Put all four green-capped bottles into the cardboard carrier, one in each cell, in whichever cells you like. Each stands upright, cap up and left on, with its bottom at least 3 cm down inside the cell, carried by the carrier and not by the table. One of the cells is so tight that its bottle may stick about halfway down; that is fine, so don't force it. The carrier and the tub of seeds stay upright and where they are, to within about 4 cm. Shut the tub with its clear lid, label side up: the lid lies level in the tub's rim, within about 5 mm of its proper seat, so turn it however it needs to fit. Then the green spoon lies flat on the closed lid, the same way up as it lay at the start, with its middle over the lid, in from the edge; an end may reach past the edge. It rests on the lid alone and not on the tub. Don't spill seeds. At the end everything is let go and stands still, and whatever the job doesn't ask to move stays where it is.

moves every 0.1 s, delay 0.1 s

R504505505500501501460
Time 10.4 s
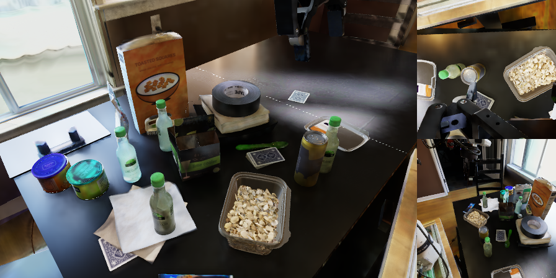C537 R542543352527596493428515432088e628453303

R508511509501502502460
R519526523502506504461
R530540535503509507470
R543554548505513509480
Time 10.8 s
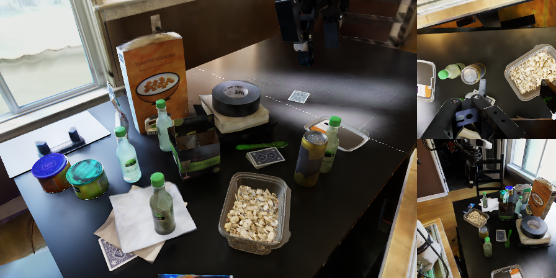C537 R543547355525597492426514435062e628453303

R552561554506514511489
R556564555507514511500
R557565554507514512500
R555563551507514512500
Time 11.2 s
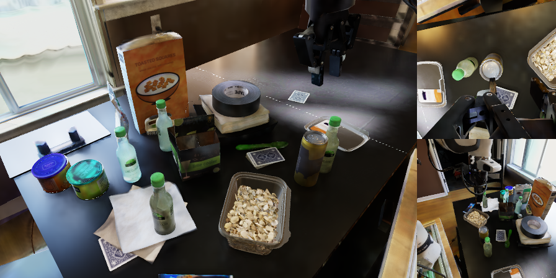C537 R555565372515599494415509447046e629454303

R553561550506513511500
R544555542505511509500
R535551535504509507500
R522540522503505504500
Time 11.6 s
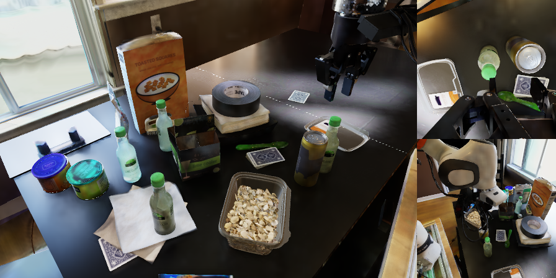C537 R569582386502600498408501460046e627453306

R513532513
R507519506
R504510504
R504504503
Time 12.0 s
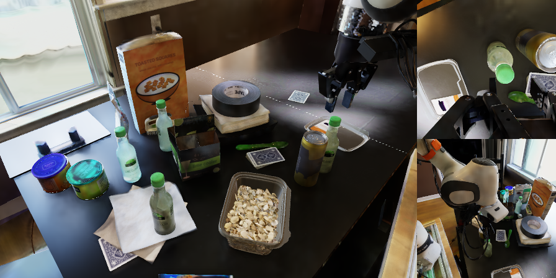C537 R573591390500600499407499464046e622451313

R504500503
R504499503
R504499502
R504499502
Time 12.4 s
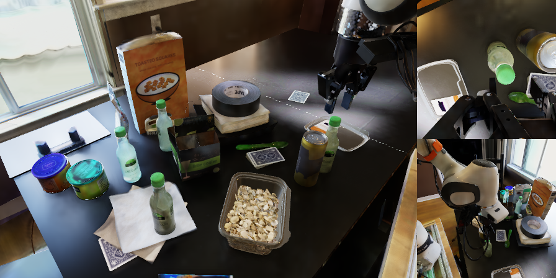C537 R573592390500600500407500464046e621451314

R504500501
R503500500
hold
hold
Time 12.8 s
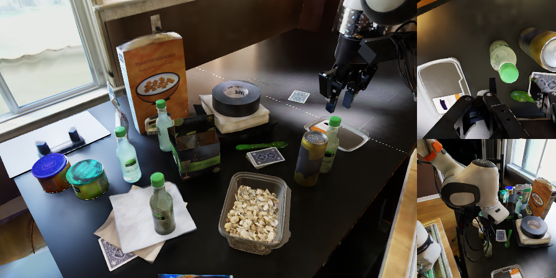C537 R574592391500600500407500463046e621451314

hold
hold
hold
hold
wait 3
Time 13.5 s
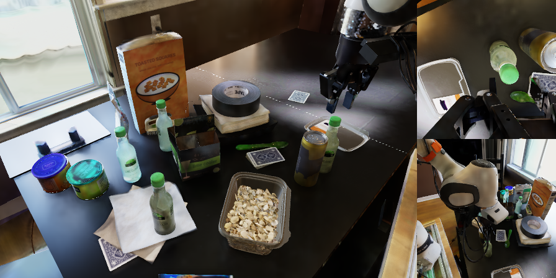C537 R574592391500600500407500463046e622451313

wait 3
R499506500
R499512501
R499524501
R498536501
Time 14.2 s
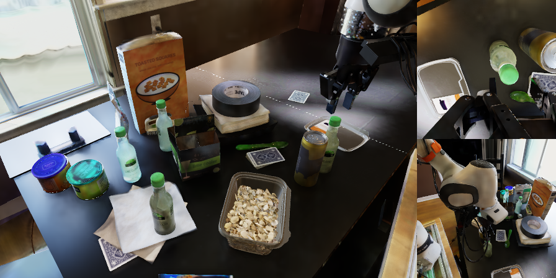C537 R574592391499600501407500463046e621451314

R498536502
R498533502
R498523502498500499460
R497514503498500499460
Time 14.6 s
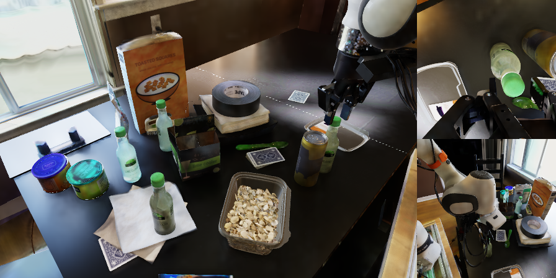C537 R574600390499600502407500463046e617451320

R496507503498500499460
R495504504499500500466
R495503504499500500474
R495503504499500500474
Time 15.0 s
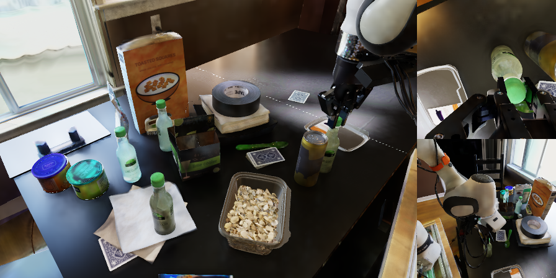C537 R575602390500600501407500463026e614451324

R495503504499500500474
R496503503
R497503502
R498503500
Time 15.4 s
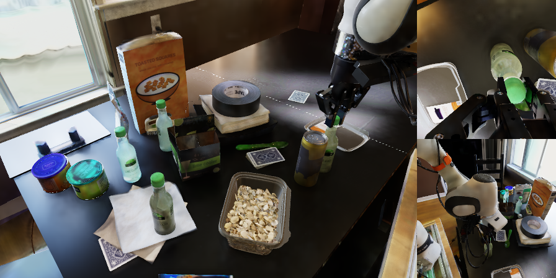C537 R574602391500600501407500463026e614451325

R500503498
R500496497
R501489496
R501469496
R501449496
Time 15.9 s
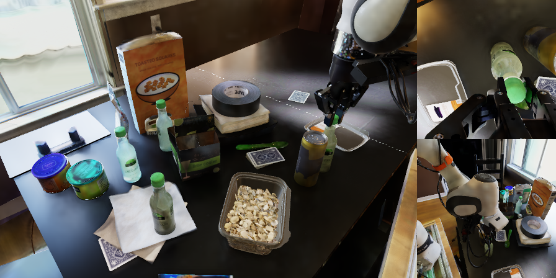C537 R573602392500600501407500463026e614451324

R500423497
R500404496
R500395494
R501394491
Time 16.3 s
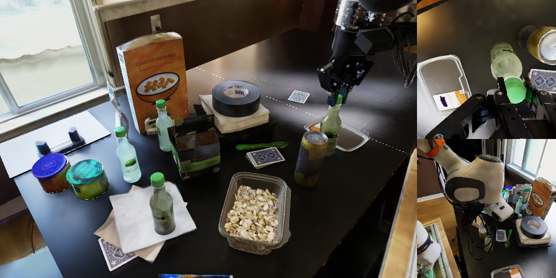C537 R572585393501600498407500463026e623452312

R489409488502501500490
R476426487502501498490
R451454484502502496490
R432476484502502494490
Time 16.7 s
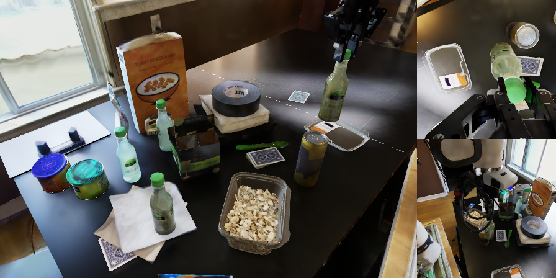C537 R568559392499600501408499461026e632455298

R418493484501503493490
R412502486500503492490
R409506490500503492490
R407506493501503492490
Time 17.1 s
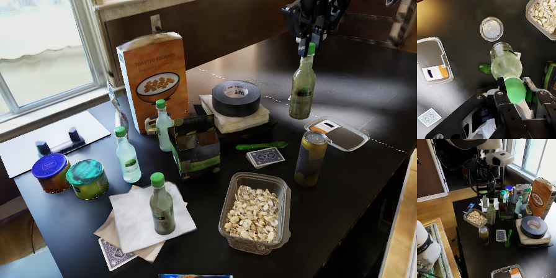C537 R545556386504600503408505461026e625453305

R406506495501504493490
R406505496502504493490
R407505497502503492490
R408504497503503491490
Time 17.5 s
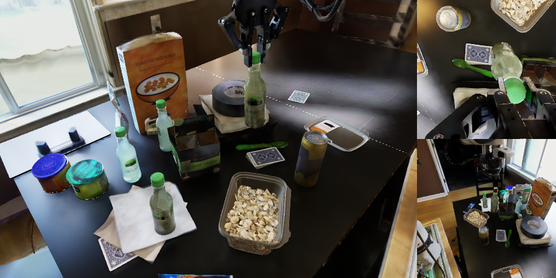C537 R517558382508600504408509461026e608451319

R411503497502503491490
R413502497503503491490
R425502499502503492490
R435501500502504493490
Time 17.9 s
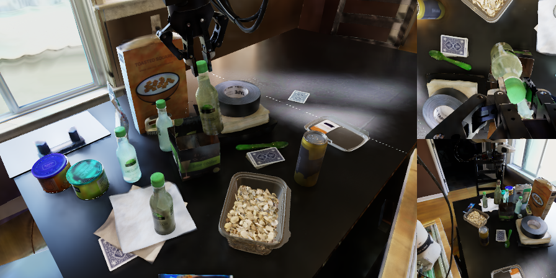C537 R492560379514599506409515461026e589456332

R455505504502504495490
R471508507503504496490
R487517514503503496490
R497523519503503496490
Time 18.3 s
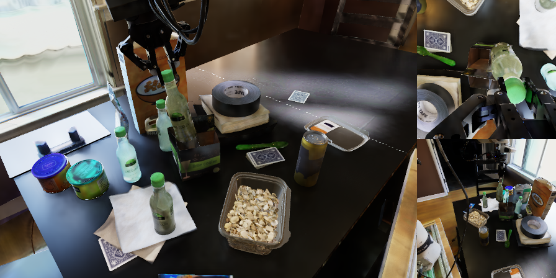C537 R478564378516599506409517461026e577463339

R502520519502503497490
R502515518503503498490
R501506514503502500490
R500498510503502500490
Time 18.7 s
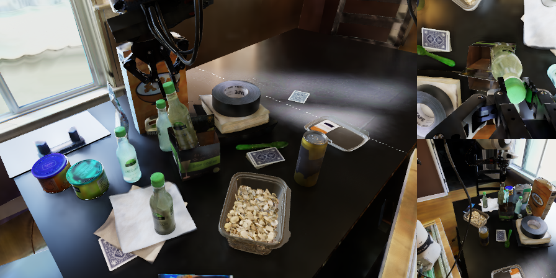C537 R477573382520598505410520462026e572467343

R500493507503502500490
R501492506503502500490
R502493505503502500490
R503494505503502500490
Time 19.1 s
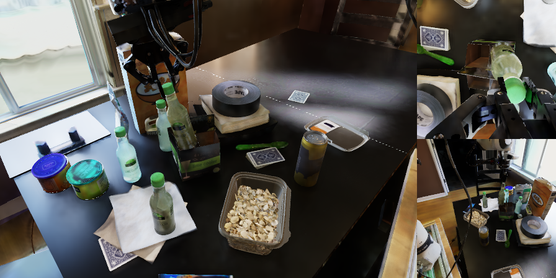C537 R476573383519598505409520462026e571467344

R503494504502502500490
R503495503
R503495501
R503496499
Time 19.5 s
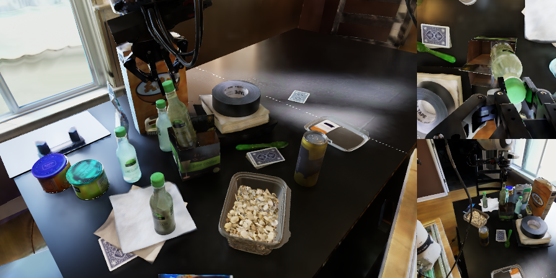C537 R476573384519598507409520464026e572467344

R503497498
R503498498
R503499498
R504500499
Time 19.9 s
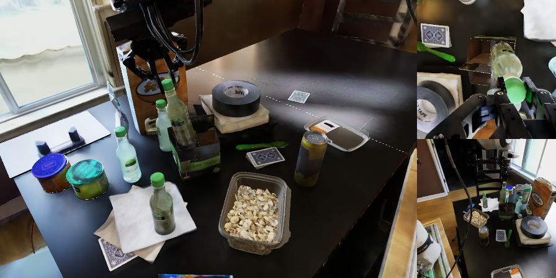C537 R476572384519598507409520464026e572467344

R504500499
R503501499
R502501499
hold
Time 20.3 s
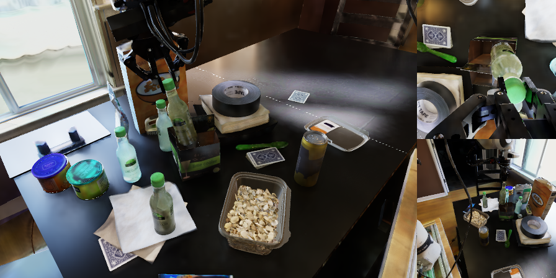C537 R476572384519598507409520464026e572467344

hold
hold
hold
hold
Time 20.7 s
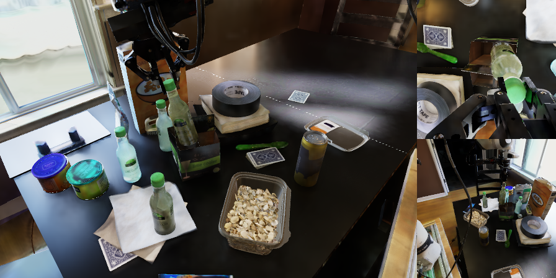C537 R477572384520598507409521464026e572467344

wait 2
R497501503503499500490
R496503506506498501490
R496505506506499501490
R495508503504499501490
R495511500
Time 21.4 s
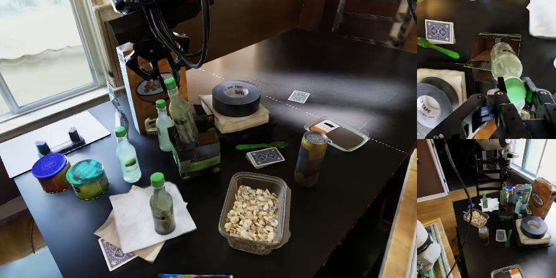C537 R477572385520597511409522464026e572467344

R494513500
R491512499
R488510499
R483509498
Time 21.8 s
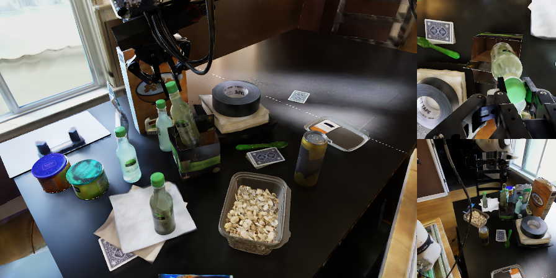C537 R478574385520597511410523464026e572467343

R479508497
R481508498
R483508499
R487509501
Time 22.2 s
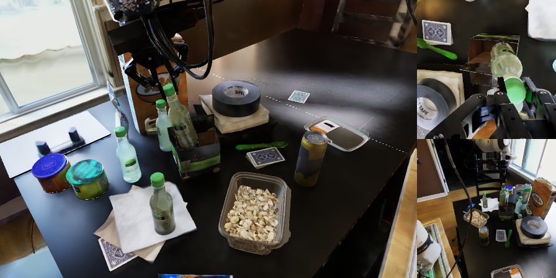C537 R476575383520597512410523464026e571467343

R489510502500500502490
R495511504499500506490
R502512505498501509490
R511513506496501512490
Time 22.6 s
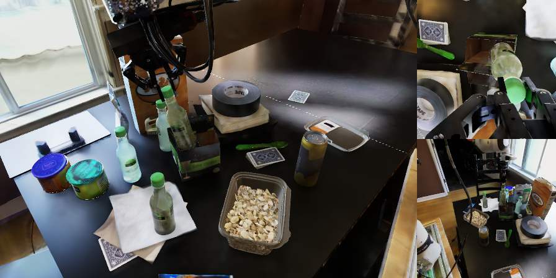C537 R475576383518598512409521464026e572467343

R519510506494501513490
R522507505494500514490
R523505504495499514490
R517502500496499510490
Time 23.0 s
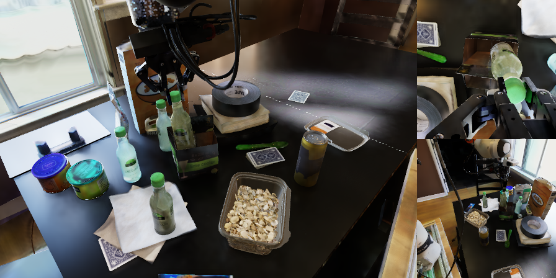C537 R479580386507599507407509465026e577464343

R510500497498499507490
R503498496498499504490
R497497495499498503490
R495497497498498503490
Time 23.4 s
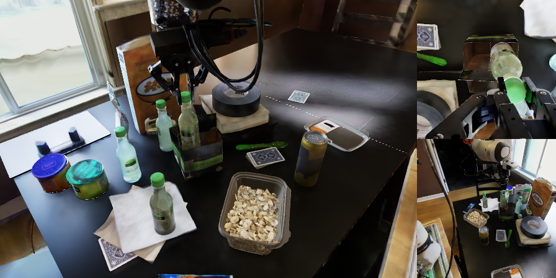C537 R484581387502600506406504465026e581461342

R494498498499498503490
R495498500
R497499500
hold
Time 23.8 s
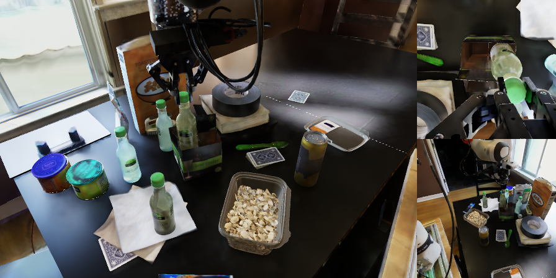C537 R483581386500600505407502464026e582461341

hold
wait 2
R501507500
R501514500
R501532500
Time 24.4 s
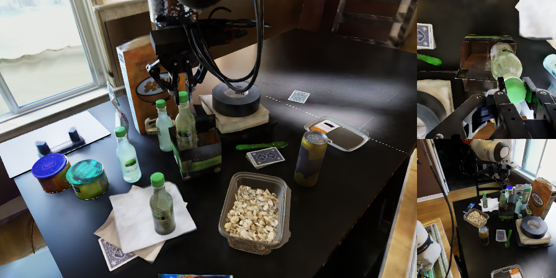C537 R483581386499600505407501463026e581461342

R501548501
R500555503
R500557505
R498546505
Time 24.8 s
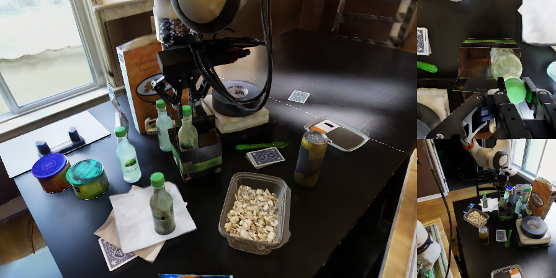C537 R484591385498600504407500463026e579463344

R496535505
R495521504502502499518
R495512504502502499518
R495506503502502499518
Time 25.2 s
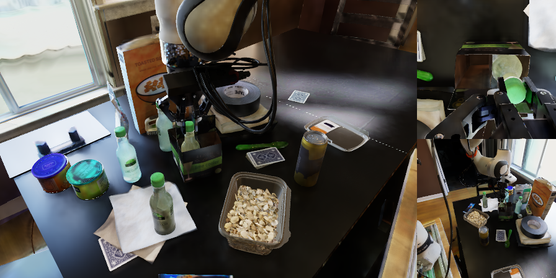C537 R484600385498600503407499463029e576466348

R496505503502501498512
R496505503502501498500
R497506503502501498500
R497506503502501498500
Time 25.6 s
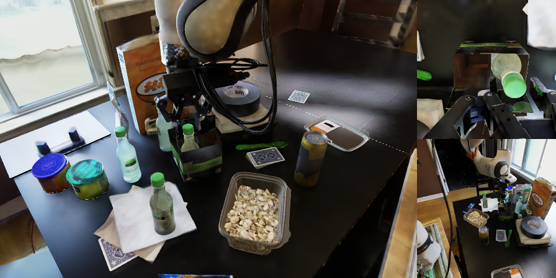C537 R484600385498600504407499463044e575467348

R498506502
R498506501
R499504501
R500502501
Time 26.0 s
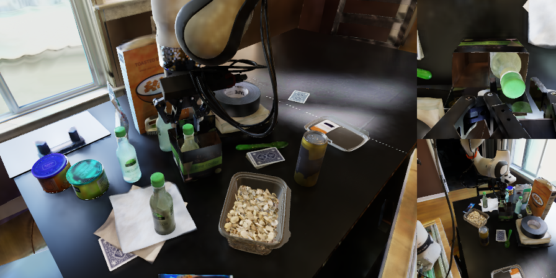C537 R483602386499600505407501464044e574467348

hold
R501492500
R502486499
R500471502
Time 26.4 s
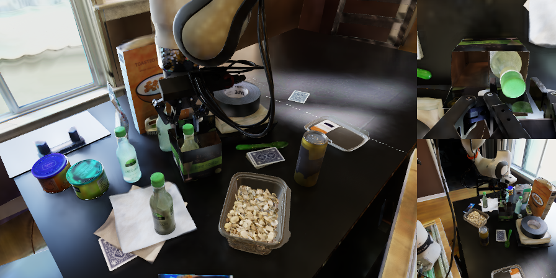C537 R483602386499600505407501464044e574468348

R499457503
R490456516499489500500
R482462526497477500500
R471475544495465499500
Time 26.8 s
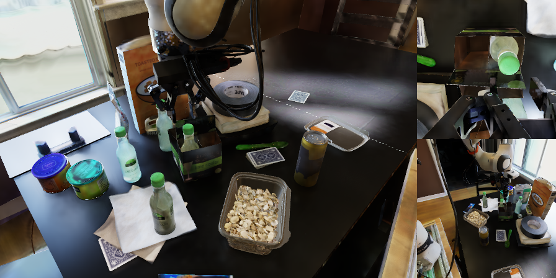C537 R481593390500600507408503460044e575467348

R462487557494458499500
R456498561493458499500
R453504560492460500500
R459511549493467500500
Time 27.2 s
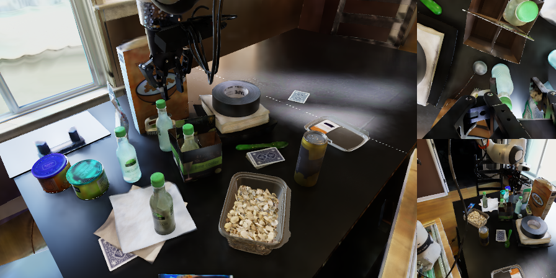C537 R473586406501600505430505429044e571473354

R464514539494473501500
R474516524496482501500
R482516512497489502500
R489510504497494502500
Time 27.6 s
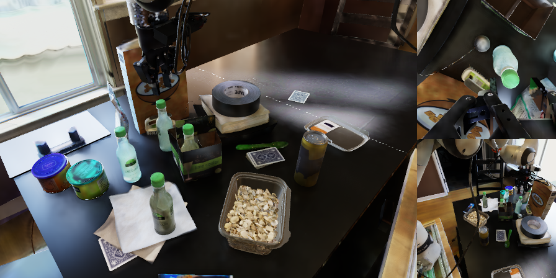C537 R465590417502600502448503414044e565484363

R493504501498496502500
R495499500498496502500
R497497499498497502500
R498497499498497501500
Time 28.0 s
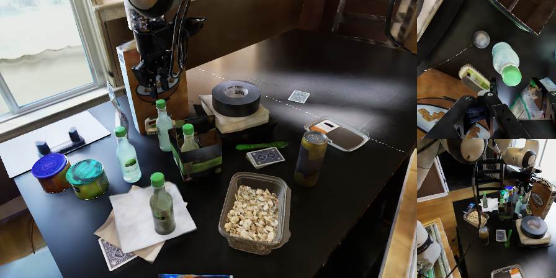C537 R463592418501600501450502413044e563488364

R498498499498497501500
R499499499498498501500
hold
hold
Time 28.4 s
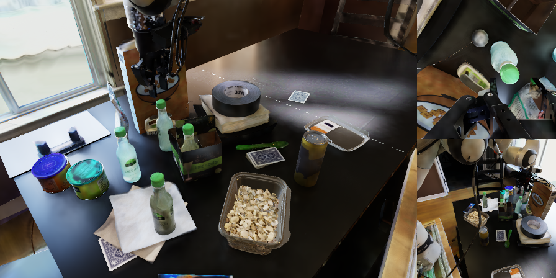C537 R463591418501600500452501412044e563488365

hold
hold
hold
hold
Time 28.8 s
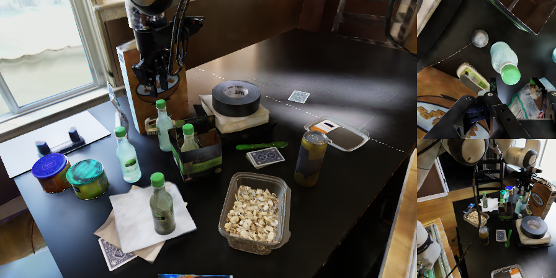C537 R463592418500600500452500412044e564488365

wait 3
R499505500
R498511500
R496523500
R494533501
R493533503
R492528504
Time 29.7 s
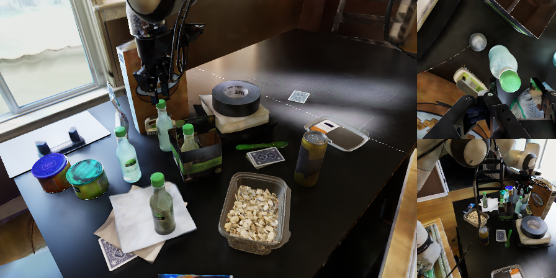C537 R463597417501600498452499412044e563490366

R493517505503500501460
R494508506504500501460
R495502506504500501460
R496500506504500501468
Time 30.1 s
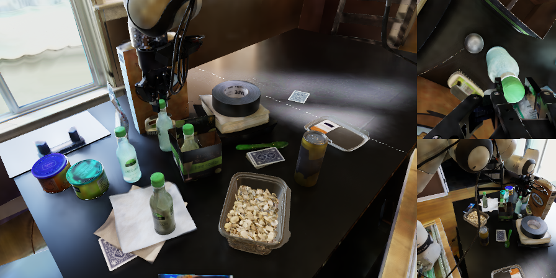C537 R462603416501600496452497412030e561494368

R496500506504500501474
R496500506504500501474
R497500505504500501474
R498500504
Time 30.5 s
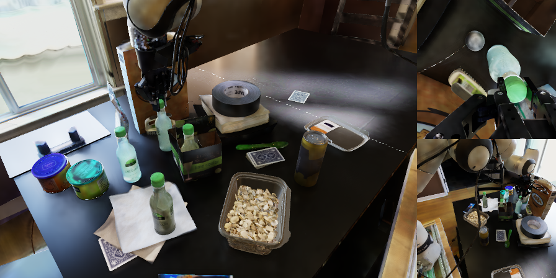C537 R461603417500600498452498412026e561494367

R500500502
hold
R503500500
R503493500
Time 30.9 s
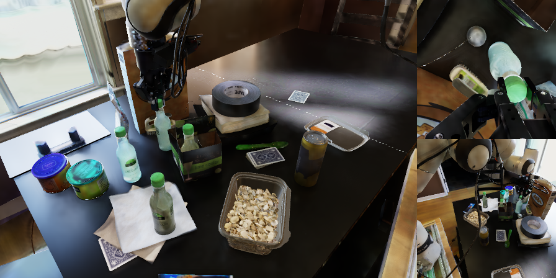C537 R460603418499600500453500412026e560494367

R503486500
R503466499
R503446498
R504422496
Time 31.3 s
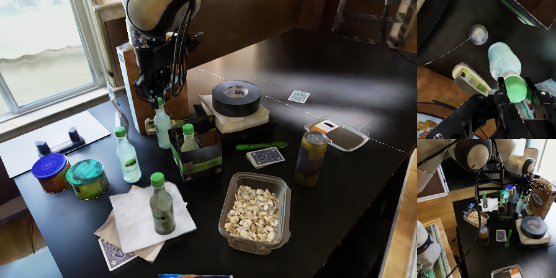C537 R460600419499600501452500412026e561493366

R506406493
R516402483496503499490
R525404474494507501490
R545422461492515503490
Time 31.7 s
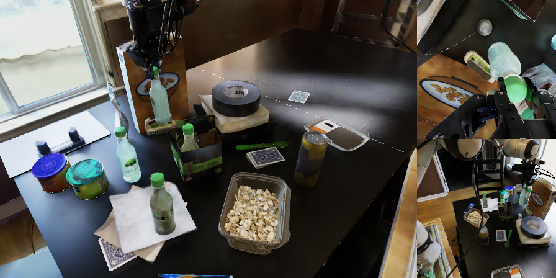C537 R460577420498600504450502413026e565483362

R563438451490523505490
R580453442489527505490
R588460438490529506490
R589463437492529506490
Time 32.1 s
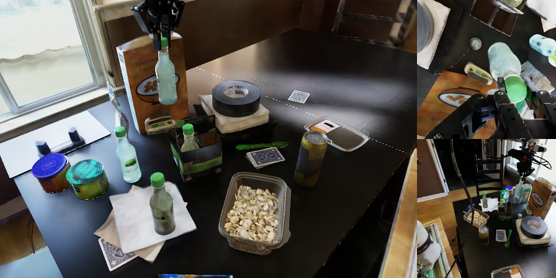C537 R472557411493600496433492426026e578468352

R588465437493529506490
R578469442495527505490
R569474448496524505490
R553492460497518504490
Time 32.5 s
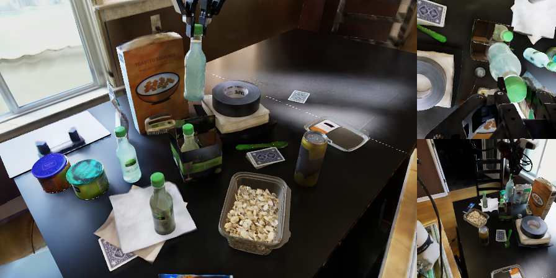C537 R493547397486599492416484449026e596454334

R539509469498513504490
R524529480499507503490
R512543487499504502490
R503550492
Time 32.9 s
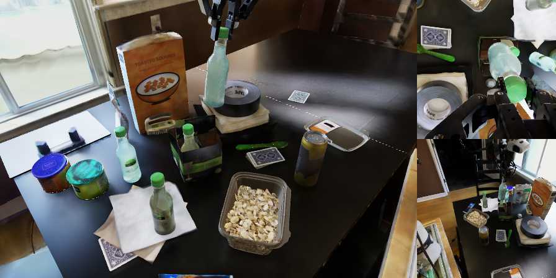C537 R505550391482598493410481461026e604451322

R497552495
R488549498
R483545502498498502490
R482533502498498502490
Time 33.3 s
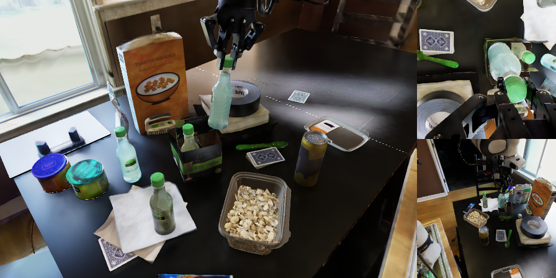C537 R506563391482598494409481463026e602452324

R484524502498497501490
R487511499499497501490
R488502498499497501490
R489496497500496501490
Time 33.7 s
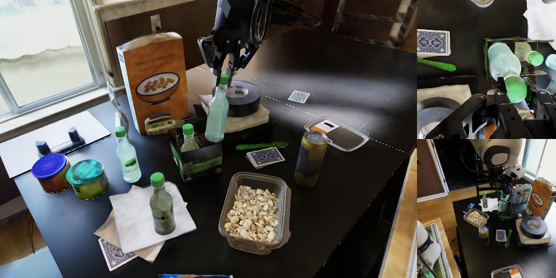C537 R504574393481598493409480464026e598453331

R490494496500496501490
R491494496499496501490
R491495496499497501490
R493495497
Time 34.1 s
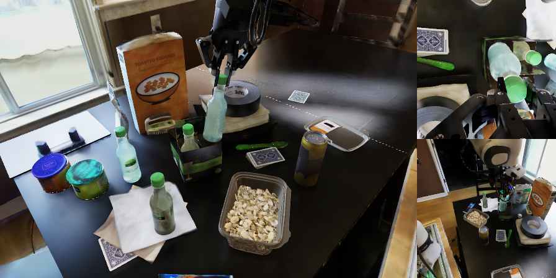C537 R503574393481598493409480463026e597454332

R496497497
hold
hold
R502500500
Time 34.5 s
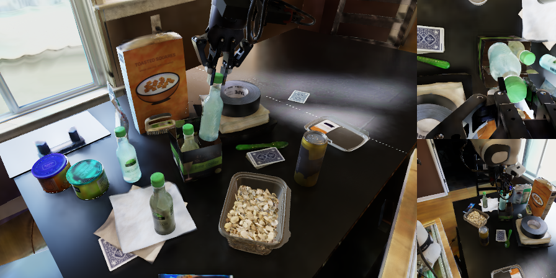C537 R501573392481598493410479461026e597454332

hold
hold
hold
hold
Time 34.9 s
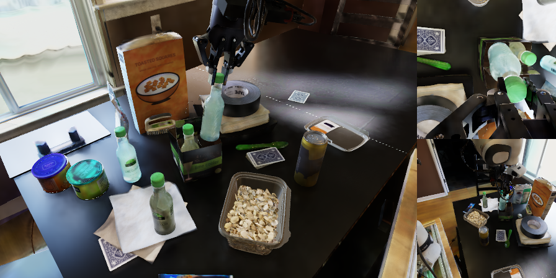C537 R502573392481598492410479462026e597454332

hold
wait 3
R496501505
R491502510
R492505509
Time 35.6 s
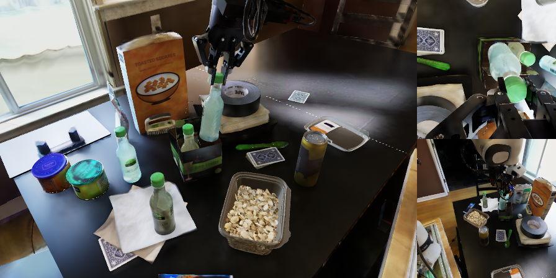C537 R501573392480598492410479462026e597454332

R494508508
R498512506
R500515505
R502512507
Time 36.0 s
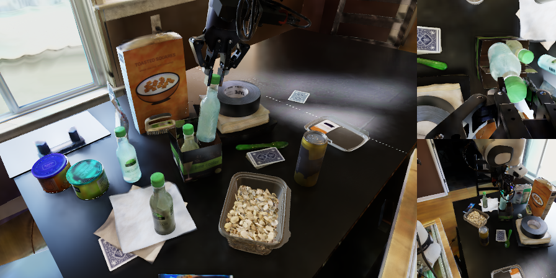C537 R499574393480598490410478462026e595454335

R504509508
R507506510503499500490
R510505510503499500490
R509506508503500500490
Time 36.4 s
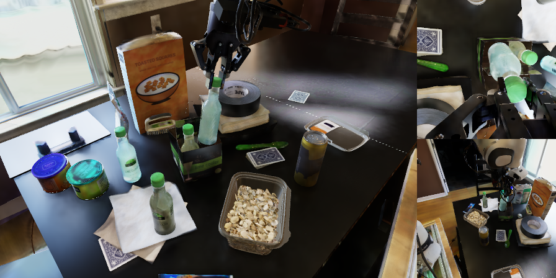C537 R500576394481598489410478463026e595455336

R509506506
R510508502504500501490
R511509499505500503490
R505510496506500500490
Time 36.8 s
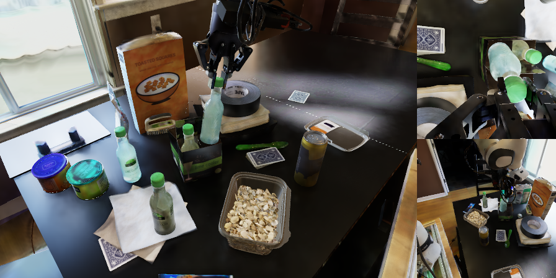C537 R501577395481598490410478462026e595455336

R499508493507500496490
R492507491509500491490
R486508489509501489490
R482510490508501488490
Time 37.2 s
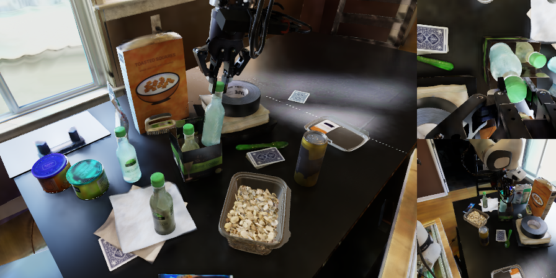C537 R501579393485599494410484460026e594455336

R481511491507501488490
R486509496505501491490
R490507499503501494490
R495505501502501497490
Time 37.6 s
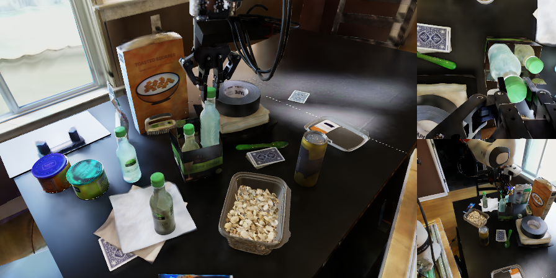C537 R497581390494600500409495459026e591456338

R498503502
R498502501
R499501501
R499501501
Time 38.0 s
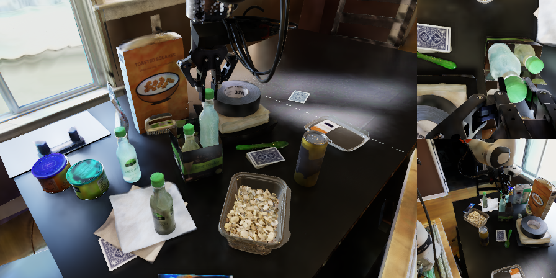C537 R496582390495600500408496460026e590457339

hold
hold
hold
hold
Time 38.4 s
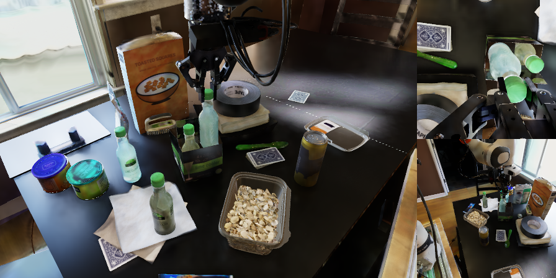C537 R496582390496600502408497460026e589457339

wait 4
R500507499
R500514499
R501531499
R500546499
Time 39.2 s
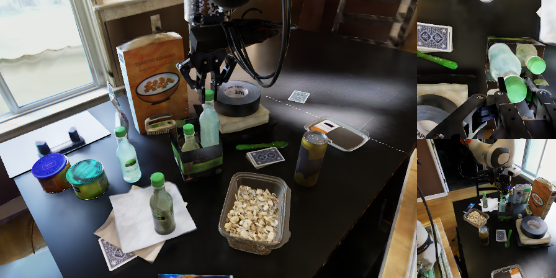C537 R496583390497600502408498460026e588458340

R500552499
R501552499
R501541499
R500529499
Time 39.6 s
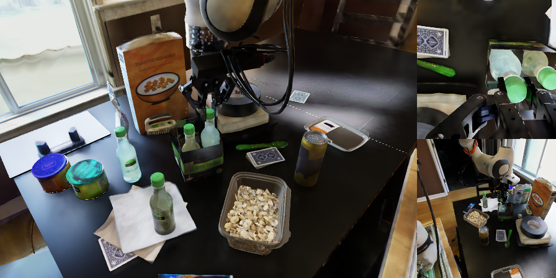C537 R497597390498600501408499460026e584462346

R500515499501501502519
R499506499501501502519
R499501499501501502519
R499500499501500502512
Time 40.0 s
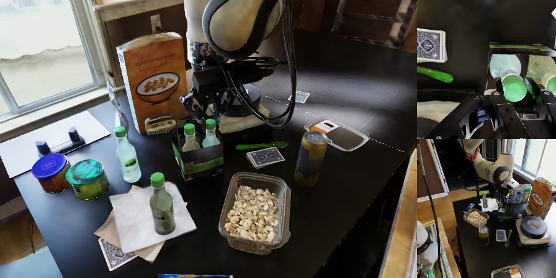C537 R497602390498600501408498460037e581464349

hold
hold
R502501498
R503501498
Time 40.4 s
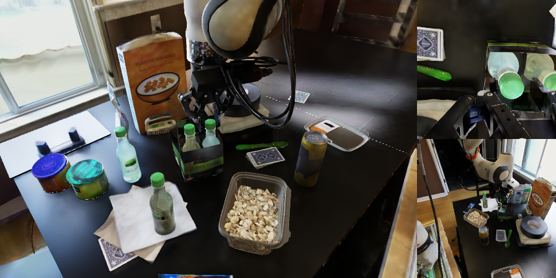C537 R496602390497600501408498460045e581464349

R504501498
R504500498
R503499499
R502498499
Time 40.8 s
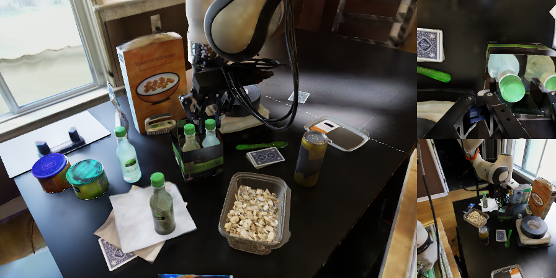C537 R496603390496600501408497460045e581464348

R501490500
R501484500
R499469500
R498457498
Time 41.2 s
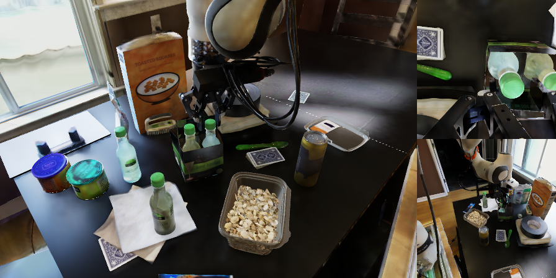C537 R496601390495600503408497460045e582463347

R482460494
R465466492497500498500
R439480489496500498500
R419491489495501497500
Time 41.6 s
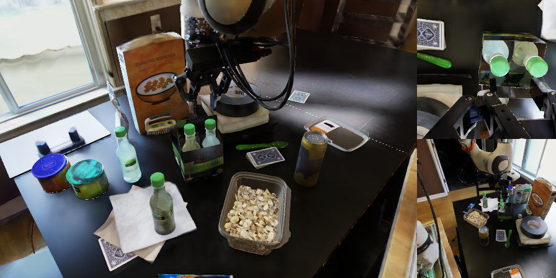C537 R492589390495600505408498460045e584461343

R404501490495501497500
R397508494495501496500
R400512498495501496500
R406514501495501496500
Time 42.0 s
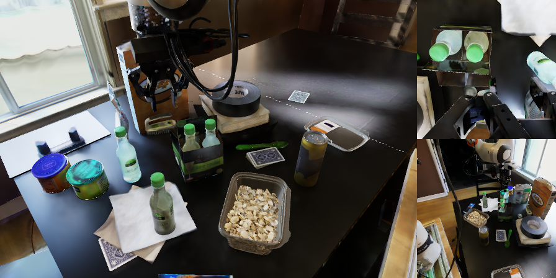C537 R468584385496600504408498460045e573468346

R422517505496501496500
R435520506497502496500
R457524507497502496500
R473527507497502497500
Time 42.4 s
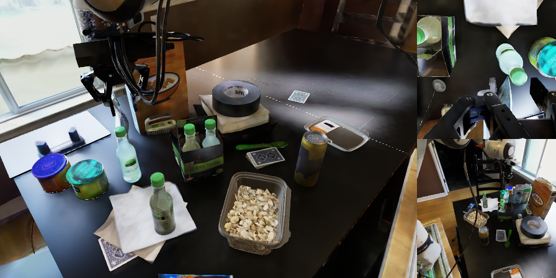C537 R447586383498600502408498460045e559481350

R486522507498501497500
R493516507498501497500
R496510506498501497500
R498507504498501498500
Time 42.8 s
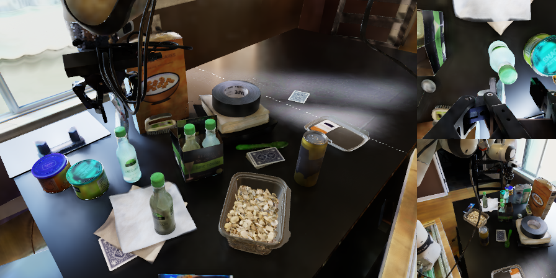C537 R442590384498600501408499461045e554488352

R499507503
R499509502498501497500
R499508502
R497506502
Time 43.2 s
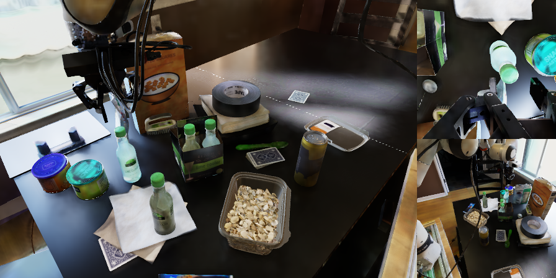C537 R443590385500600501408500461045e554489352

R497504501
hold
hold
R501498499
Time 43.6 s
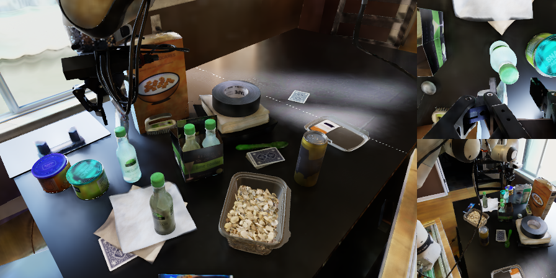C537 R442592385501600500408500462045e552492353

R502498499
R502498499
R502499499
R502499499
R502499499
R502499499
R502499499
R502499499
R502499499
R502499499
R502499499
R502499499
R502499499
R502500499
R502500499
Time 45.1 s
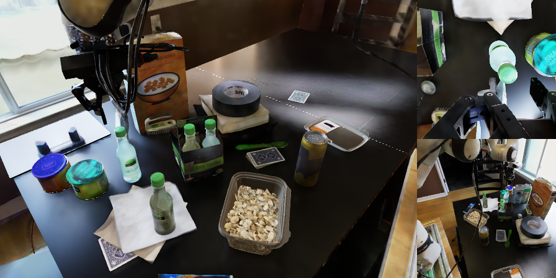C537 R442592385500600500408500462045e552491353

hold
hold
hold
hold
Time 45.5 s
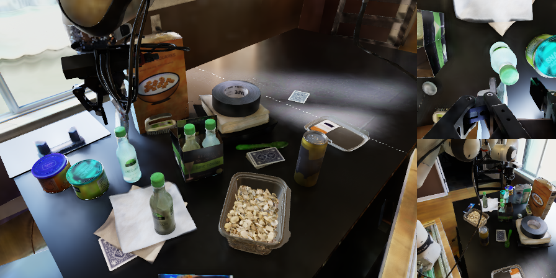C537 R442592385501600500408501462045e552491352

hold
R497506501
R495512502
R494524502
R492535502
R490536502
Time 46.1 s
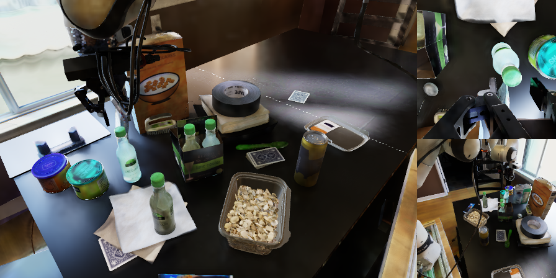C537 R443593385502600500408501462045e552491353

R489533502
R489522502501499502460
R489512503501499503460
R489506503501499503460
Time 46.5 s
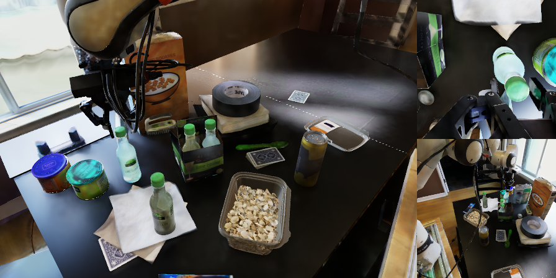C537 R443602385502600499408502462038e550495353

R489504503501499502468
R490505503501499502474
R490505503501499502474
R491505503501499502474
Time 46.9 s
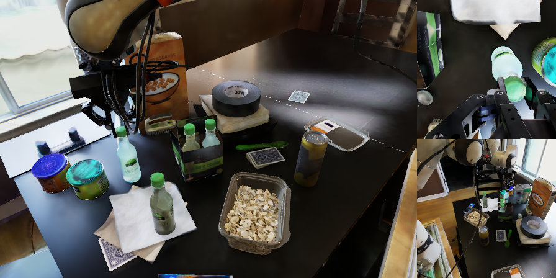C537 R443602385502600499408501462026e550495353

R491504503
R492504503
R494504503
R496504502
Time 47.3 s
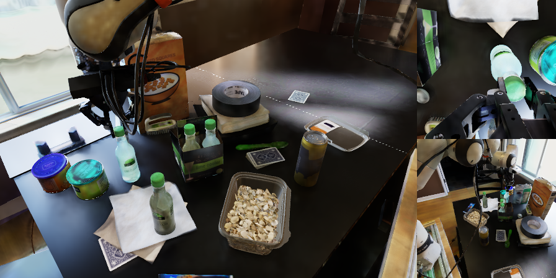C537 R441602385501600499408500461026e550496353

R498497501
R499490499
R500469499
R502448499
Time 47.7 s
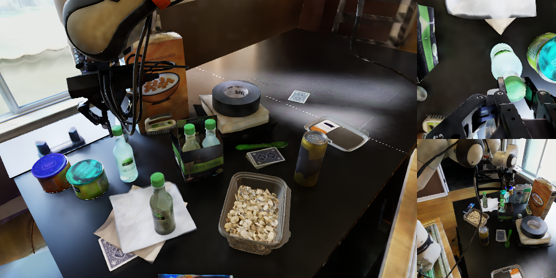C537 R440601386500600500408500461026e550496353

R511423502
R523405502
R544402507497501499490
R563408511496501501490
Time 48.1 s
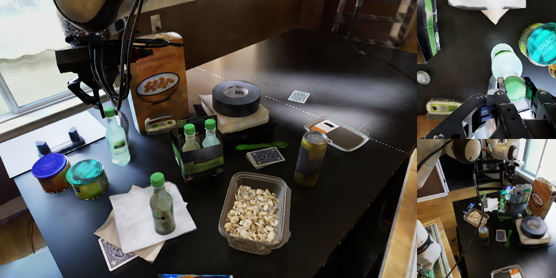C537 R438586389497600502408498461026e552491352

R585430518494500503490
R603451521494500504490
R612470521494500505490
R615481519495500506490
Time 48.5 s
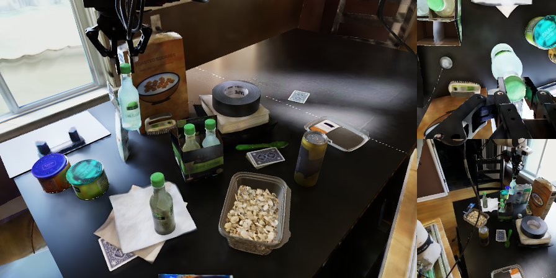C537 R453566399491600498408491461026e566476352

R611487514496501506490
R605488510496501505490
R590489504497501504490
R577490500498501504490
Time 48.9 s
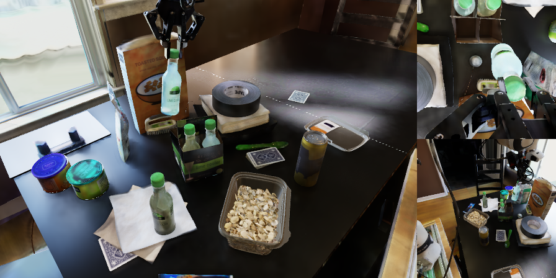C537 R479563410485599493409483461026e583463349

R556498492499501503490
R540506485
R526519475
R518528469
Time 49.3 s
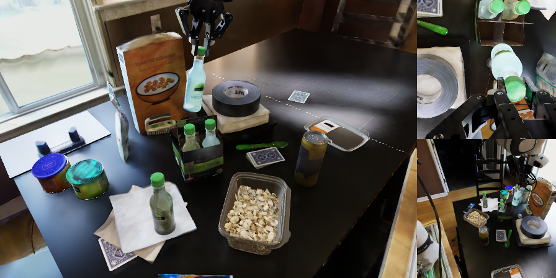C537 R492564414482598493410480462026e590459345

R514525470
R512518473
R510507479
R509499485
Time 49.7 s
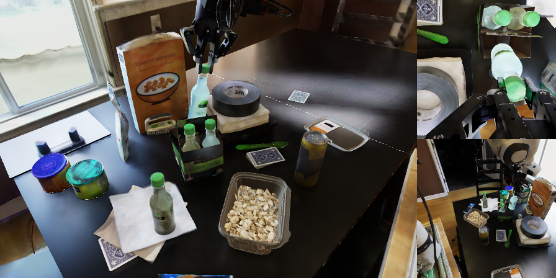C537 R494573409482598493410480461026e590459345

R510497486
R510498486
R510498486
R510498486
R510498487
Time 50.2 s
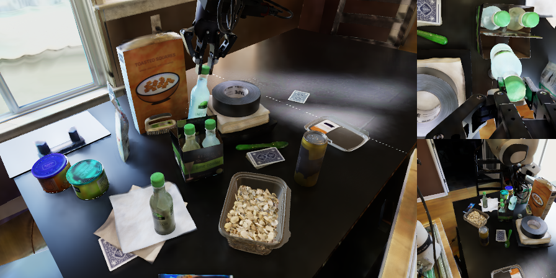C537 R494574408481598493410480461026e590459344

R509497489
R507496494
R504495500
R501495503
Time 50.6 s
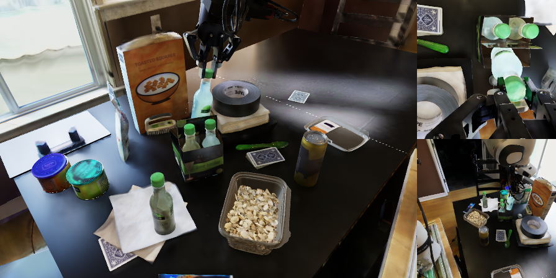C537 R496574404482598492410480462026e591457342

R500496504
R499499503
R498500501
R498500501
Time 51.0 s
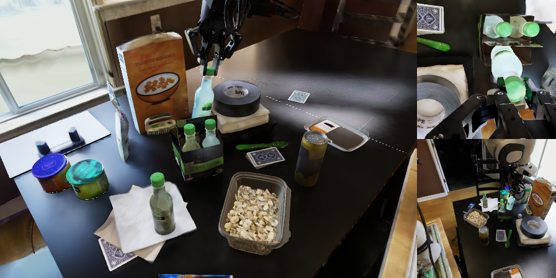C537 R497573405481598493409480463026e592457341

R498500500
R498500501
R498500501
R498500501
R498500501
R498500501
R498501501
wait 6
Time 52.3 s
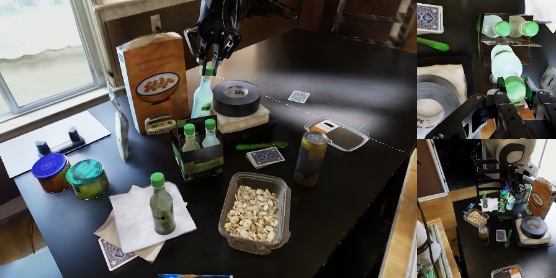C537 R496573405481598492410480462026e592457342

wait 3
R504503499
R507507497
R507510497
R507513498
R509512500
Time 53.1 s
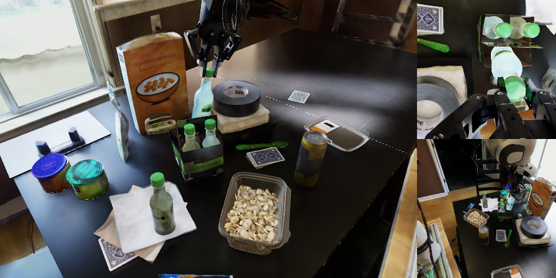C537 R496574404482598492410480462026e592457342

R510509502
R513507504
R515506504
R512506504
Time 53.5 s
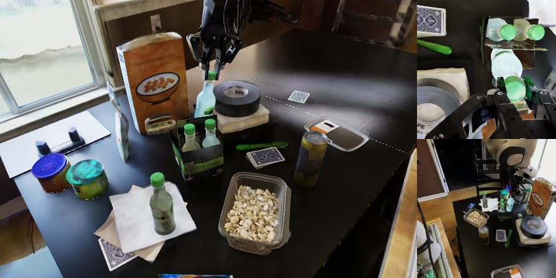C537 R498576405483598491410480462026e591458343

R510505503
R505505500503501501490
R502506499504501500490
R496507497505501497490
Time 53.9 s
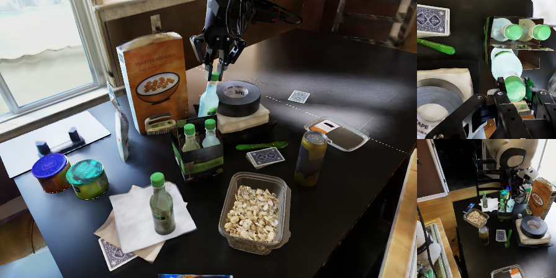C537 R500577406483598491410481462026e591458343

R491508495506501494490
R484509494507501490490
R480510494507502489490
R479511495506502488490
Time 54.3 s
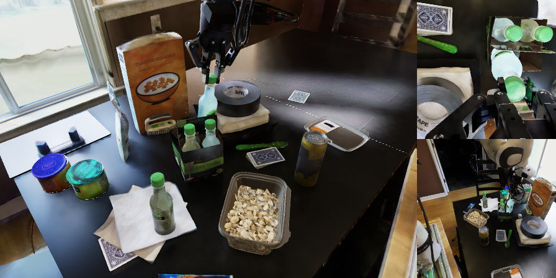C537 R497578404489599495409488460026e590459344

R479511497506502488490
R486509500504502491490
R491506502503503494490
R497504504502503497490
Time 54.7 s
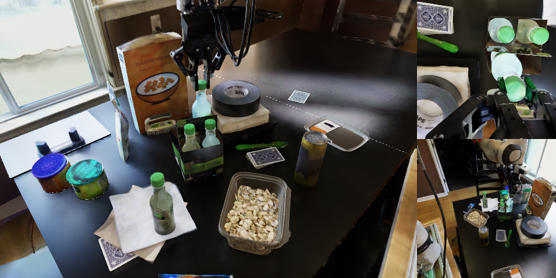C537 R492581401499600500409499459026e585461346

R500502504502502498490
R501501504502502498490
R501500502
hold
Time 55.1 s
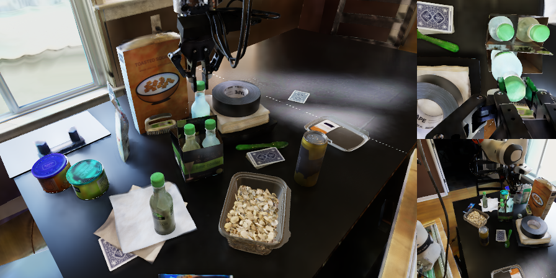C537 R491581402500600500408500460026e583462347

hold
hold
hold
hold
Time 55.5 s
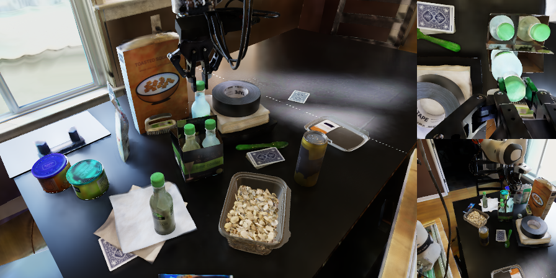C537 R491581402501600502408502461026e583462347

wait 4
R500507500
R500514500
R500531499
R499546499
R498551500
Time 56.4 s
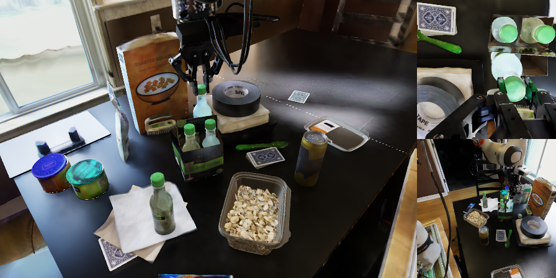C537 R492585402503600501408503461026e581464348

R499551499
R499540499
R499528499
R499514499501500503518
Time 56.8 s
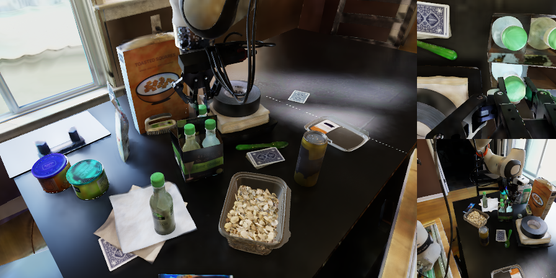C537 R492599402503600500408503461026e577468353

R499505499501500503518
R500502499501500503518
R501503498501500502512
R501503498
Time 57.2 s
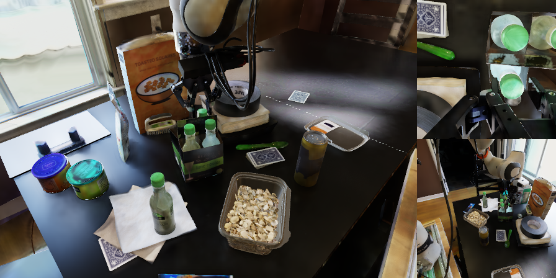C537 R491601403503600501408503461043e576469354

R501503498
R502504497
R503503497
R503502498
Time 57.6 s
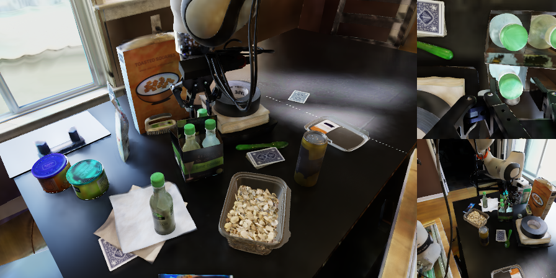C537 R491602403501600501408502461044e576469354

R502500499
R501498499
R501497500
R501489500
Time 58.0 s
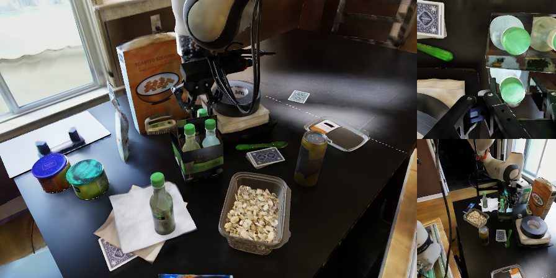C537 R491603402501600501408501461044e576469354

R501481500
R500464496
R500449491
R494452468
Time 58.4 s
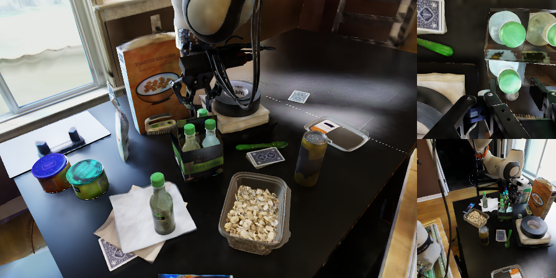C537 R491597403500600503408501461044e577467352

R487460448
R479478424497500499500
R476492409496501499500
R474501403496501499500
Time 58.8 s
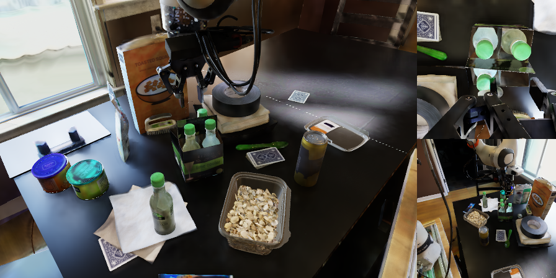C537 R485586390499600504408501461044e580463344

R474503403496501499500
R474502409497501499500
R475501416
R478503432
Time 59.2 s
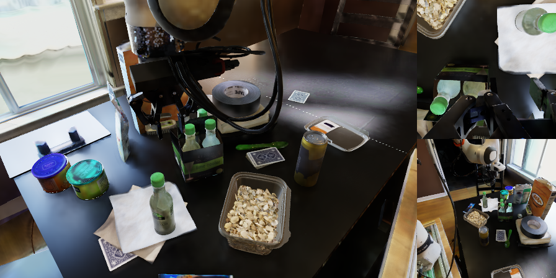C537 R477587360500600502408501461044e578462337

R482507446
R488513469
R492518486
R493516497
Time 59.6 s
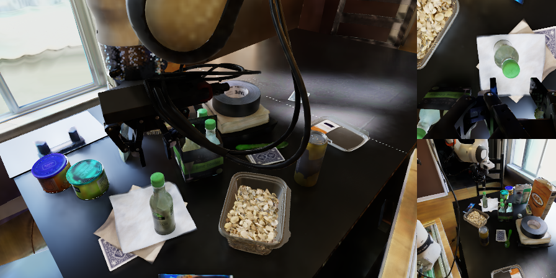C537 R473588343500600502408501461044e575462333

R493512501
R493507502
R493504502
R493503502
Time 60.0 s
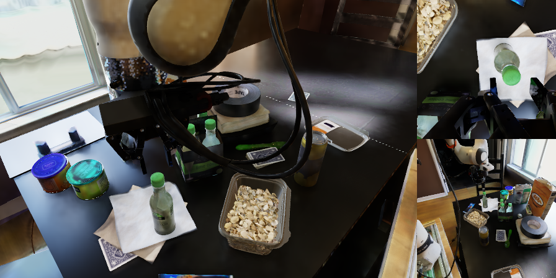C537 R473591343501600501408501461044e574463334

R493502502
R494502502
R496502501
R498501500
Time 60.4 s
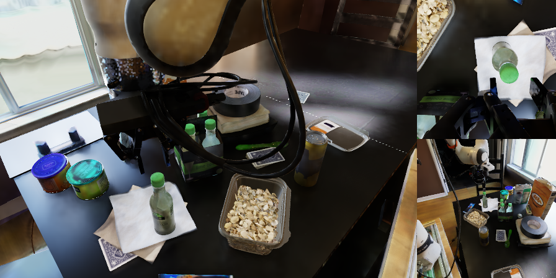C537 R471591343500600501408501462044e573464334

hold
R501499498
R501498498
R502499499
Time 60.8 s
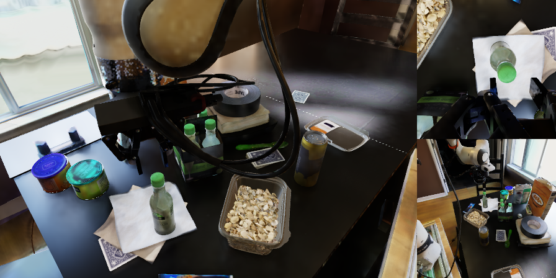C537 R471592343500600500408500462044e572464335

R502499500
R502499500
R502499501
R502499500
R502499500
R502499500
R502499500
R502499500
R502499500
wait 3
R500505500500500501500
R500511500
R499524500500500503500
R498536500500500504500
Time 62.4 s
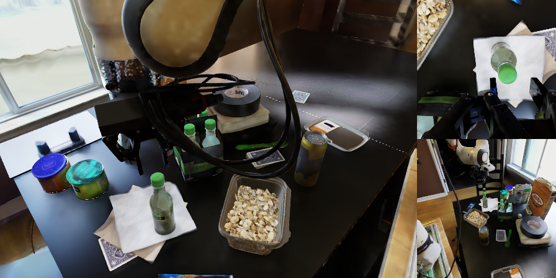C537 R471592343501600500408501461044e572464335

R496537501500501504500
R496534501500501503500
R495524500500501503460
R495515499500501503460
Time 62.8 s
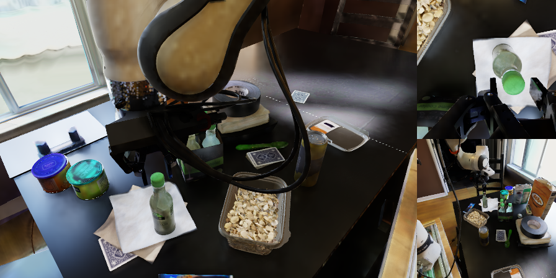C537 R472600343500600501408500461043e569466337

R495509499500501503460
R495506499500501503468
R496506499500501502474
R496506499500501502474
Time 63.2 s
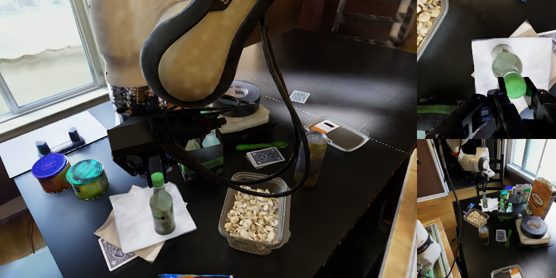C537 R471601344499600500408499461026e569467338

R496506499500501502474
R497506498
R498506498
R499506497
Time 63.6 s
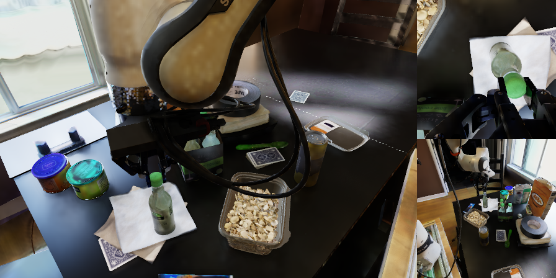C537 R471601344498600501408498461026e568467337

R499506497
R499499497
R499492497
R499472497
R500453497
R500427500
R503407504
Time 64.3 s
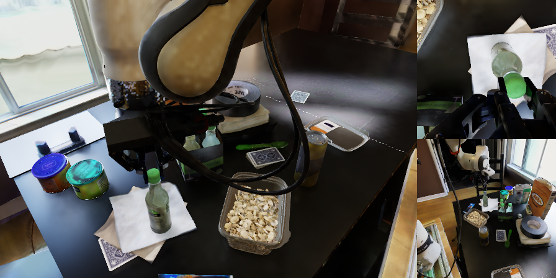C537 R469597344496600501407497462026e571466336

R504400518500499497490
R506401531500498496490
R506416549500498493490
R505431561500498491490
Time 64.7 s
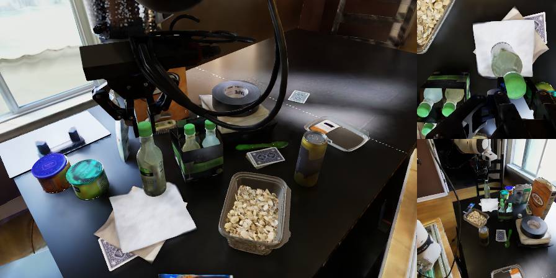C537 R469571350498600504407499463026e580459332

R503446572499498489490
R500456579499498488490
R496463581500498488490
R493466581500498489490
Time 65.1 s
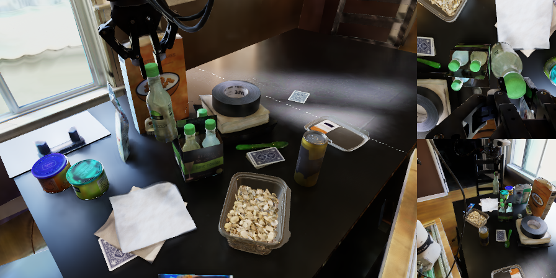C537 R472554371506600507407509464026e580460335

R491471572499498490490
R491474564499497491490
R491489548498497492490
R492504535498497494490
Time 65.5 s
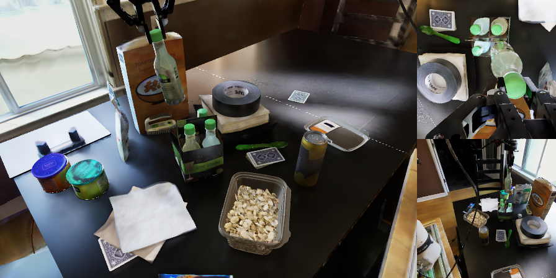C537 R472547393515598510408517465026e573466342

R494524519497498496490
R497538510497498497490
R499545503497498498490
R501547500498498499490
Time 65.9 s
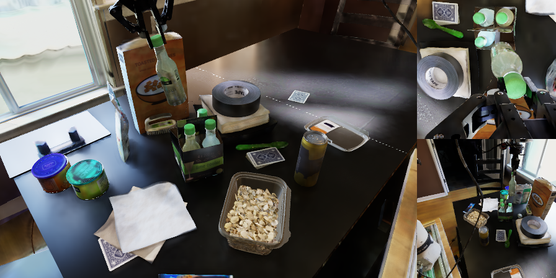C537 R470554399519598509409521464026e567472347

R506545495
R511542491
R512530490
R512519491
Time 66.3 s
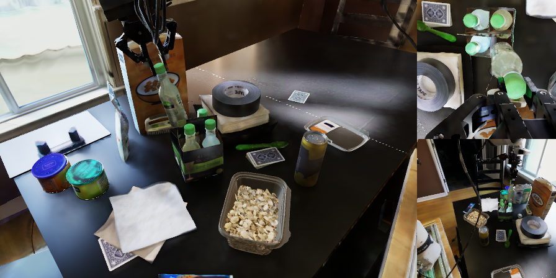C537 R470569398519598508409521463026e565474348

R510507495
R508499498
R508496498
R507497499
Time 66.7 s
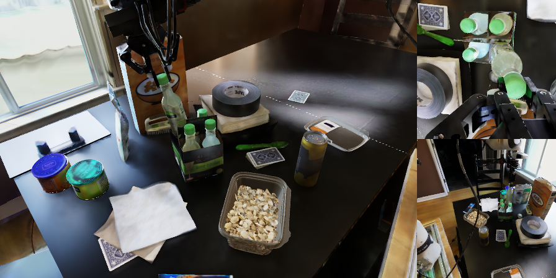C537 R471573396519598508409521463026e566474348

R507496499
R507496499
R507496499
R505496499
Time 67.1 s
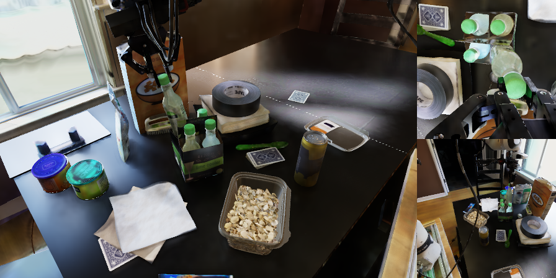C537 R472573396520598508409521463026e566473348

R502496499
R500497499
R499498498
R498500499
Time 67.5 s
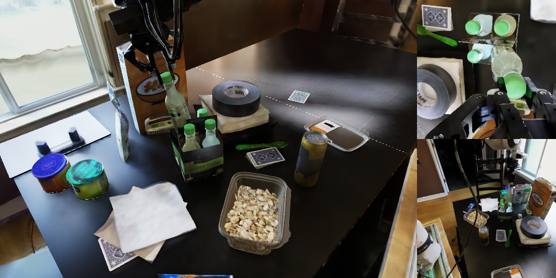C537 R473572396520598508409521463026e567472348

hold
hold
hold
hold
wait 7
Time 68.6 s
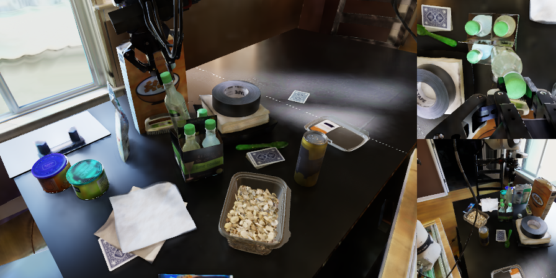C537 R473572396519598508410521463026e567472348

R500503499
R501505498
R500508498
R500511498
R498510497
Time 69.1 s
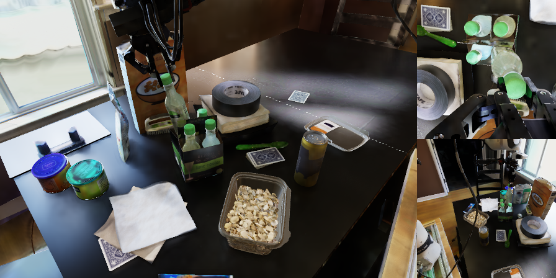C537 R473573396519598507410521463026e567472348

R496507496
R491504494
R486502493
R487501495
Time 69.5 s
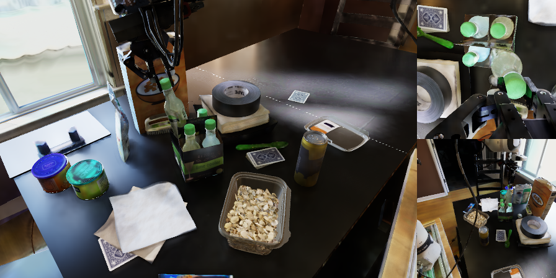C537 R472576395519598507410520462026e566473348

R489502496
R491503497
R492504497
R498505500500501503490
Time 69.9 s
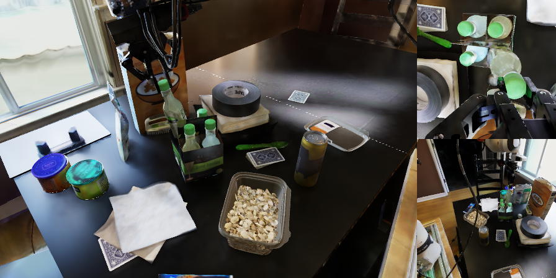C537 R471577395519598507410520461026e566474349

R504505503498501506490
R507507506498501508490
R512507506497501508490
R515504505496501509490
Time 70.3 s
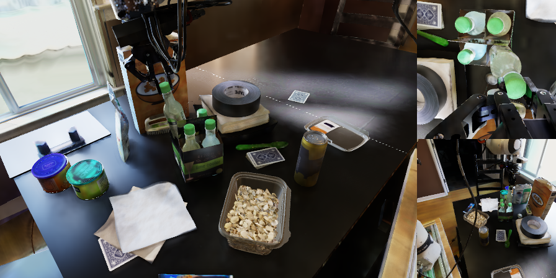C537 R472579397516599506409517461026e567474350

R517502504496501509490
R514499501498500507490
R511496499499500505490
R508494496
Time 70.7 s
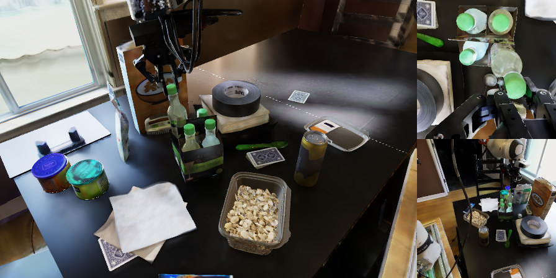C537 R475582400509600502408509461026e570472351

R506494495
R505494496
R505494496
R505494497
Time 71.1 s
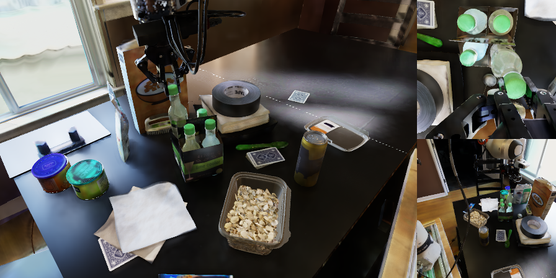C537 R475582399507600502408508461026e571470351

R504496498
R503498499
hold
hold
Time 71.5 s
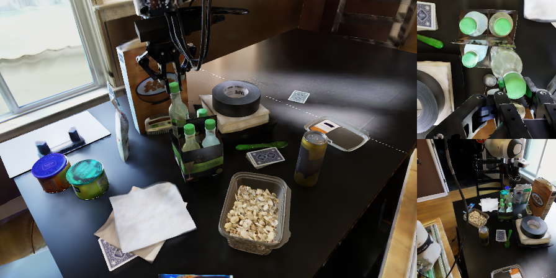C537 R476580398506600502408507461026e573469349

R500502501
R500502501
R500501501
R500501501
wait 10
R499504501501500499490
R498507502502500499490
R498508502503500500490
R498509503503500500490
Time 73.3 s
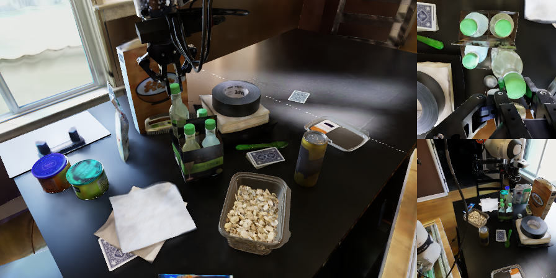C537 R476581398507600502408507461026e573469349

R499512503
R499514503
R500517502
R501519502
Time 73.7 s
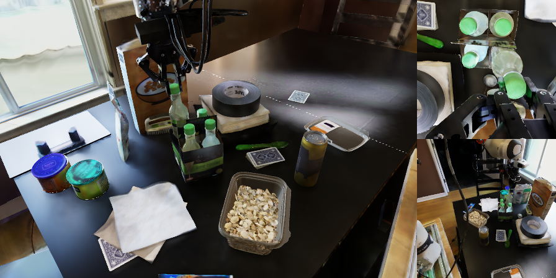C537 R476581398506600503408507461026e572469349

R502521501
R503522501
R503520500
R504523499
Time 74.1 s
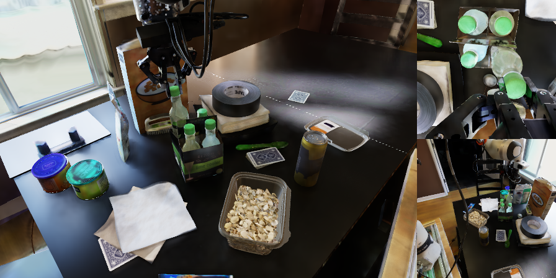C537 R476583399506600503408507461026e572469350

R505525498
R505527498
R500500500500500500490
R500500500
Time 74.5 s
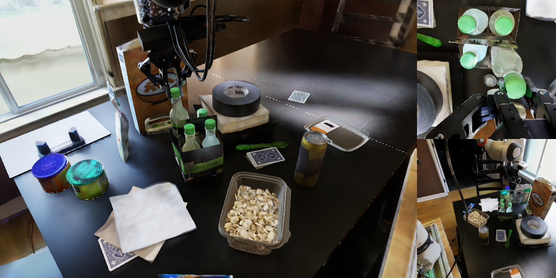C537 R476584399506600504408507461026e572470350

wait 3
R499501499501501498490
R497501498502501496490
R497501498502501496490
R496501499502501497490
R497504500502502498490
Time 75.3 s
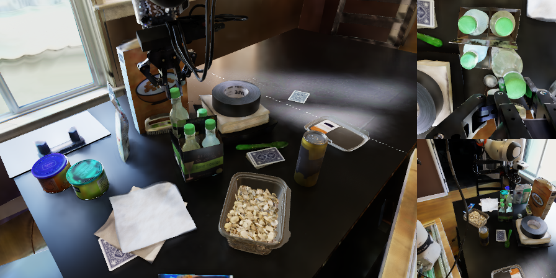C537 R476584399507600504409508460026e572470350

R498508500502502498490
R499511500502502498490
R500514500
R501518500
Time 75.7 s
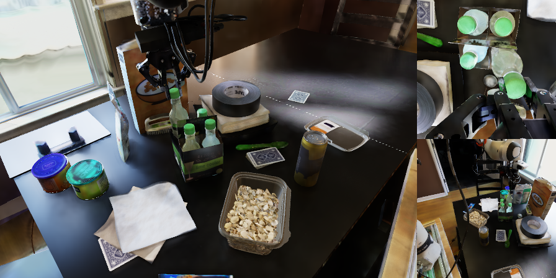C537 R476584398507600505409509460026e571470350

R502521500
R503524499
R504528499
R505531498
R506534498
R507537497
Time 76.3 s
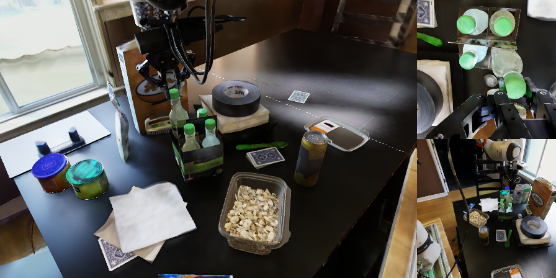C537 R476584399507600505409509460026e571470350

R508540496
R500500500500500500490
R500500500
hold
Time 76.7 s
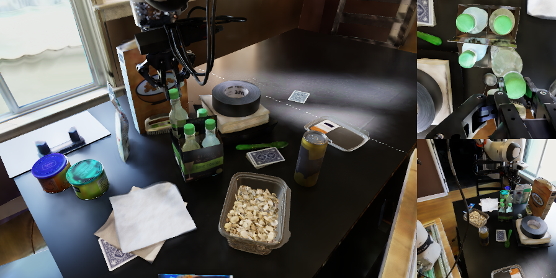C537 R475584399507600506409509460026e571470350

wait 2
R503502501499501501490
R505502502498502502490
R505502502498502502490
R504502501
R504505501
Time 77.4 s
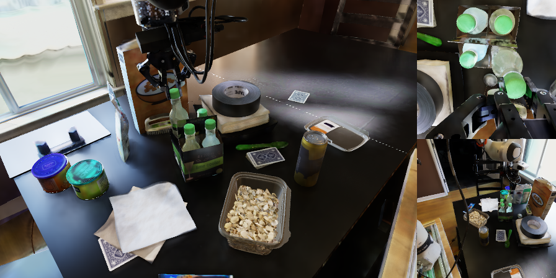C537 R476584399507600504408508461026e571470350

R504509500
R505513499
R506516499
R506516499
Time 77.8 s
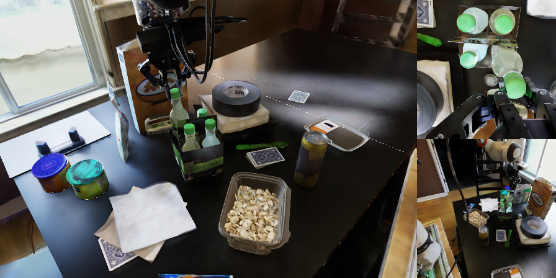C537 R476585400506600504408507462026e571470350

R506519498
R507522497
R507521497
R508525497
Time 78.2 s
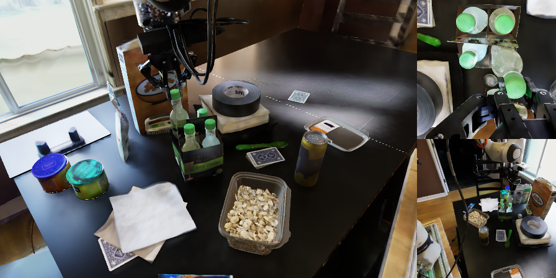C537 R476585400506600504408507462026e571470350

R509528496
R509528496
R510530495
R511534495
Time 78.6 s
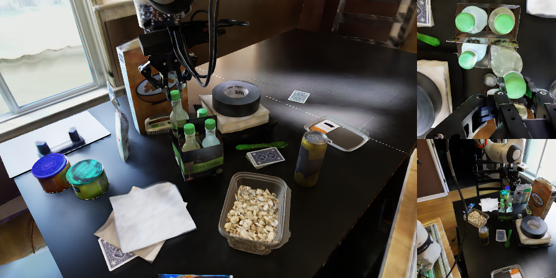C537 R476586400505600505408506462026e571470350

R511533494
R500500500500500500490
hold
hold
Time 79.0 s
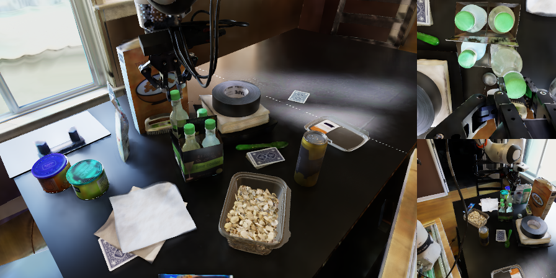C537 R476586400504600505408506462026e571470350

hold
hold
R500502500500500500519
R500502500500500500519
R500502500500500500519
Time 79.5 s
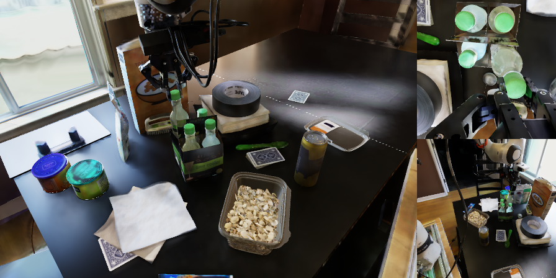C537 R476586400505600505408506462029e571470350

R499501500500500500512
hold
R498497501
R498497501
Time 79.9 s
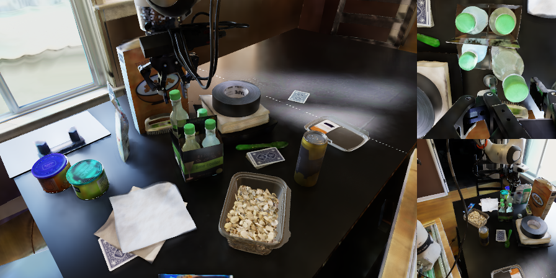C537 R476587400505600504408506462045e571470350

R498497501
R499497501
R499498500
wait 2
R500492500
R500484500
R504468500
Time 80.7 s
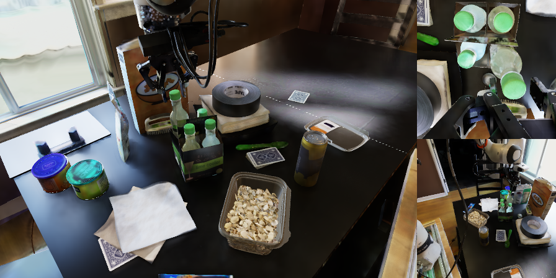C537 R475586400504600505408506462045e571470350

R508453500
R525459502499499500500
R540471504498498501500
R564496506497496501479
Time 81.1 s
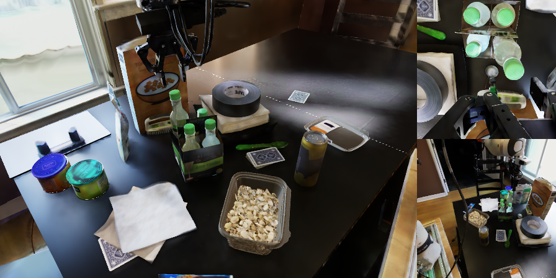C537 R477575402504600506408506461045e575467348

R582516506497495501479
R593528507498495502482
R597532507498495503492
R598531506499495503500
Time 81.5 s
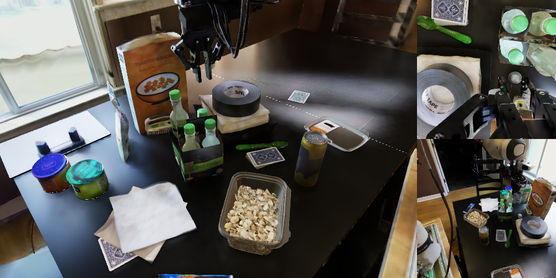C537 R498578407505600504410506457024e584461345

R597529505499495503500
R596527505499495504500
R594526505499495504500
R593526507500495504500
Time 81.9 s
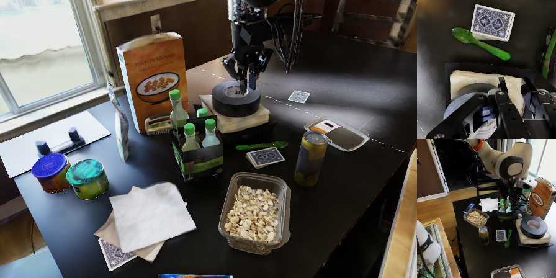C537 R522588412505600502412505452024e593457343

R592526508500495504500
R590526508500495504500
R589526508500495504500
R586529509500495504500
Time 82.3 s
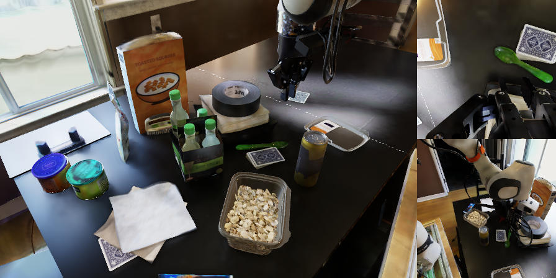C537 R554598416504600500415503447024e600456343

R583533510501495504500
R567543508501496504500
R552554507501497503500
R532559505
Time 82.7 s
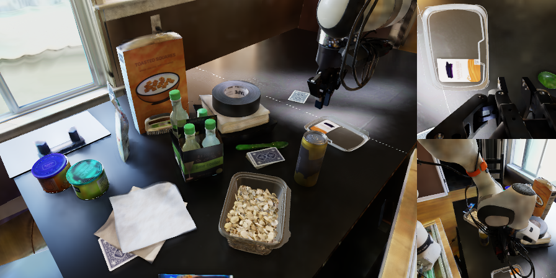C537 R578608420502600499418501443024e603457347

R518560504
R508549504
R502536505
R500521508
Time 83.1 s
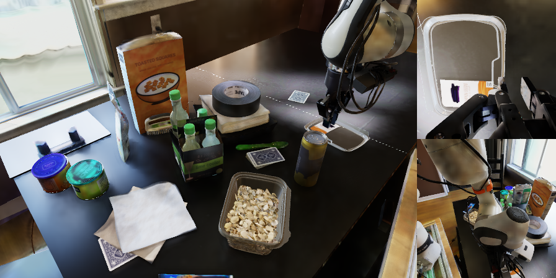C537 R585623419501600498419500441024e601463359

R499509509
R499503509
R499500507
R500500506
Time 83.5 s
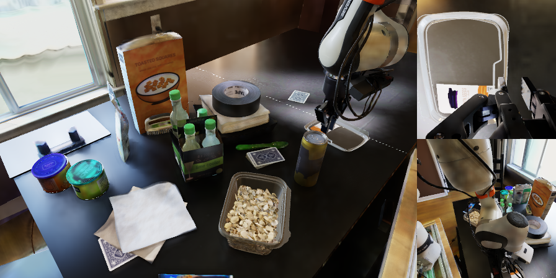C537 R585627419501600498419500441024e600466364

R500500505
R501500504
R501501502
hold
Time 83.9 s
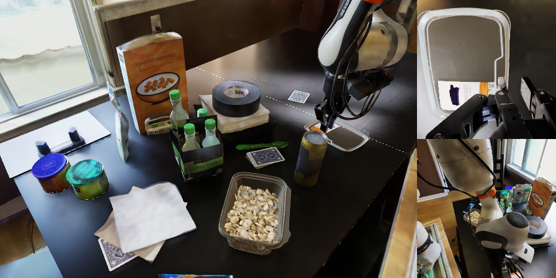C537 R584627421500600499419500442024e600466364

hold
hold
hold
hold
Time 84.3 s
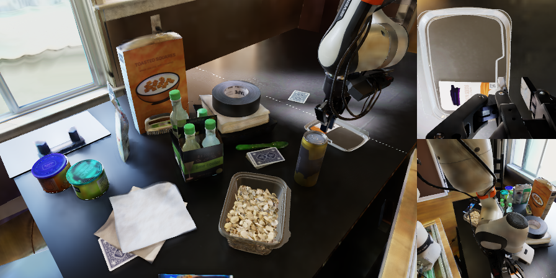C537 R585627421500600500419500442024e600466364

hold
R500506500
R499513500
R499526500
R499536500
R499536501
R499531502
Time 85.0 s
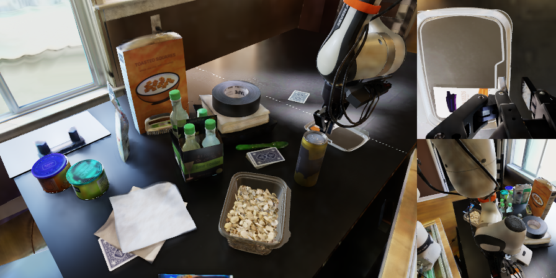C537 R584633420500600500419500442024e599469368

R499519504
R499507504
R500500500
hold
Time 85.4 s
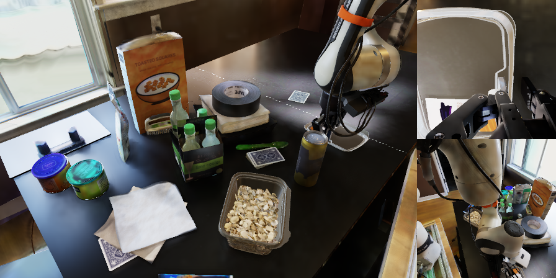C537 R584638420500600500419500442024e597473373

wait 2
R500500500
hold
R500500500500499500476
R500500500500499500476
R500500500500500500478
R500500499500500500488
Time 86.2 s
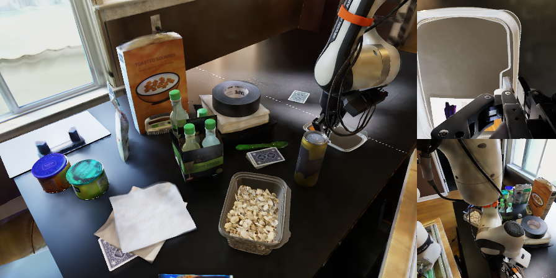C537 R584638420500600500419500441009e598473373

R500500499500500500495
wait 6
R500493499
R500486499
R500464499
R501443499
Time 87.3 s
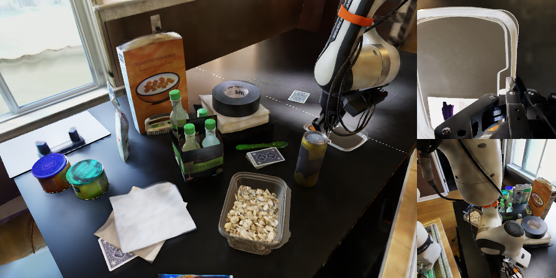C537 R584637420500600500419500441005e598472371

R501418497
R501400494
R493394482500501499496
R485395469500503499496
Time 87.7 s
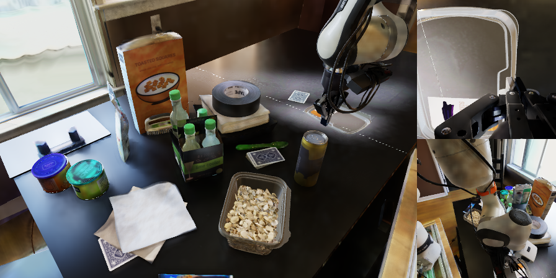C537 R583620423499600500419499441005e602463358

R469416449500512499496
R456436435500520500496
R446461424500524500496
R442478420500525500496
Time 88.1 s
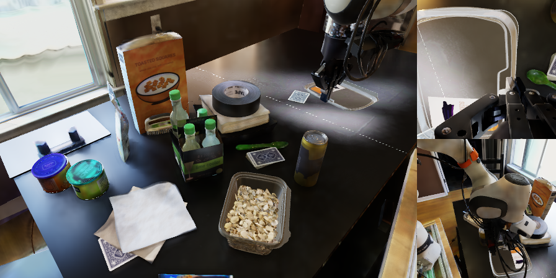C537 R573597412499600499413499450005e607453334

R441488421500526500496
R441492423500526500496
R441492426500526501496
R440492428501526501496
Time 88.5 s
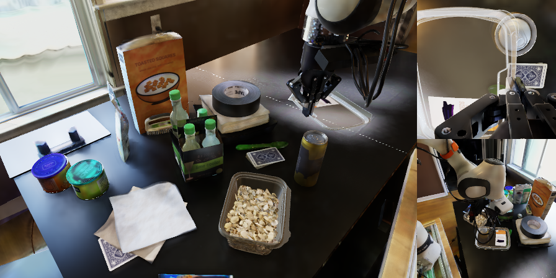C537 R554595389499600499404499472005e608451321

R440492429501526501496
R439492430501526501496
R439492431501526501496
R437492433501526502496
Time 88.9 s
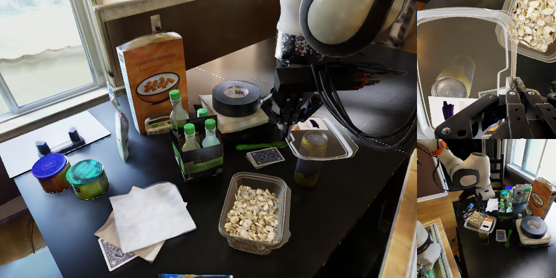C537 R536595367499600499400499495005e606451316

R440495441501525502496
R443500446500523502496
R457517462499517502496
R469532476499511501496
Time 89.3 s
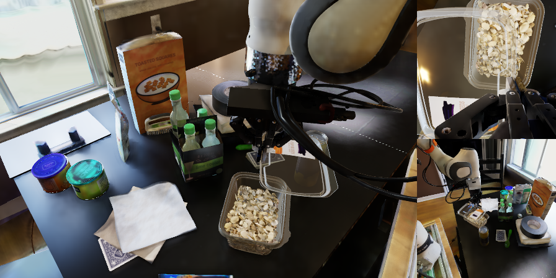C537 R521594349498600502402498518005e603452314

R481544489498506501496
R487550496497504501496
R489542499497503501496
R489533500497503501496
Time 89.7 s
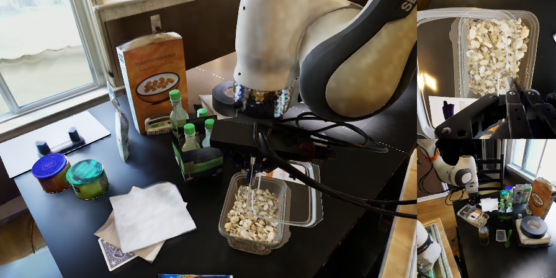C537 R517605345498600503403497522005e594454325

R489519501498503500496
R489508501
R490501501
R492498502
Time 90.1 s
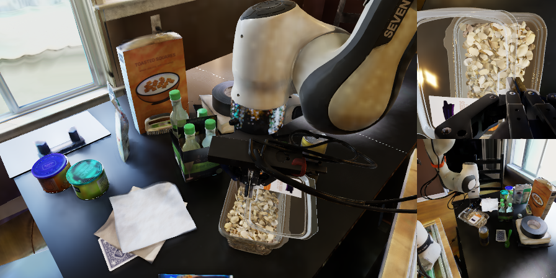C537 R516612344498600500403498524005e588457335

R494497502
R494497502
R495498501
R497499501
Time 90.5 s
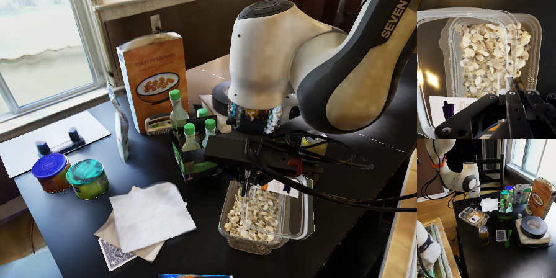C537 R515612345497600500403497524005e587457335

hold
hold
R502500501
hold
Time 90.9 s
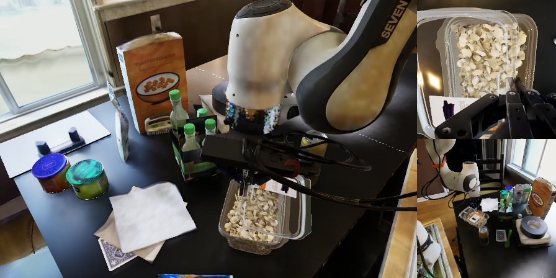C537 R514612345497600501403497525005e587457335

hold
hold
hold
hold
hold
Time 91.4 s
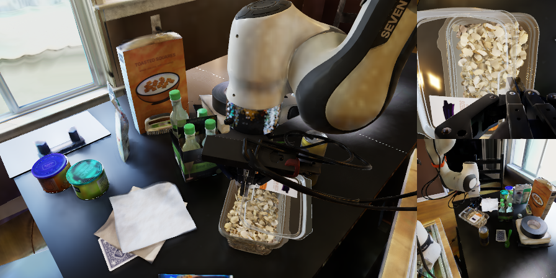C537 R514612345498600501403498525005e587457335

R495501502
R490503504
R479508508499499499496
R469513510498499498496
R471520508498500498496
R476527505498500498496
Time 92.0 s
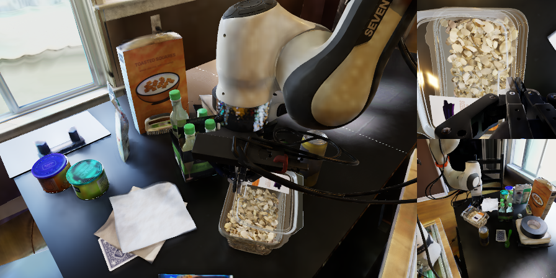C537 R510612348498600502403498524005e584459338

R486528501
R493526498
R496517497
R496510497
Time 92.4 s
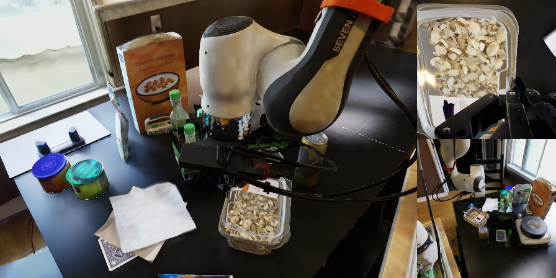C537 R506619349501600501403501523005e578463344

R496505498
R496502498
R497502498
R498502498
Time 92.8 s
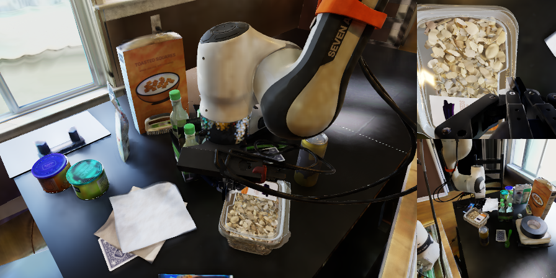C537 R506620349501600500403501524005e576465345

R498502498
R498502498
R499502499
hold
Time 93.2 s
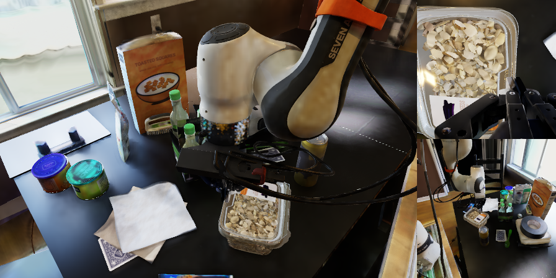C537 R505620348501600500403501524005e576465345

hold
hold
hold
hold
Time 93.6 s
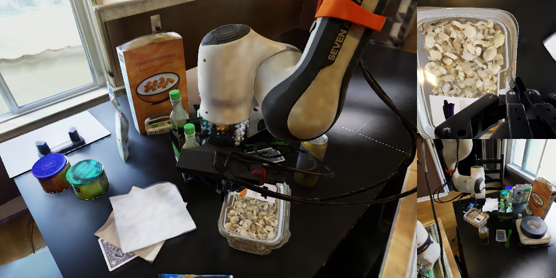C537 R505621348500600500403500524005e576465345

R501499500500500500514
R501499500500500500514
R501499500500500500513
hold
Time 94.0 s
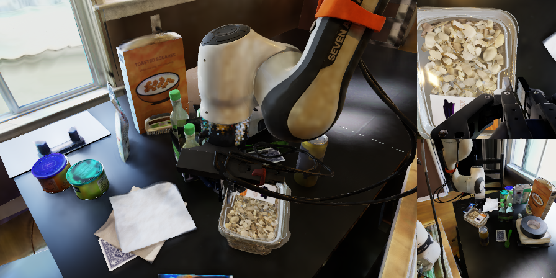C537 R505621348500600500403500524016e576465345

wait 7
R501492500
R501484500
R503469503
R507456506500498499500
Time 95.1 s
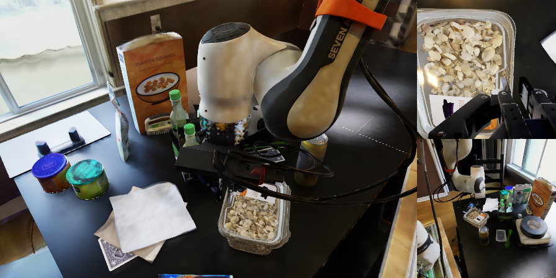C537 R504619348499600500403499524019e577464344

R519460521501485498500
R529469533502473498500
R542482549502461498523
R537491539501468497523
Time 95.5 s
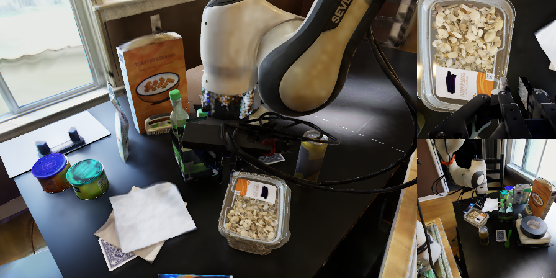C537 R506609354498600500400498509020e585459340

R539495545500464497522
R527496529500472498512
R531496537500465498500
R523496527500473498500
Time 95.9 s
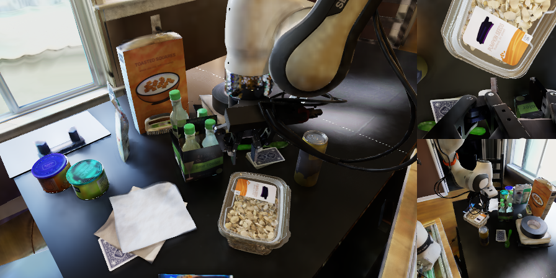C537 R517609367500600501403500477043e590457340

R530495538500466499500
R522495528500473499500
R530495541500464499500
R535495549500458499500
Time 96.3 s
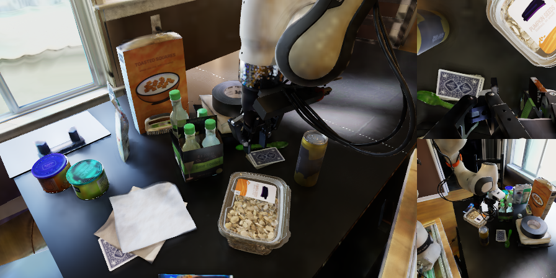C537 R524609377501600502414501449042e593457342

R530495542500465499500
R535496550500460499500
R537496554500455499500
R528496543500463499500
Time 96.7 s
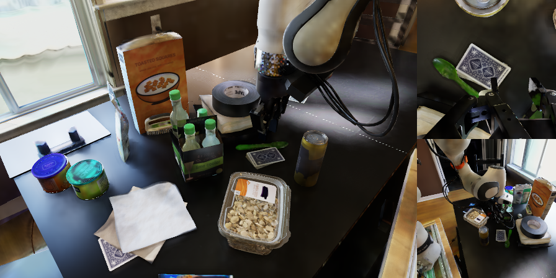C537 R535608391501600502439502420042e597457344

R528500548501459500500
R528505551501454499500
R525521549500457500500
R522536547499464500500
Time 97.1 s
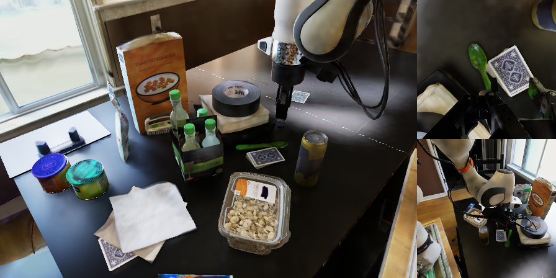C537 R546608404502600504477504403042e600458348

R512550534498477501500
R503559523498487502500
R495551514498493502500
R491541509498497501500
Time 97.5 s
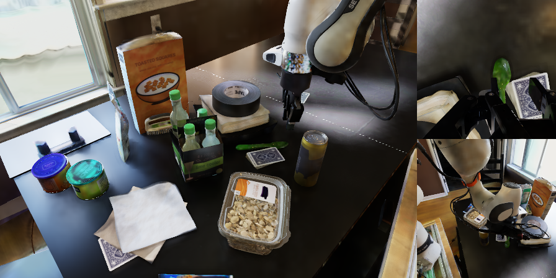C537 R553619413501600504500504400042e602463360

R489525508
R490513508
R493506509
R495504508
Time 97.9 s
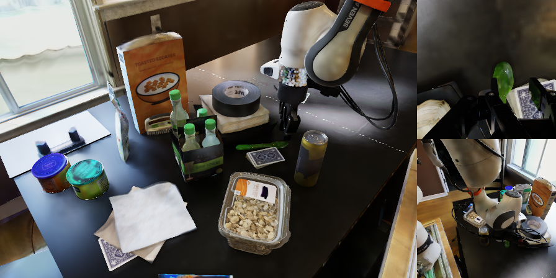C537 R552626413500600502502502400042e600469368

R496503507
R497504506
R497504505
R497504503
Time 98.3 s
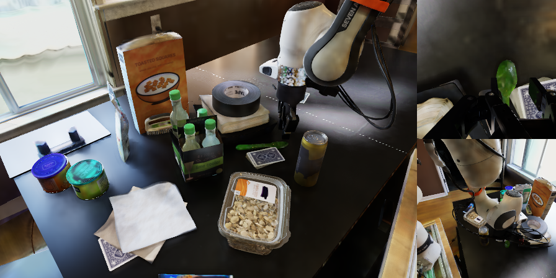C537 R551626414500600503502503400042e600469368

R498503502
hold
hold
hold
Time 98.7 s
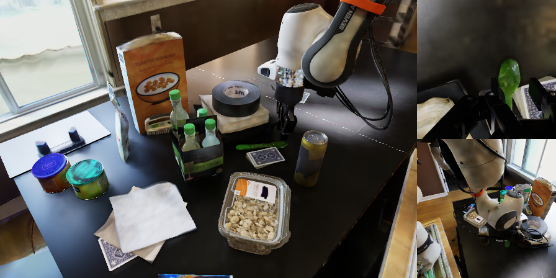C537 R550627415500600503502503400042e599470369

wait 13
R501505499
R501511499
R501524499
R499535499
R497537499
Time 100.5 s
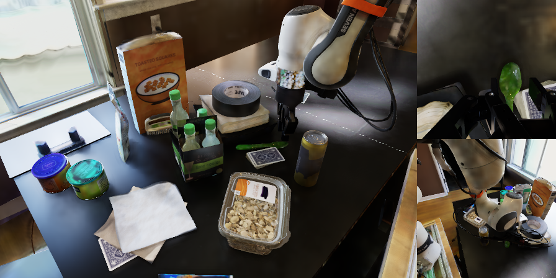C537 R551629415501600504502504400042e598471370

R495535500
R494524503
R495515504
R495509504500501501460
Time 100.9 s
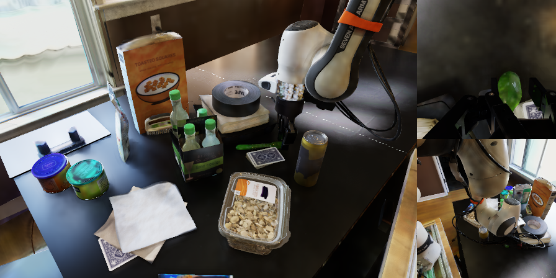C537 R552637414501600503502503400042e595475374

R496506504500501501460
R497506503500501501461
R497506502500500501470
R497507501500500501480
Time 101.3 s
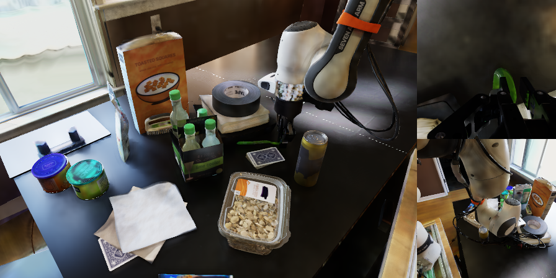C537 R551637415501600503501503400016e595476374

R497507501500500501489
R498506501
R498506501
R498506501
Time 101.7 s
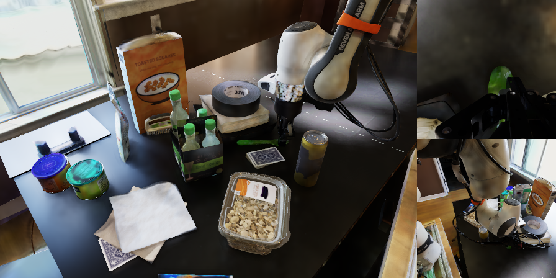C537 R551637415501600504502504400003e594476374

R498506502
R498506502
R498506502
R498506502
R498498501
R498490501
R497470490500494501498
R497451479499488501498
R495432460499478500500
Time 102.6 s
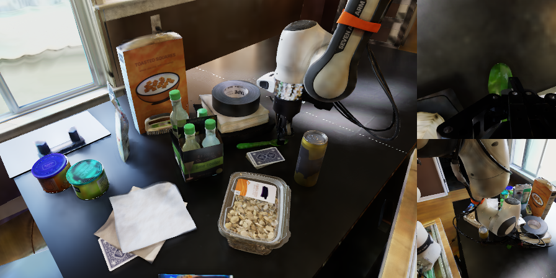C537 R549635414499600504504504400000e595474373

R498419444500471498500
R497422428501465496500
R498431417502462495500
R497452409503461493500
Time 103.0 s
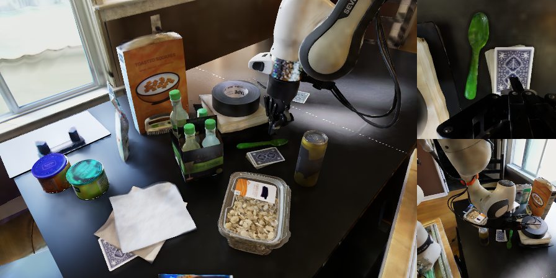C537 R539616401493600501530504405000e601463358

R496469407504462493500
R496483413505464493500
R493489421505466494500
R495502440504472495500
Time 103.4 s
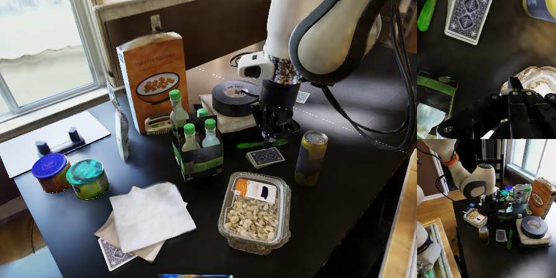C537 R530606372494600500563504422000e597454334

R498514456503478496500
R503520477502487497500
R504523490500494499500
R503519495497498501500
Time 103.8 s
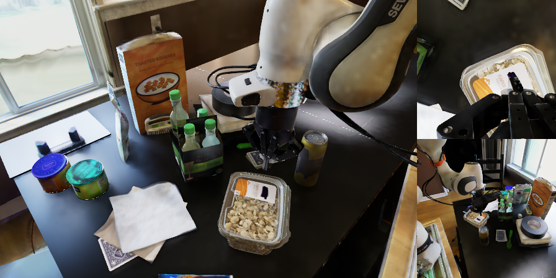C537 R528608359498600505579504439000e595454329

R502513497496500501500
R499506497
R497501499
R497498501
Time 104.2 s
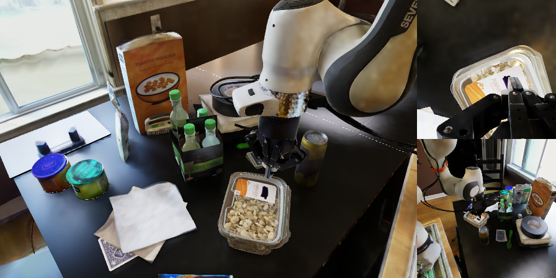C537 R530613358498600501579503439000e595455339

R498498501
R499498501
hold
hold
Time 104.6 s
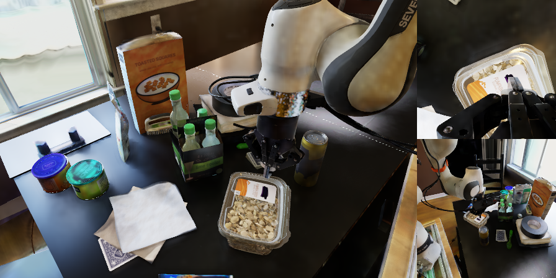C537 R529613358497600501579503439000e595456339

hold
R501491500501500500540
R501483501501500500540
R504469506501500499540
R512460514503500498531
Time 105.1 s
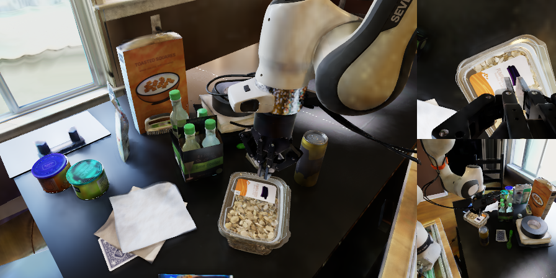C537 R526610356495600499578503438016e595455335

R524467534505508497523e507493421
R528474551505516498514e506496451
R535487571505524498505
R541501582501531498500
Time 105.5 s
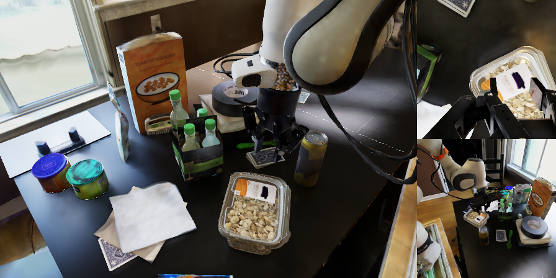C537 R529602366496600503572505430044e596453319

R544511589499535499500
R539515591497537501500
R531520588496539504500
R526525586495541506500
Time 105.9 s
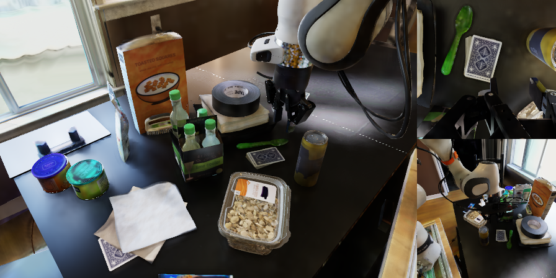C537 R544602393502599510545508411043e599453330

R520541571495535506500
R516555557495528504500
R507565533495517503500
R499569517495509502500
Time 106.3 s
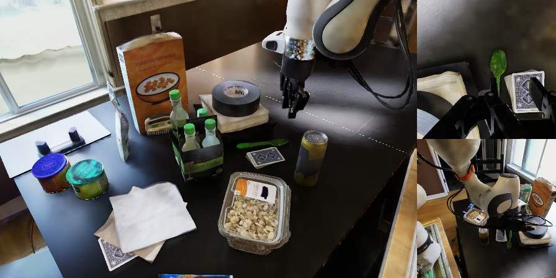C537 R552608414501599510515510402043e607458352

R496557506496504502500
R496545502497502501500
R498528501e489518521
R500517502
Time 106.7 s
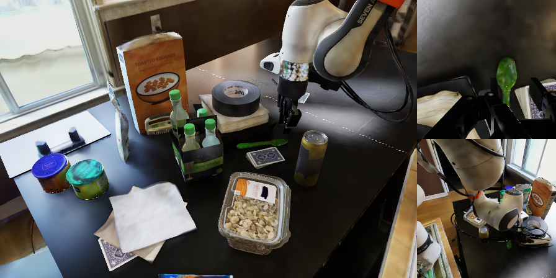C537 R551624418499600507508507401043e606469369

R502510501
R503507500
R504507499
R505507498
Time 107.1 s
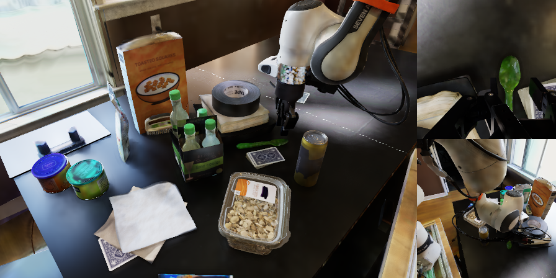C537 R550626419499600507508507401043e604470371

R504507498
R502506497
R501504498
hold
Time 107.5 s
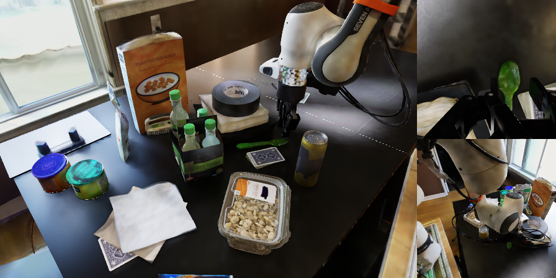C537 R552627418500600507507507400043e604471372

hold
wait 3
R499507500
R499516500
R499524500
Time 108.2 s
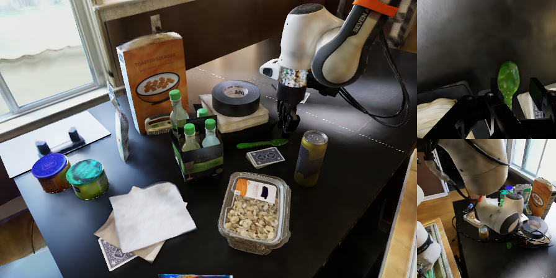C537 R552628418500600506507506400043e603472372

R499529500
R499527501
R498523502
R498516502
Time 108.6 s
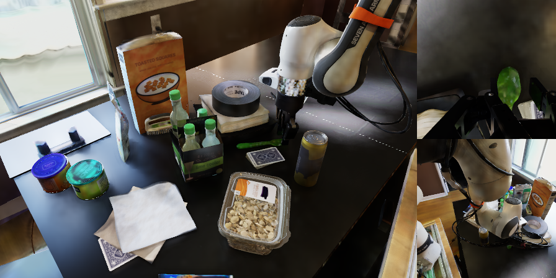C537 R552635418500600506507506400043e601476376

R499511502
R499507502
R500504502
R500502501
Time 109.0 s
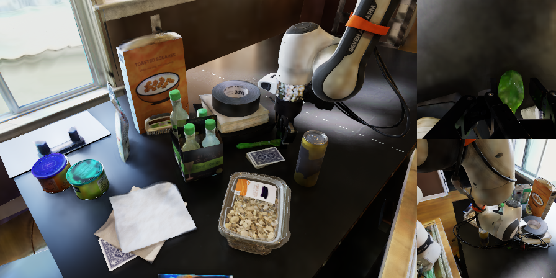C537 R551638418500600506507506400043e599478378

hold
hold
hold
hold
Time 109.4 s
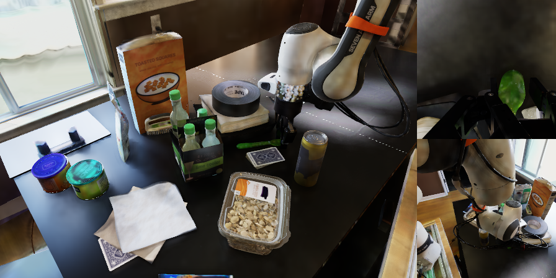C537 R551638418500600506507506400043e599479378

hold
hold
hold
hold
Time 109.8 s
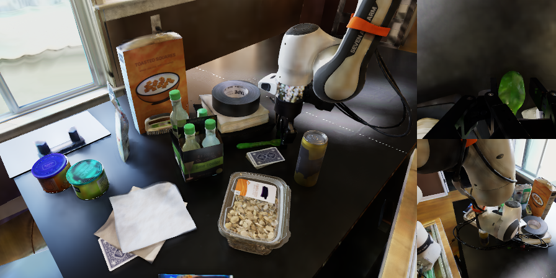C537 R551638418500600506507506400043e599479378

hold
R500501500
R500503500
R500503500
R500502500
R500502500499500500460
R500502500499500500460
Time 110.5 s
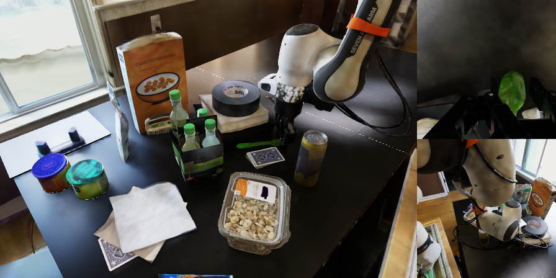C537 R551639418500600506508506400042e599479379

R500503500499500500460
R501503499499500500469
R501503499499500500470
R501503499499500500470
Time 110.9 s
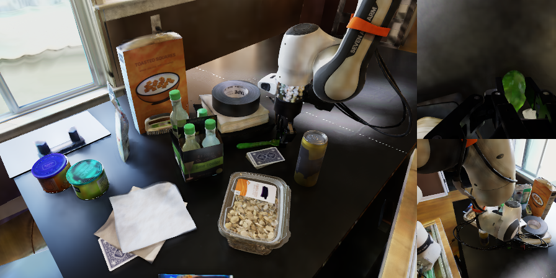C537 R551638418499600507508507400031e599479378

R501503499
R501503499
R501503499
R501503499
R501503499
R501503499
R501503499
R501503499
R501503499
R501503499
R501503499
R501503499
R501497499
R501491499
R501478493499493500490
R502466488499486500490
R503446474500481499490
R506430461500478497490
R504422442501475496490
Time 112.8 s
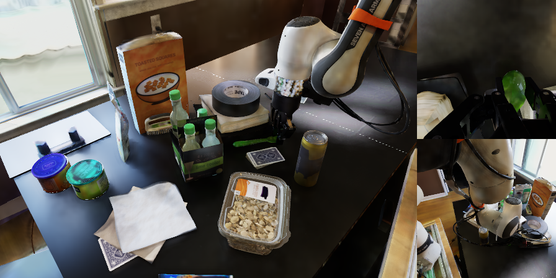C537 R547632416495600505519506402031e603475375

R503419429502471495490
R500433416503469493490
R501449409504468492490
R502470407505468490490
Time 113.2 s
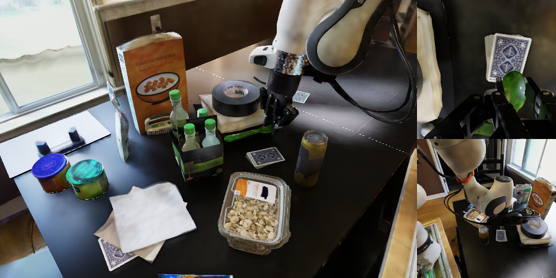C537 R536611398488599501543506410031e606461356

R501485408507468490490e458477374
R499493415507469491490e467487392
R495495423508471492490
R499505448508478494490
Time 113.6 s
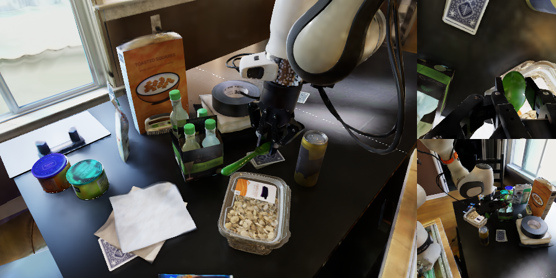C537 R529606369491600498567505426031e597454332

R503516469507485495490
R509522489504492496490
R509525498501497499490e507510570
R507522497e506510564
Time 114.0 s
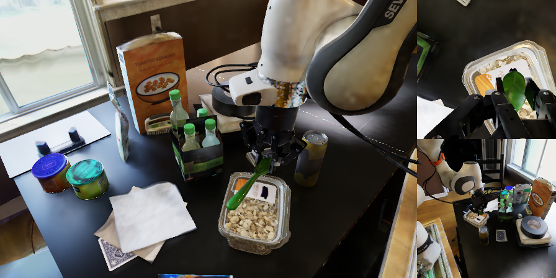C537 R527607359496600506579507440031e595453327

R504518494496501501490e504509549
R501512493496501501490
R498504496
R498499499
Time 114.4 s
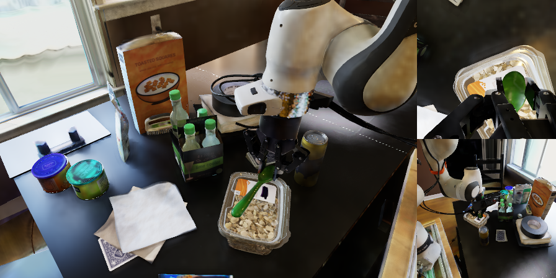C537 R529613358495600502579505439031e597456341

R500498501
R501498501503500499490
R502498502503500499490
R503498503
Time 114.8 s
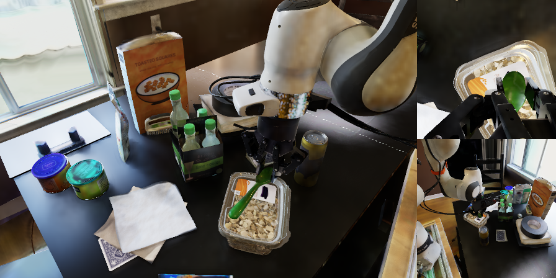C537 R528613357494600502579505439031e596456342

R504498504
R504498504
R504499502
R504500500
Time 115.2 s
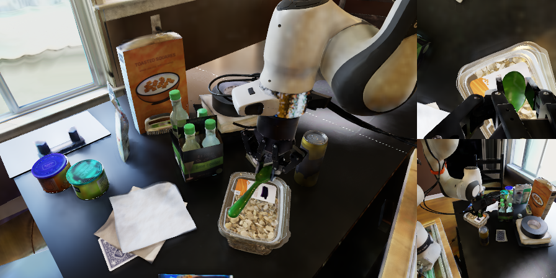C537 R528612358494600504579507439031e596456341

R504501499
R503502498
R502501498
hold
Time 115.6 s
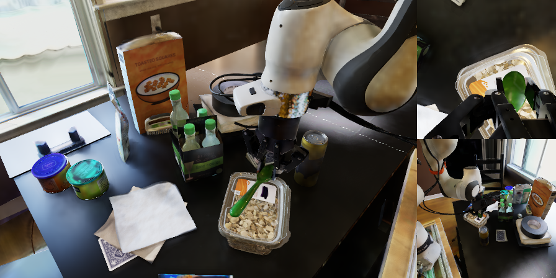C537 R529612358495600504579507439031e596456340

hold
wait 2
R499507499
R499513499
R498520499
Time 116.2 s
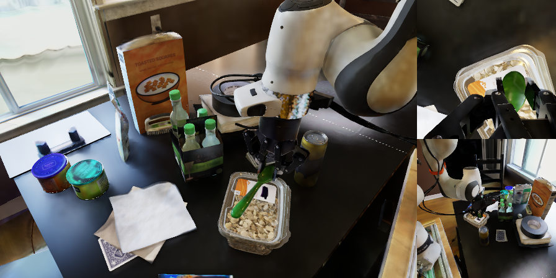C537 R530613358496600505579507439031e596456341

R494526497
R492526497496500501490
R491524496495500501490
R492518496495500502490
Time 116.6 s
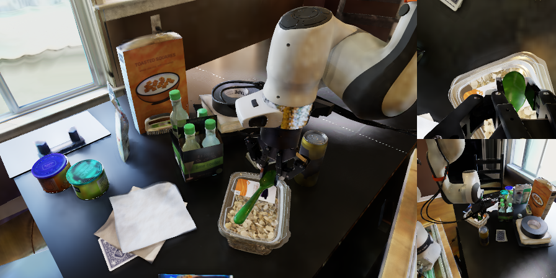C537 R531617359497600508579507440031e594458345

R493513497496500502490
R494509497497500502514
R494507497497500501511
R495506497498500501511
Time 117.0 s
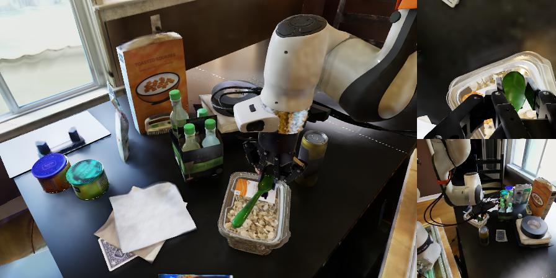C537 R530620358497600506579506439034e592460350

R495506497498500501505
R497506498
R498505498
R499503499
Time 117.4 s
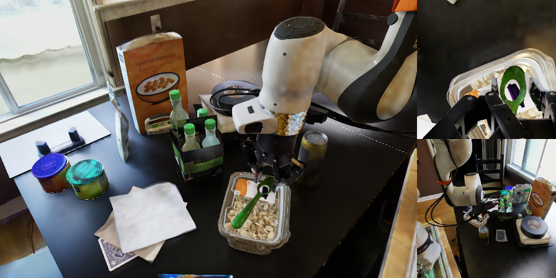C537 R529621358496600505579506439042e591461351

hold
hold
hold
R500498501
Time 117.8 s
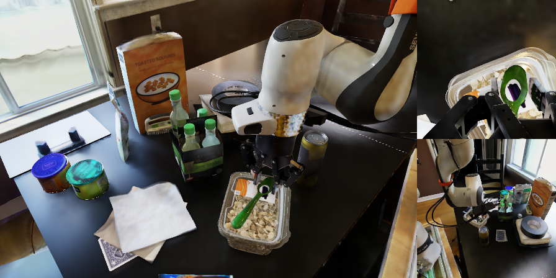C537 R528622358496600503579506439042e591462353

R501490501
R501482501
R501459501500500500540
R506439503501499499540
R515430505503498498540e520469330
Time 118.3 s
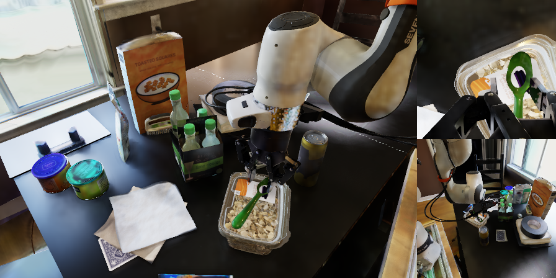C537 R524617356493600500578506438048e592460349

R523425506505498496534e525477315
R526431503505497496525e525485324
R524434499505497498516e528493338
R518443494504496500508e527499363
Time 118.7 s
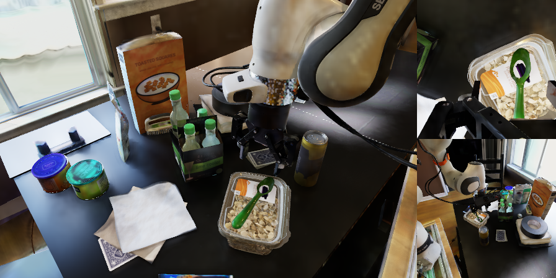C537 R524608359495600500577504436079e595454333

R513454491504496501500e525503391
R512469493504496501500
R515484498504497499500
R516496499
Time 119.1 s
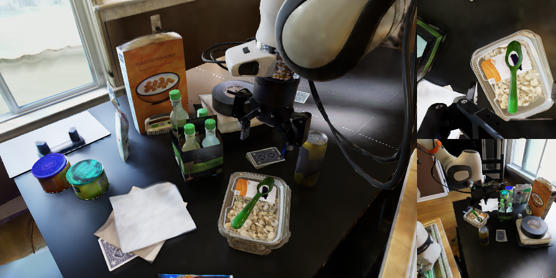C537 R525594358494600504578507438087e600453305

R514501499
R512502498498499498500
R510502497498499498500
R508501498
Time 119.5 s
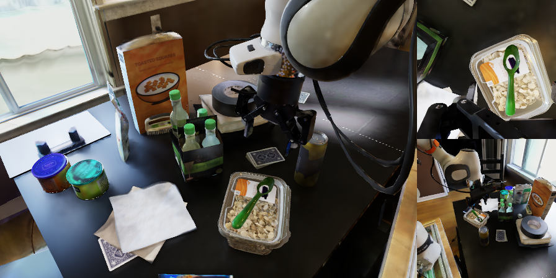C537 R527593358494600505579507439087e602454301

R506500499
R503499500
R502500501
hold
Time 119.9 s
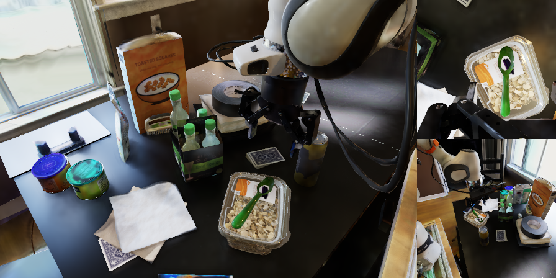C537 R529594358496600504579506439087e602454299

hold
hold
hold
hold
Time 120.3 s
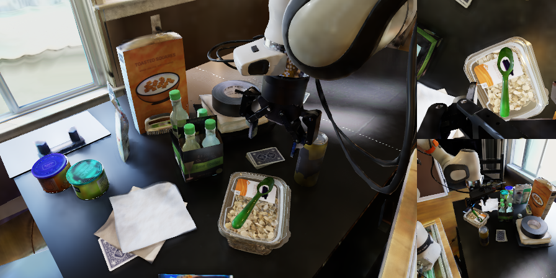C537 R529594358496600504579506439087e602454299

hold
hold
hold
R498500500
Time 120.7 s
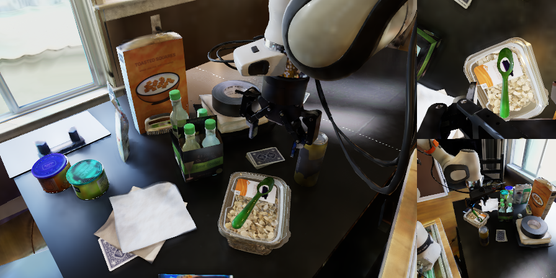C537 R529594358496600504579506439087e602454299

R498500500
R498500500
R498500500
R498500500
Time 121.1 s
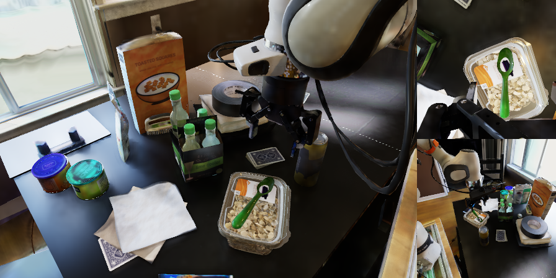C537 R529594358496600504579506439087e602454299

R498500500
R498500500
R498500500
R498500500
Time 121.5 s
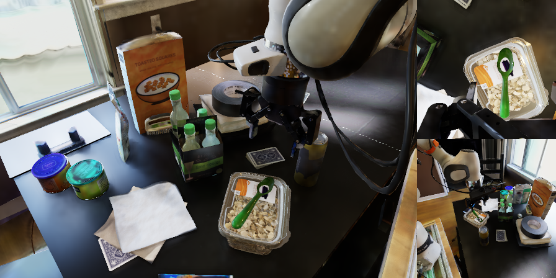C537 R529594358496600504579506439087e602454299

hold
hold
hold
hold
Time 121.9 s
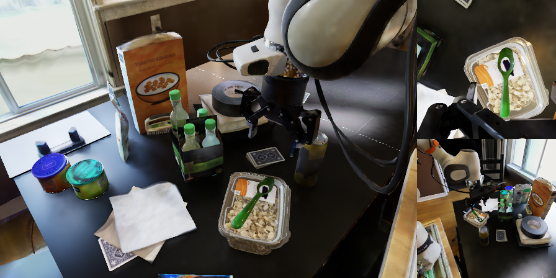C537 R529594358496600504579506439087e602454299

done
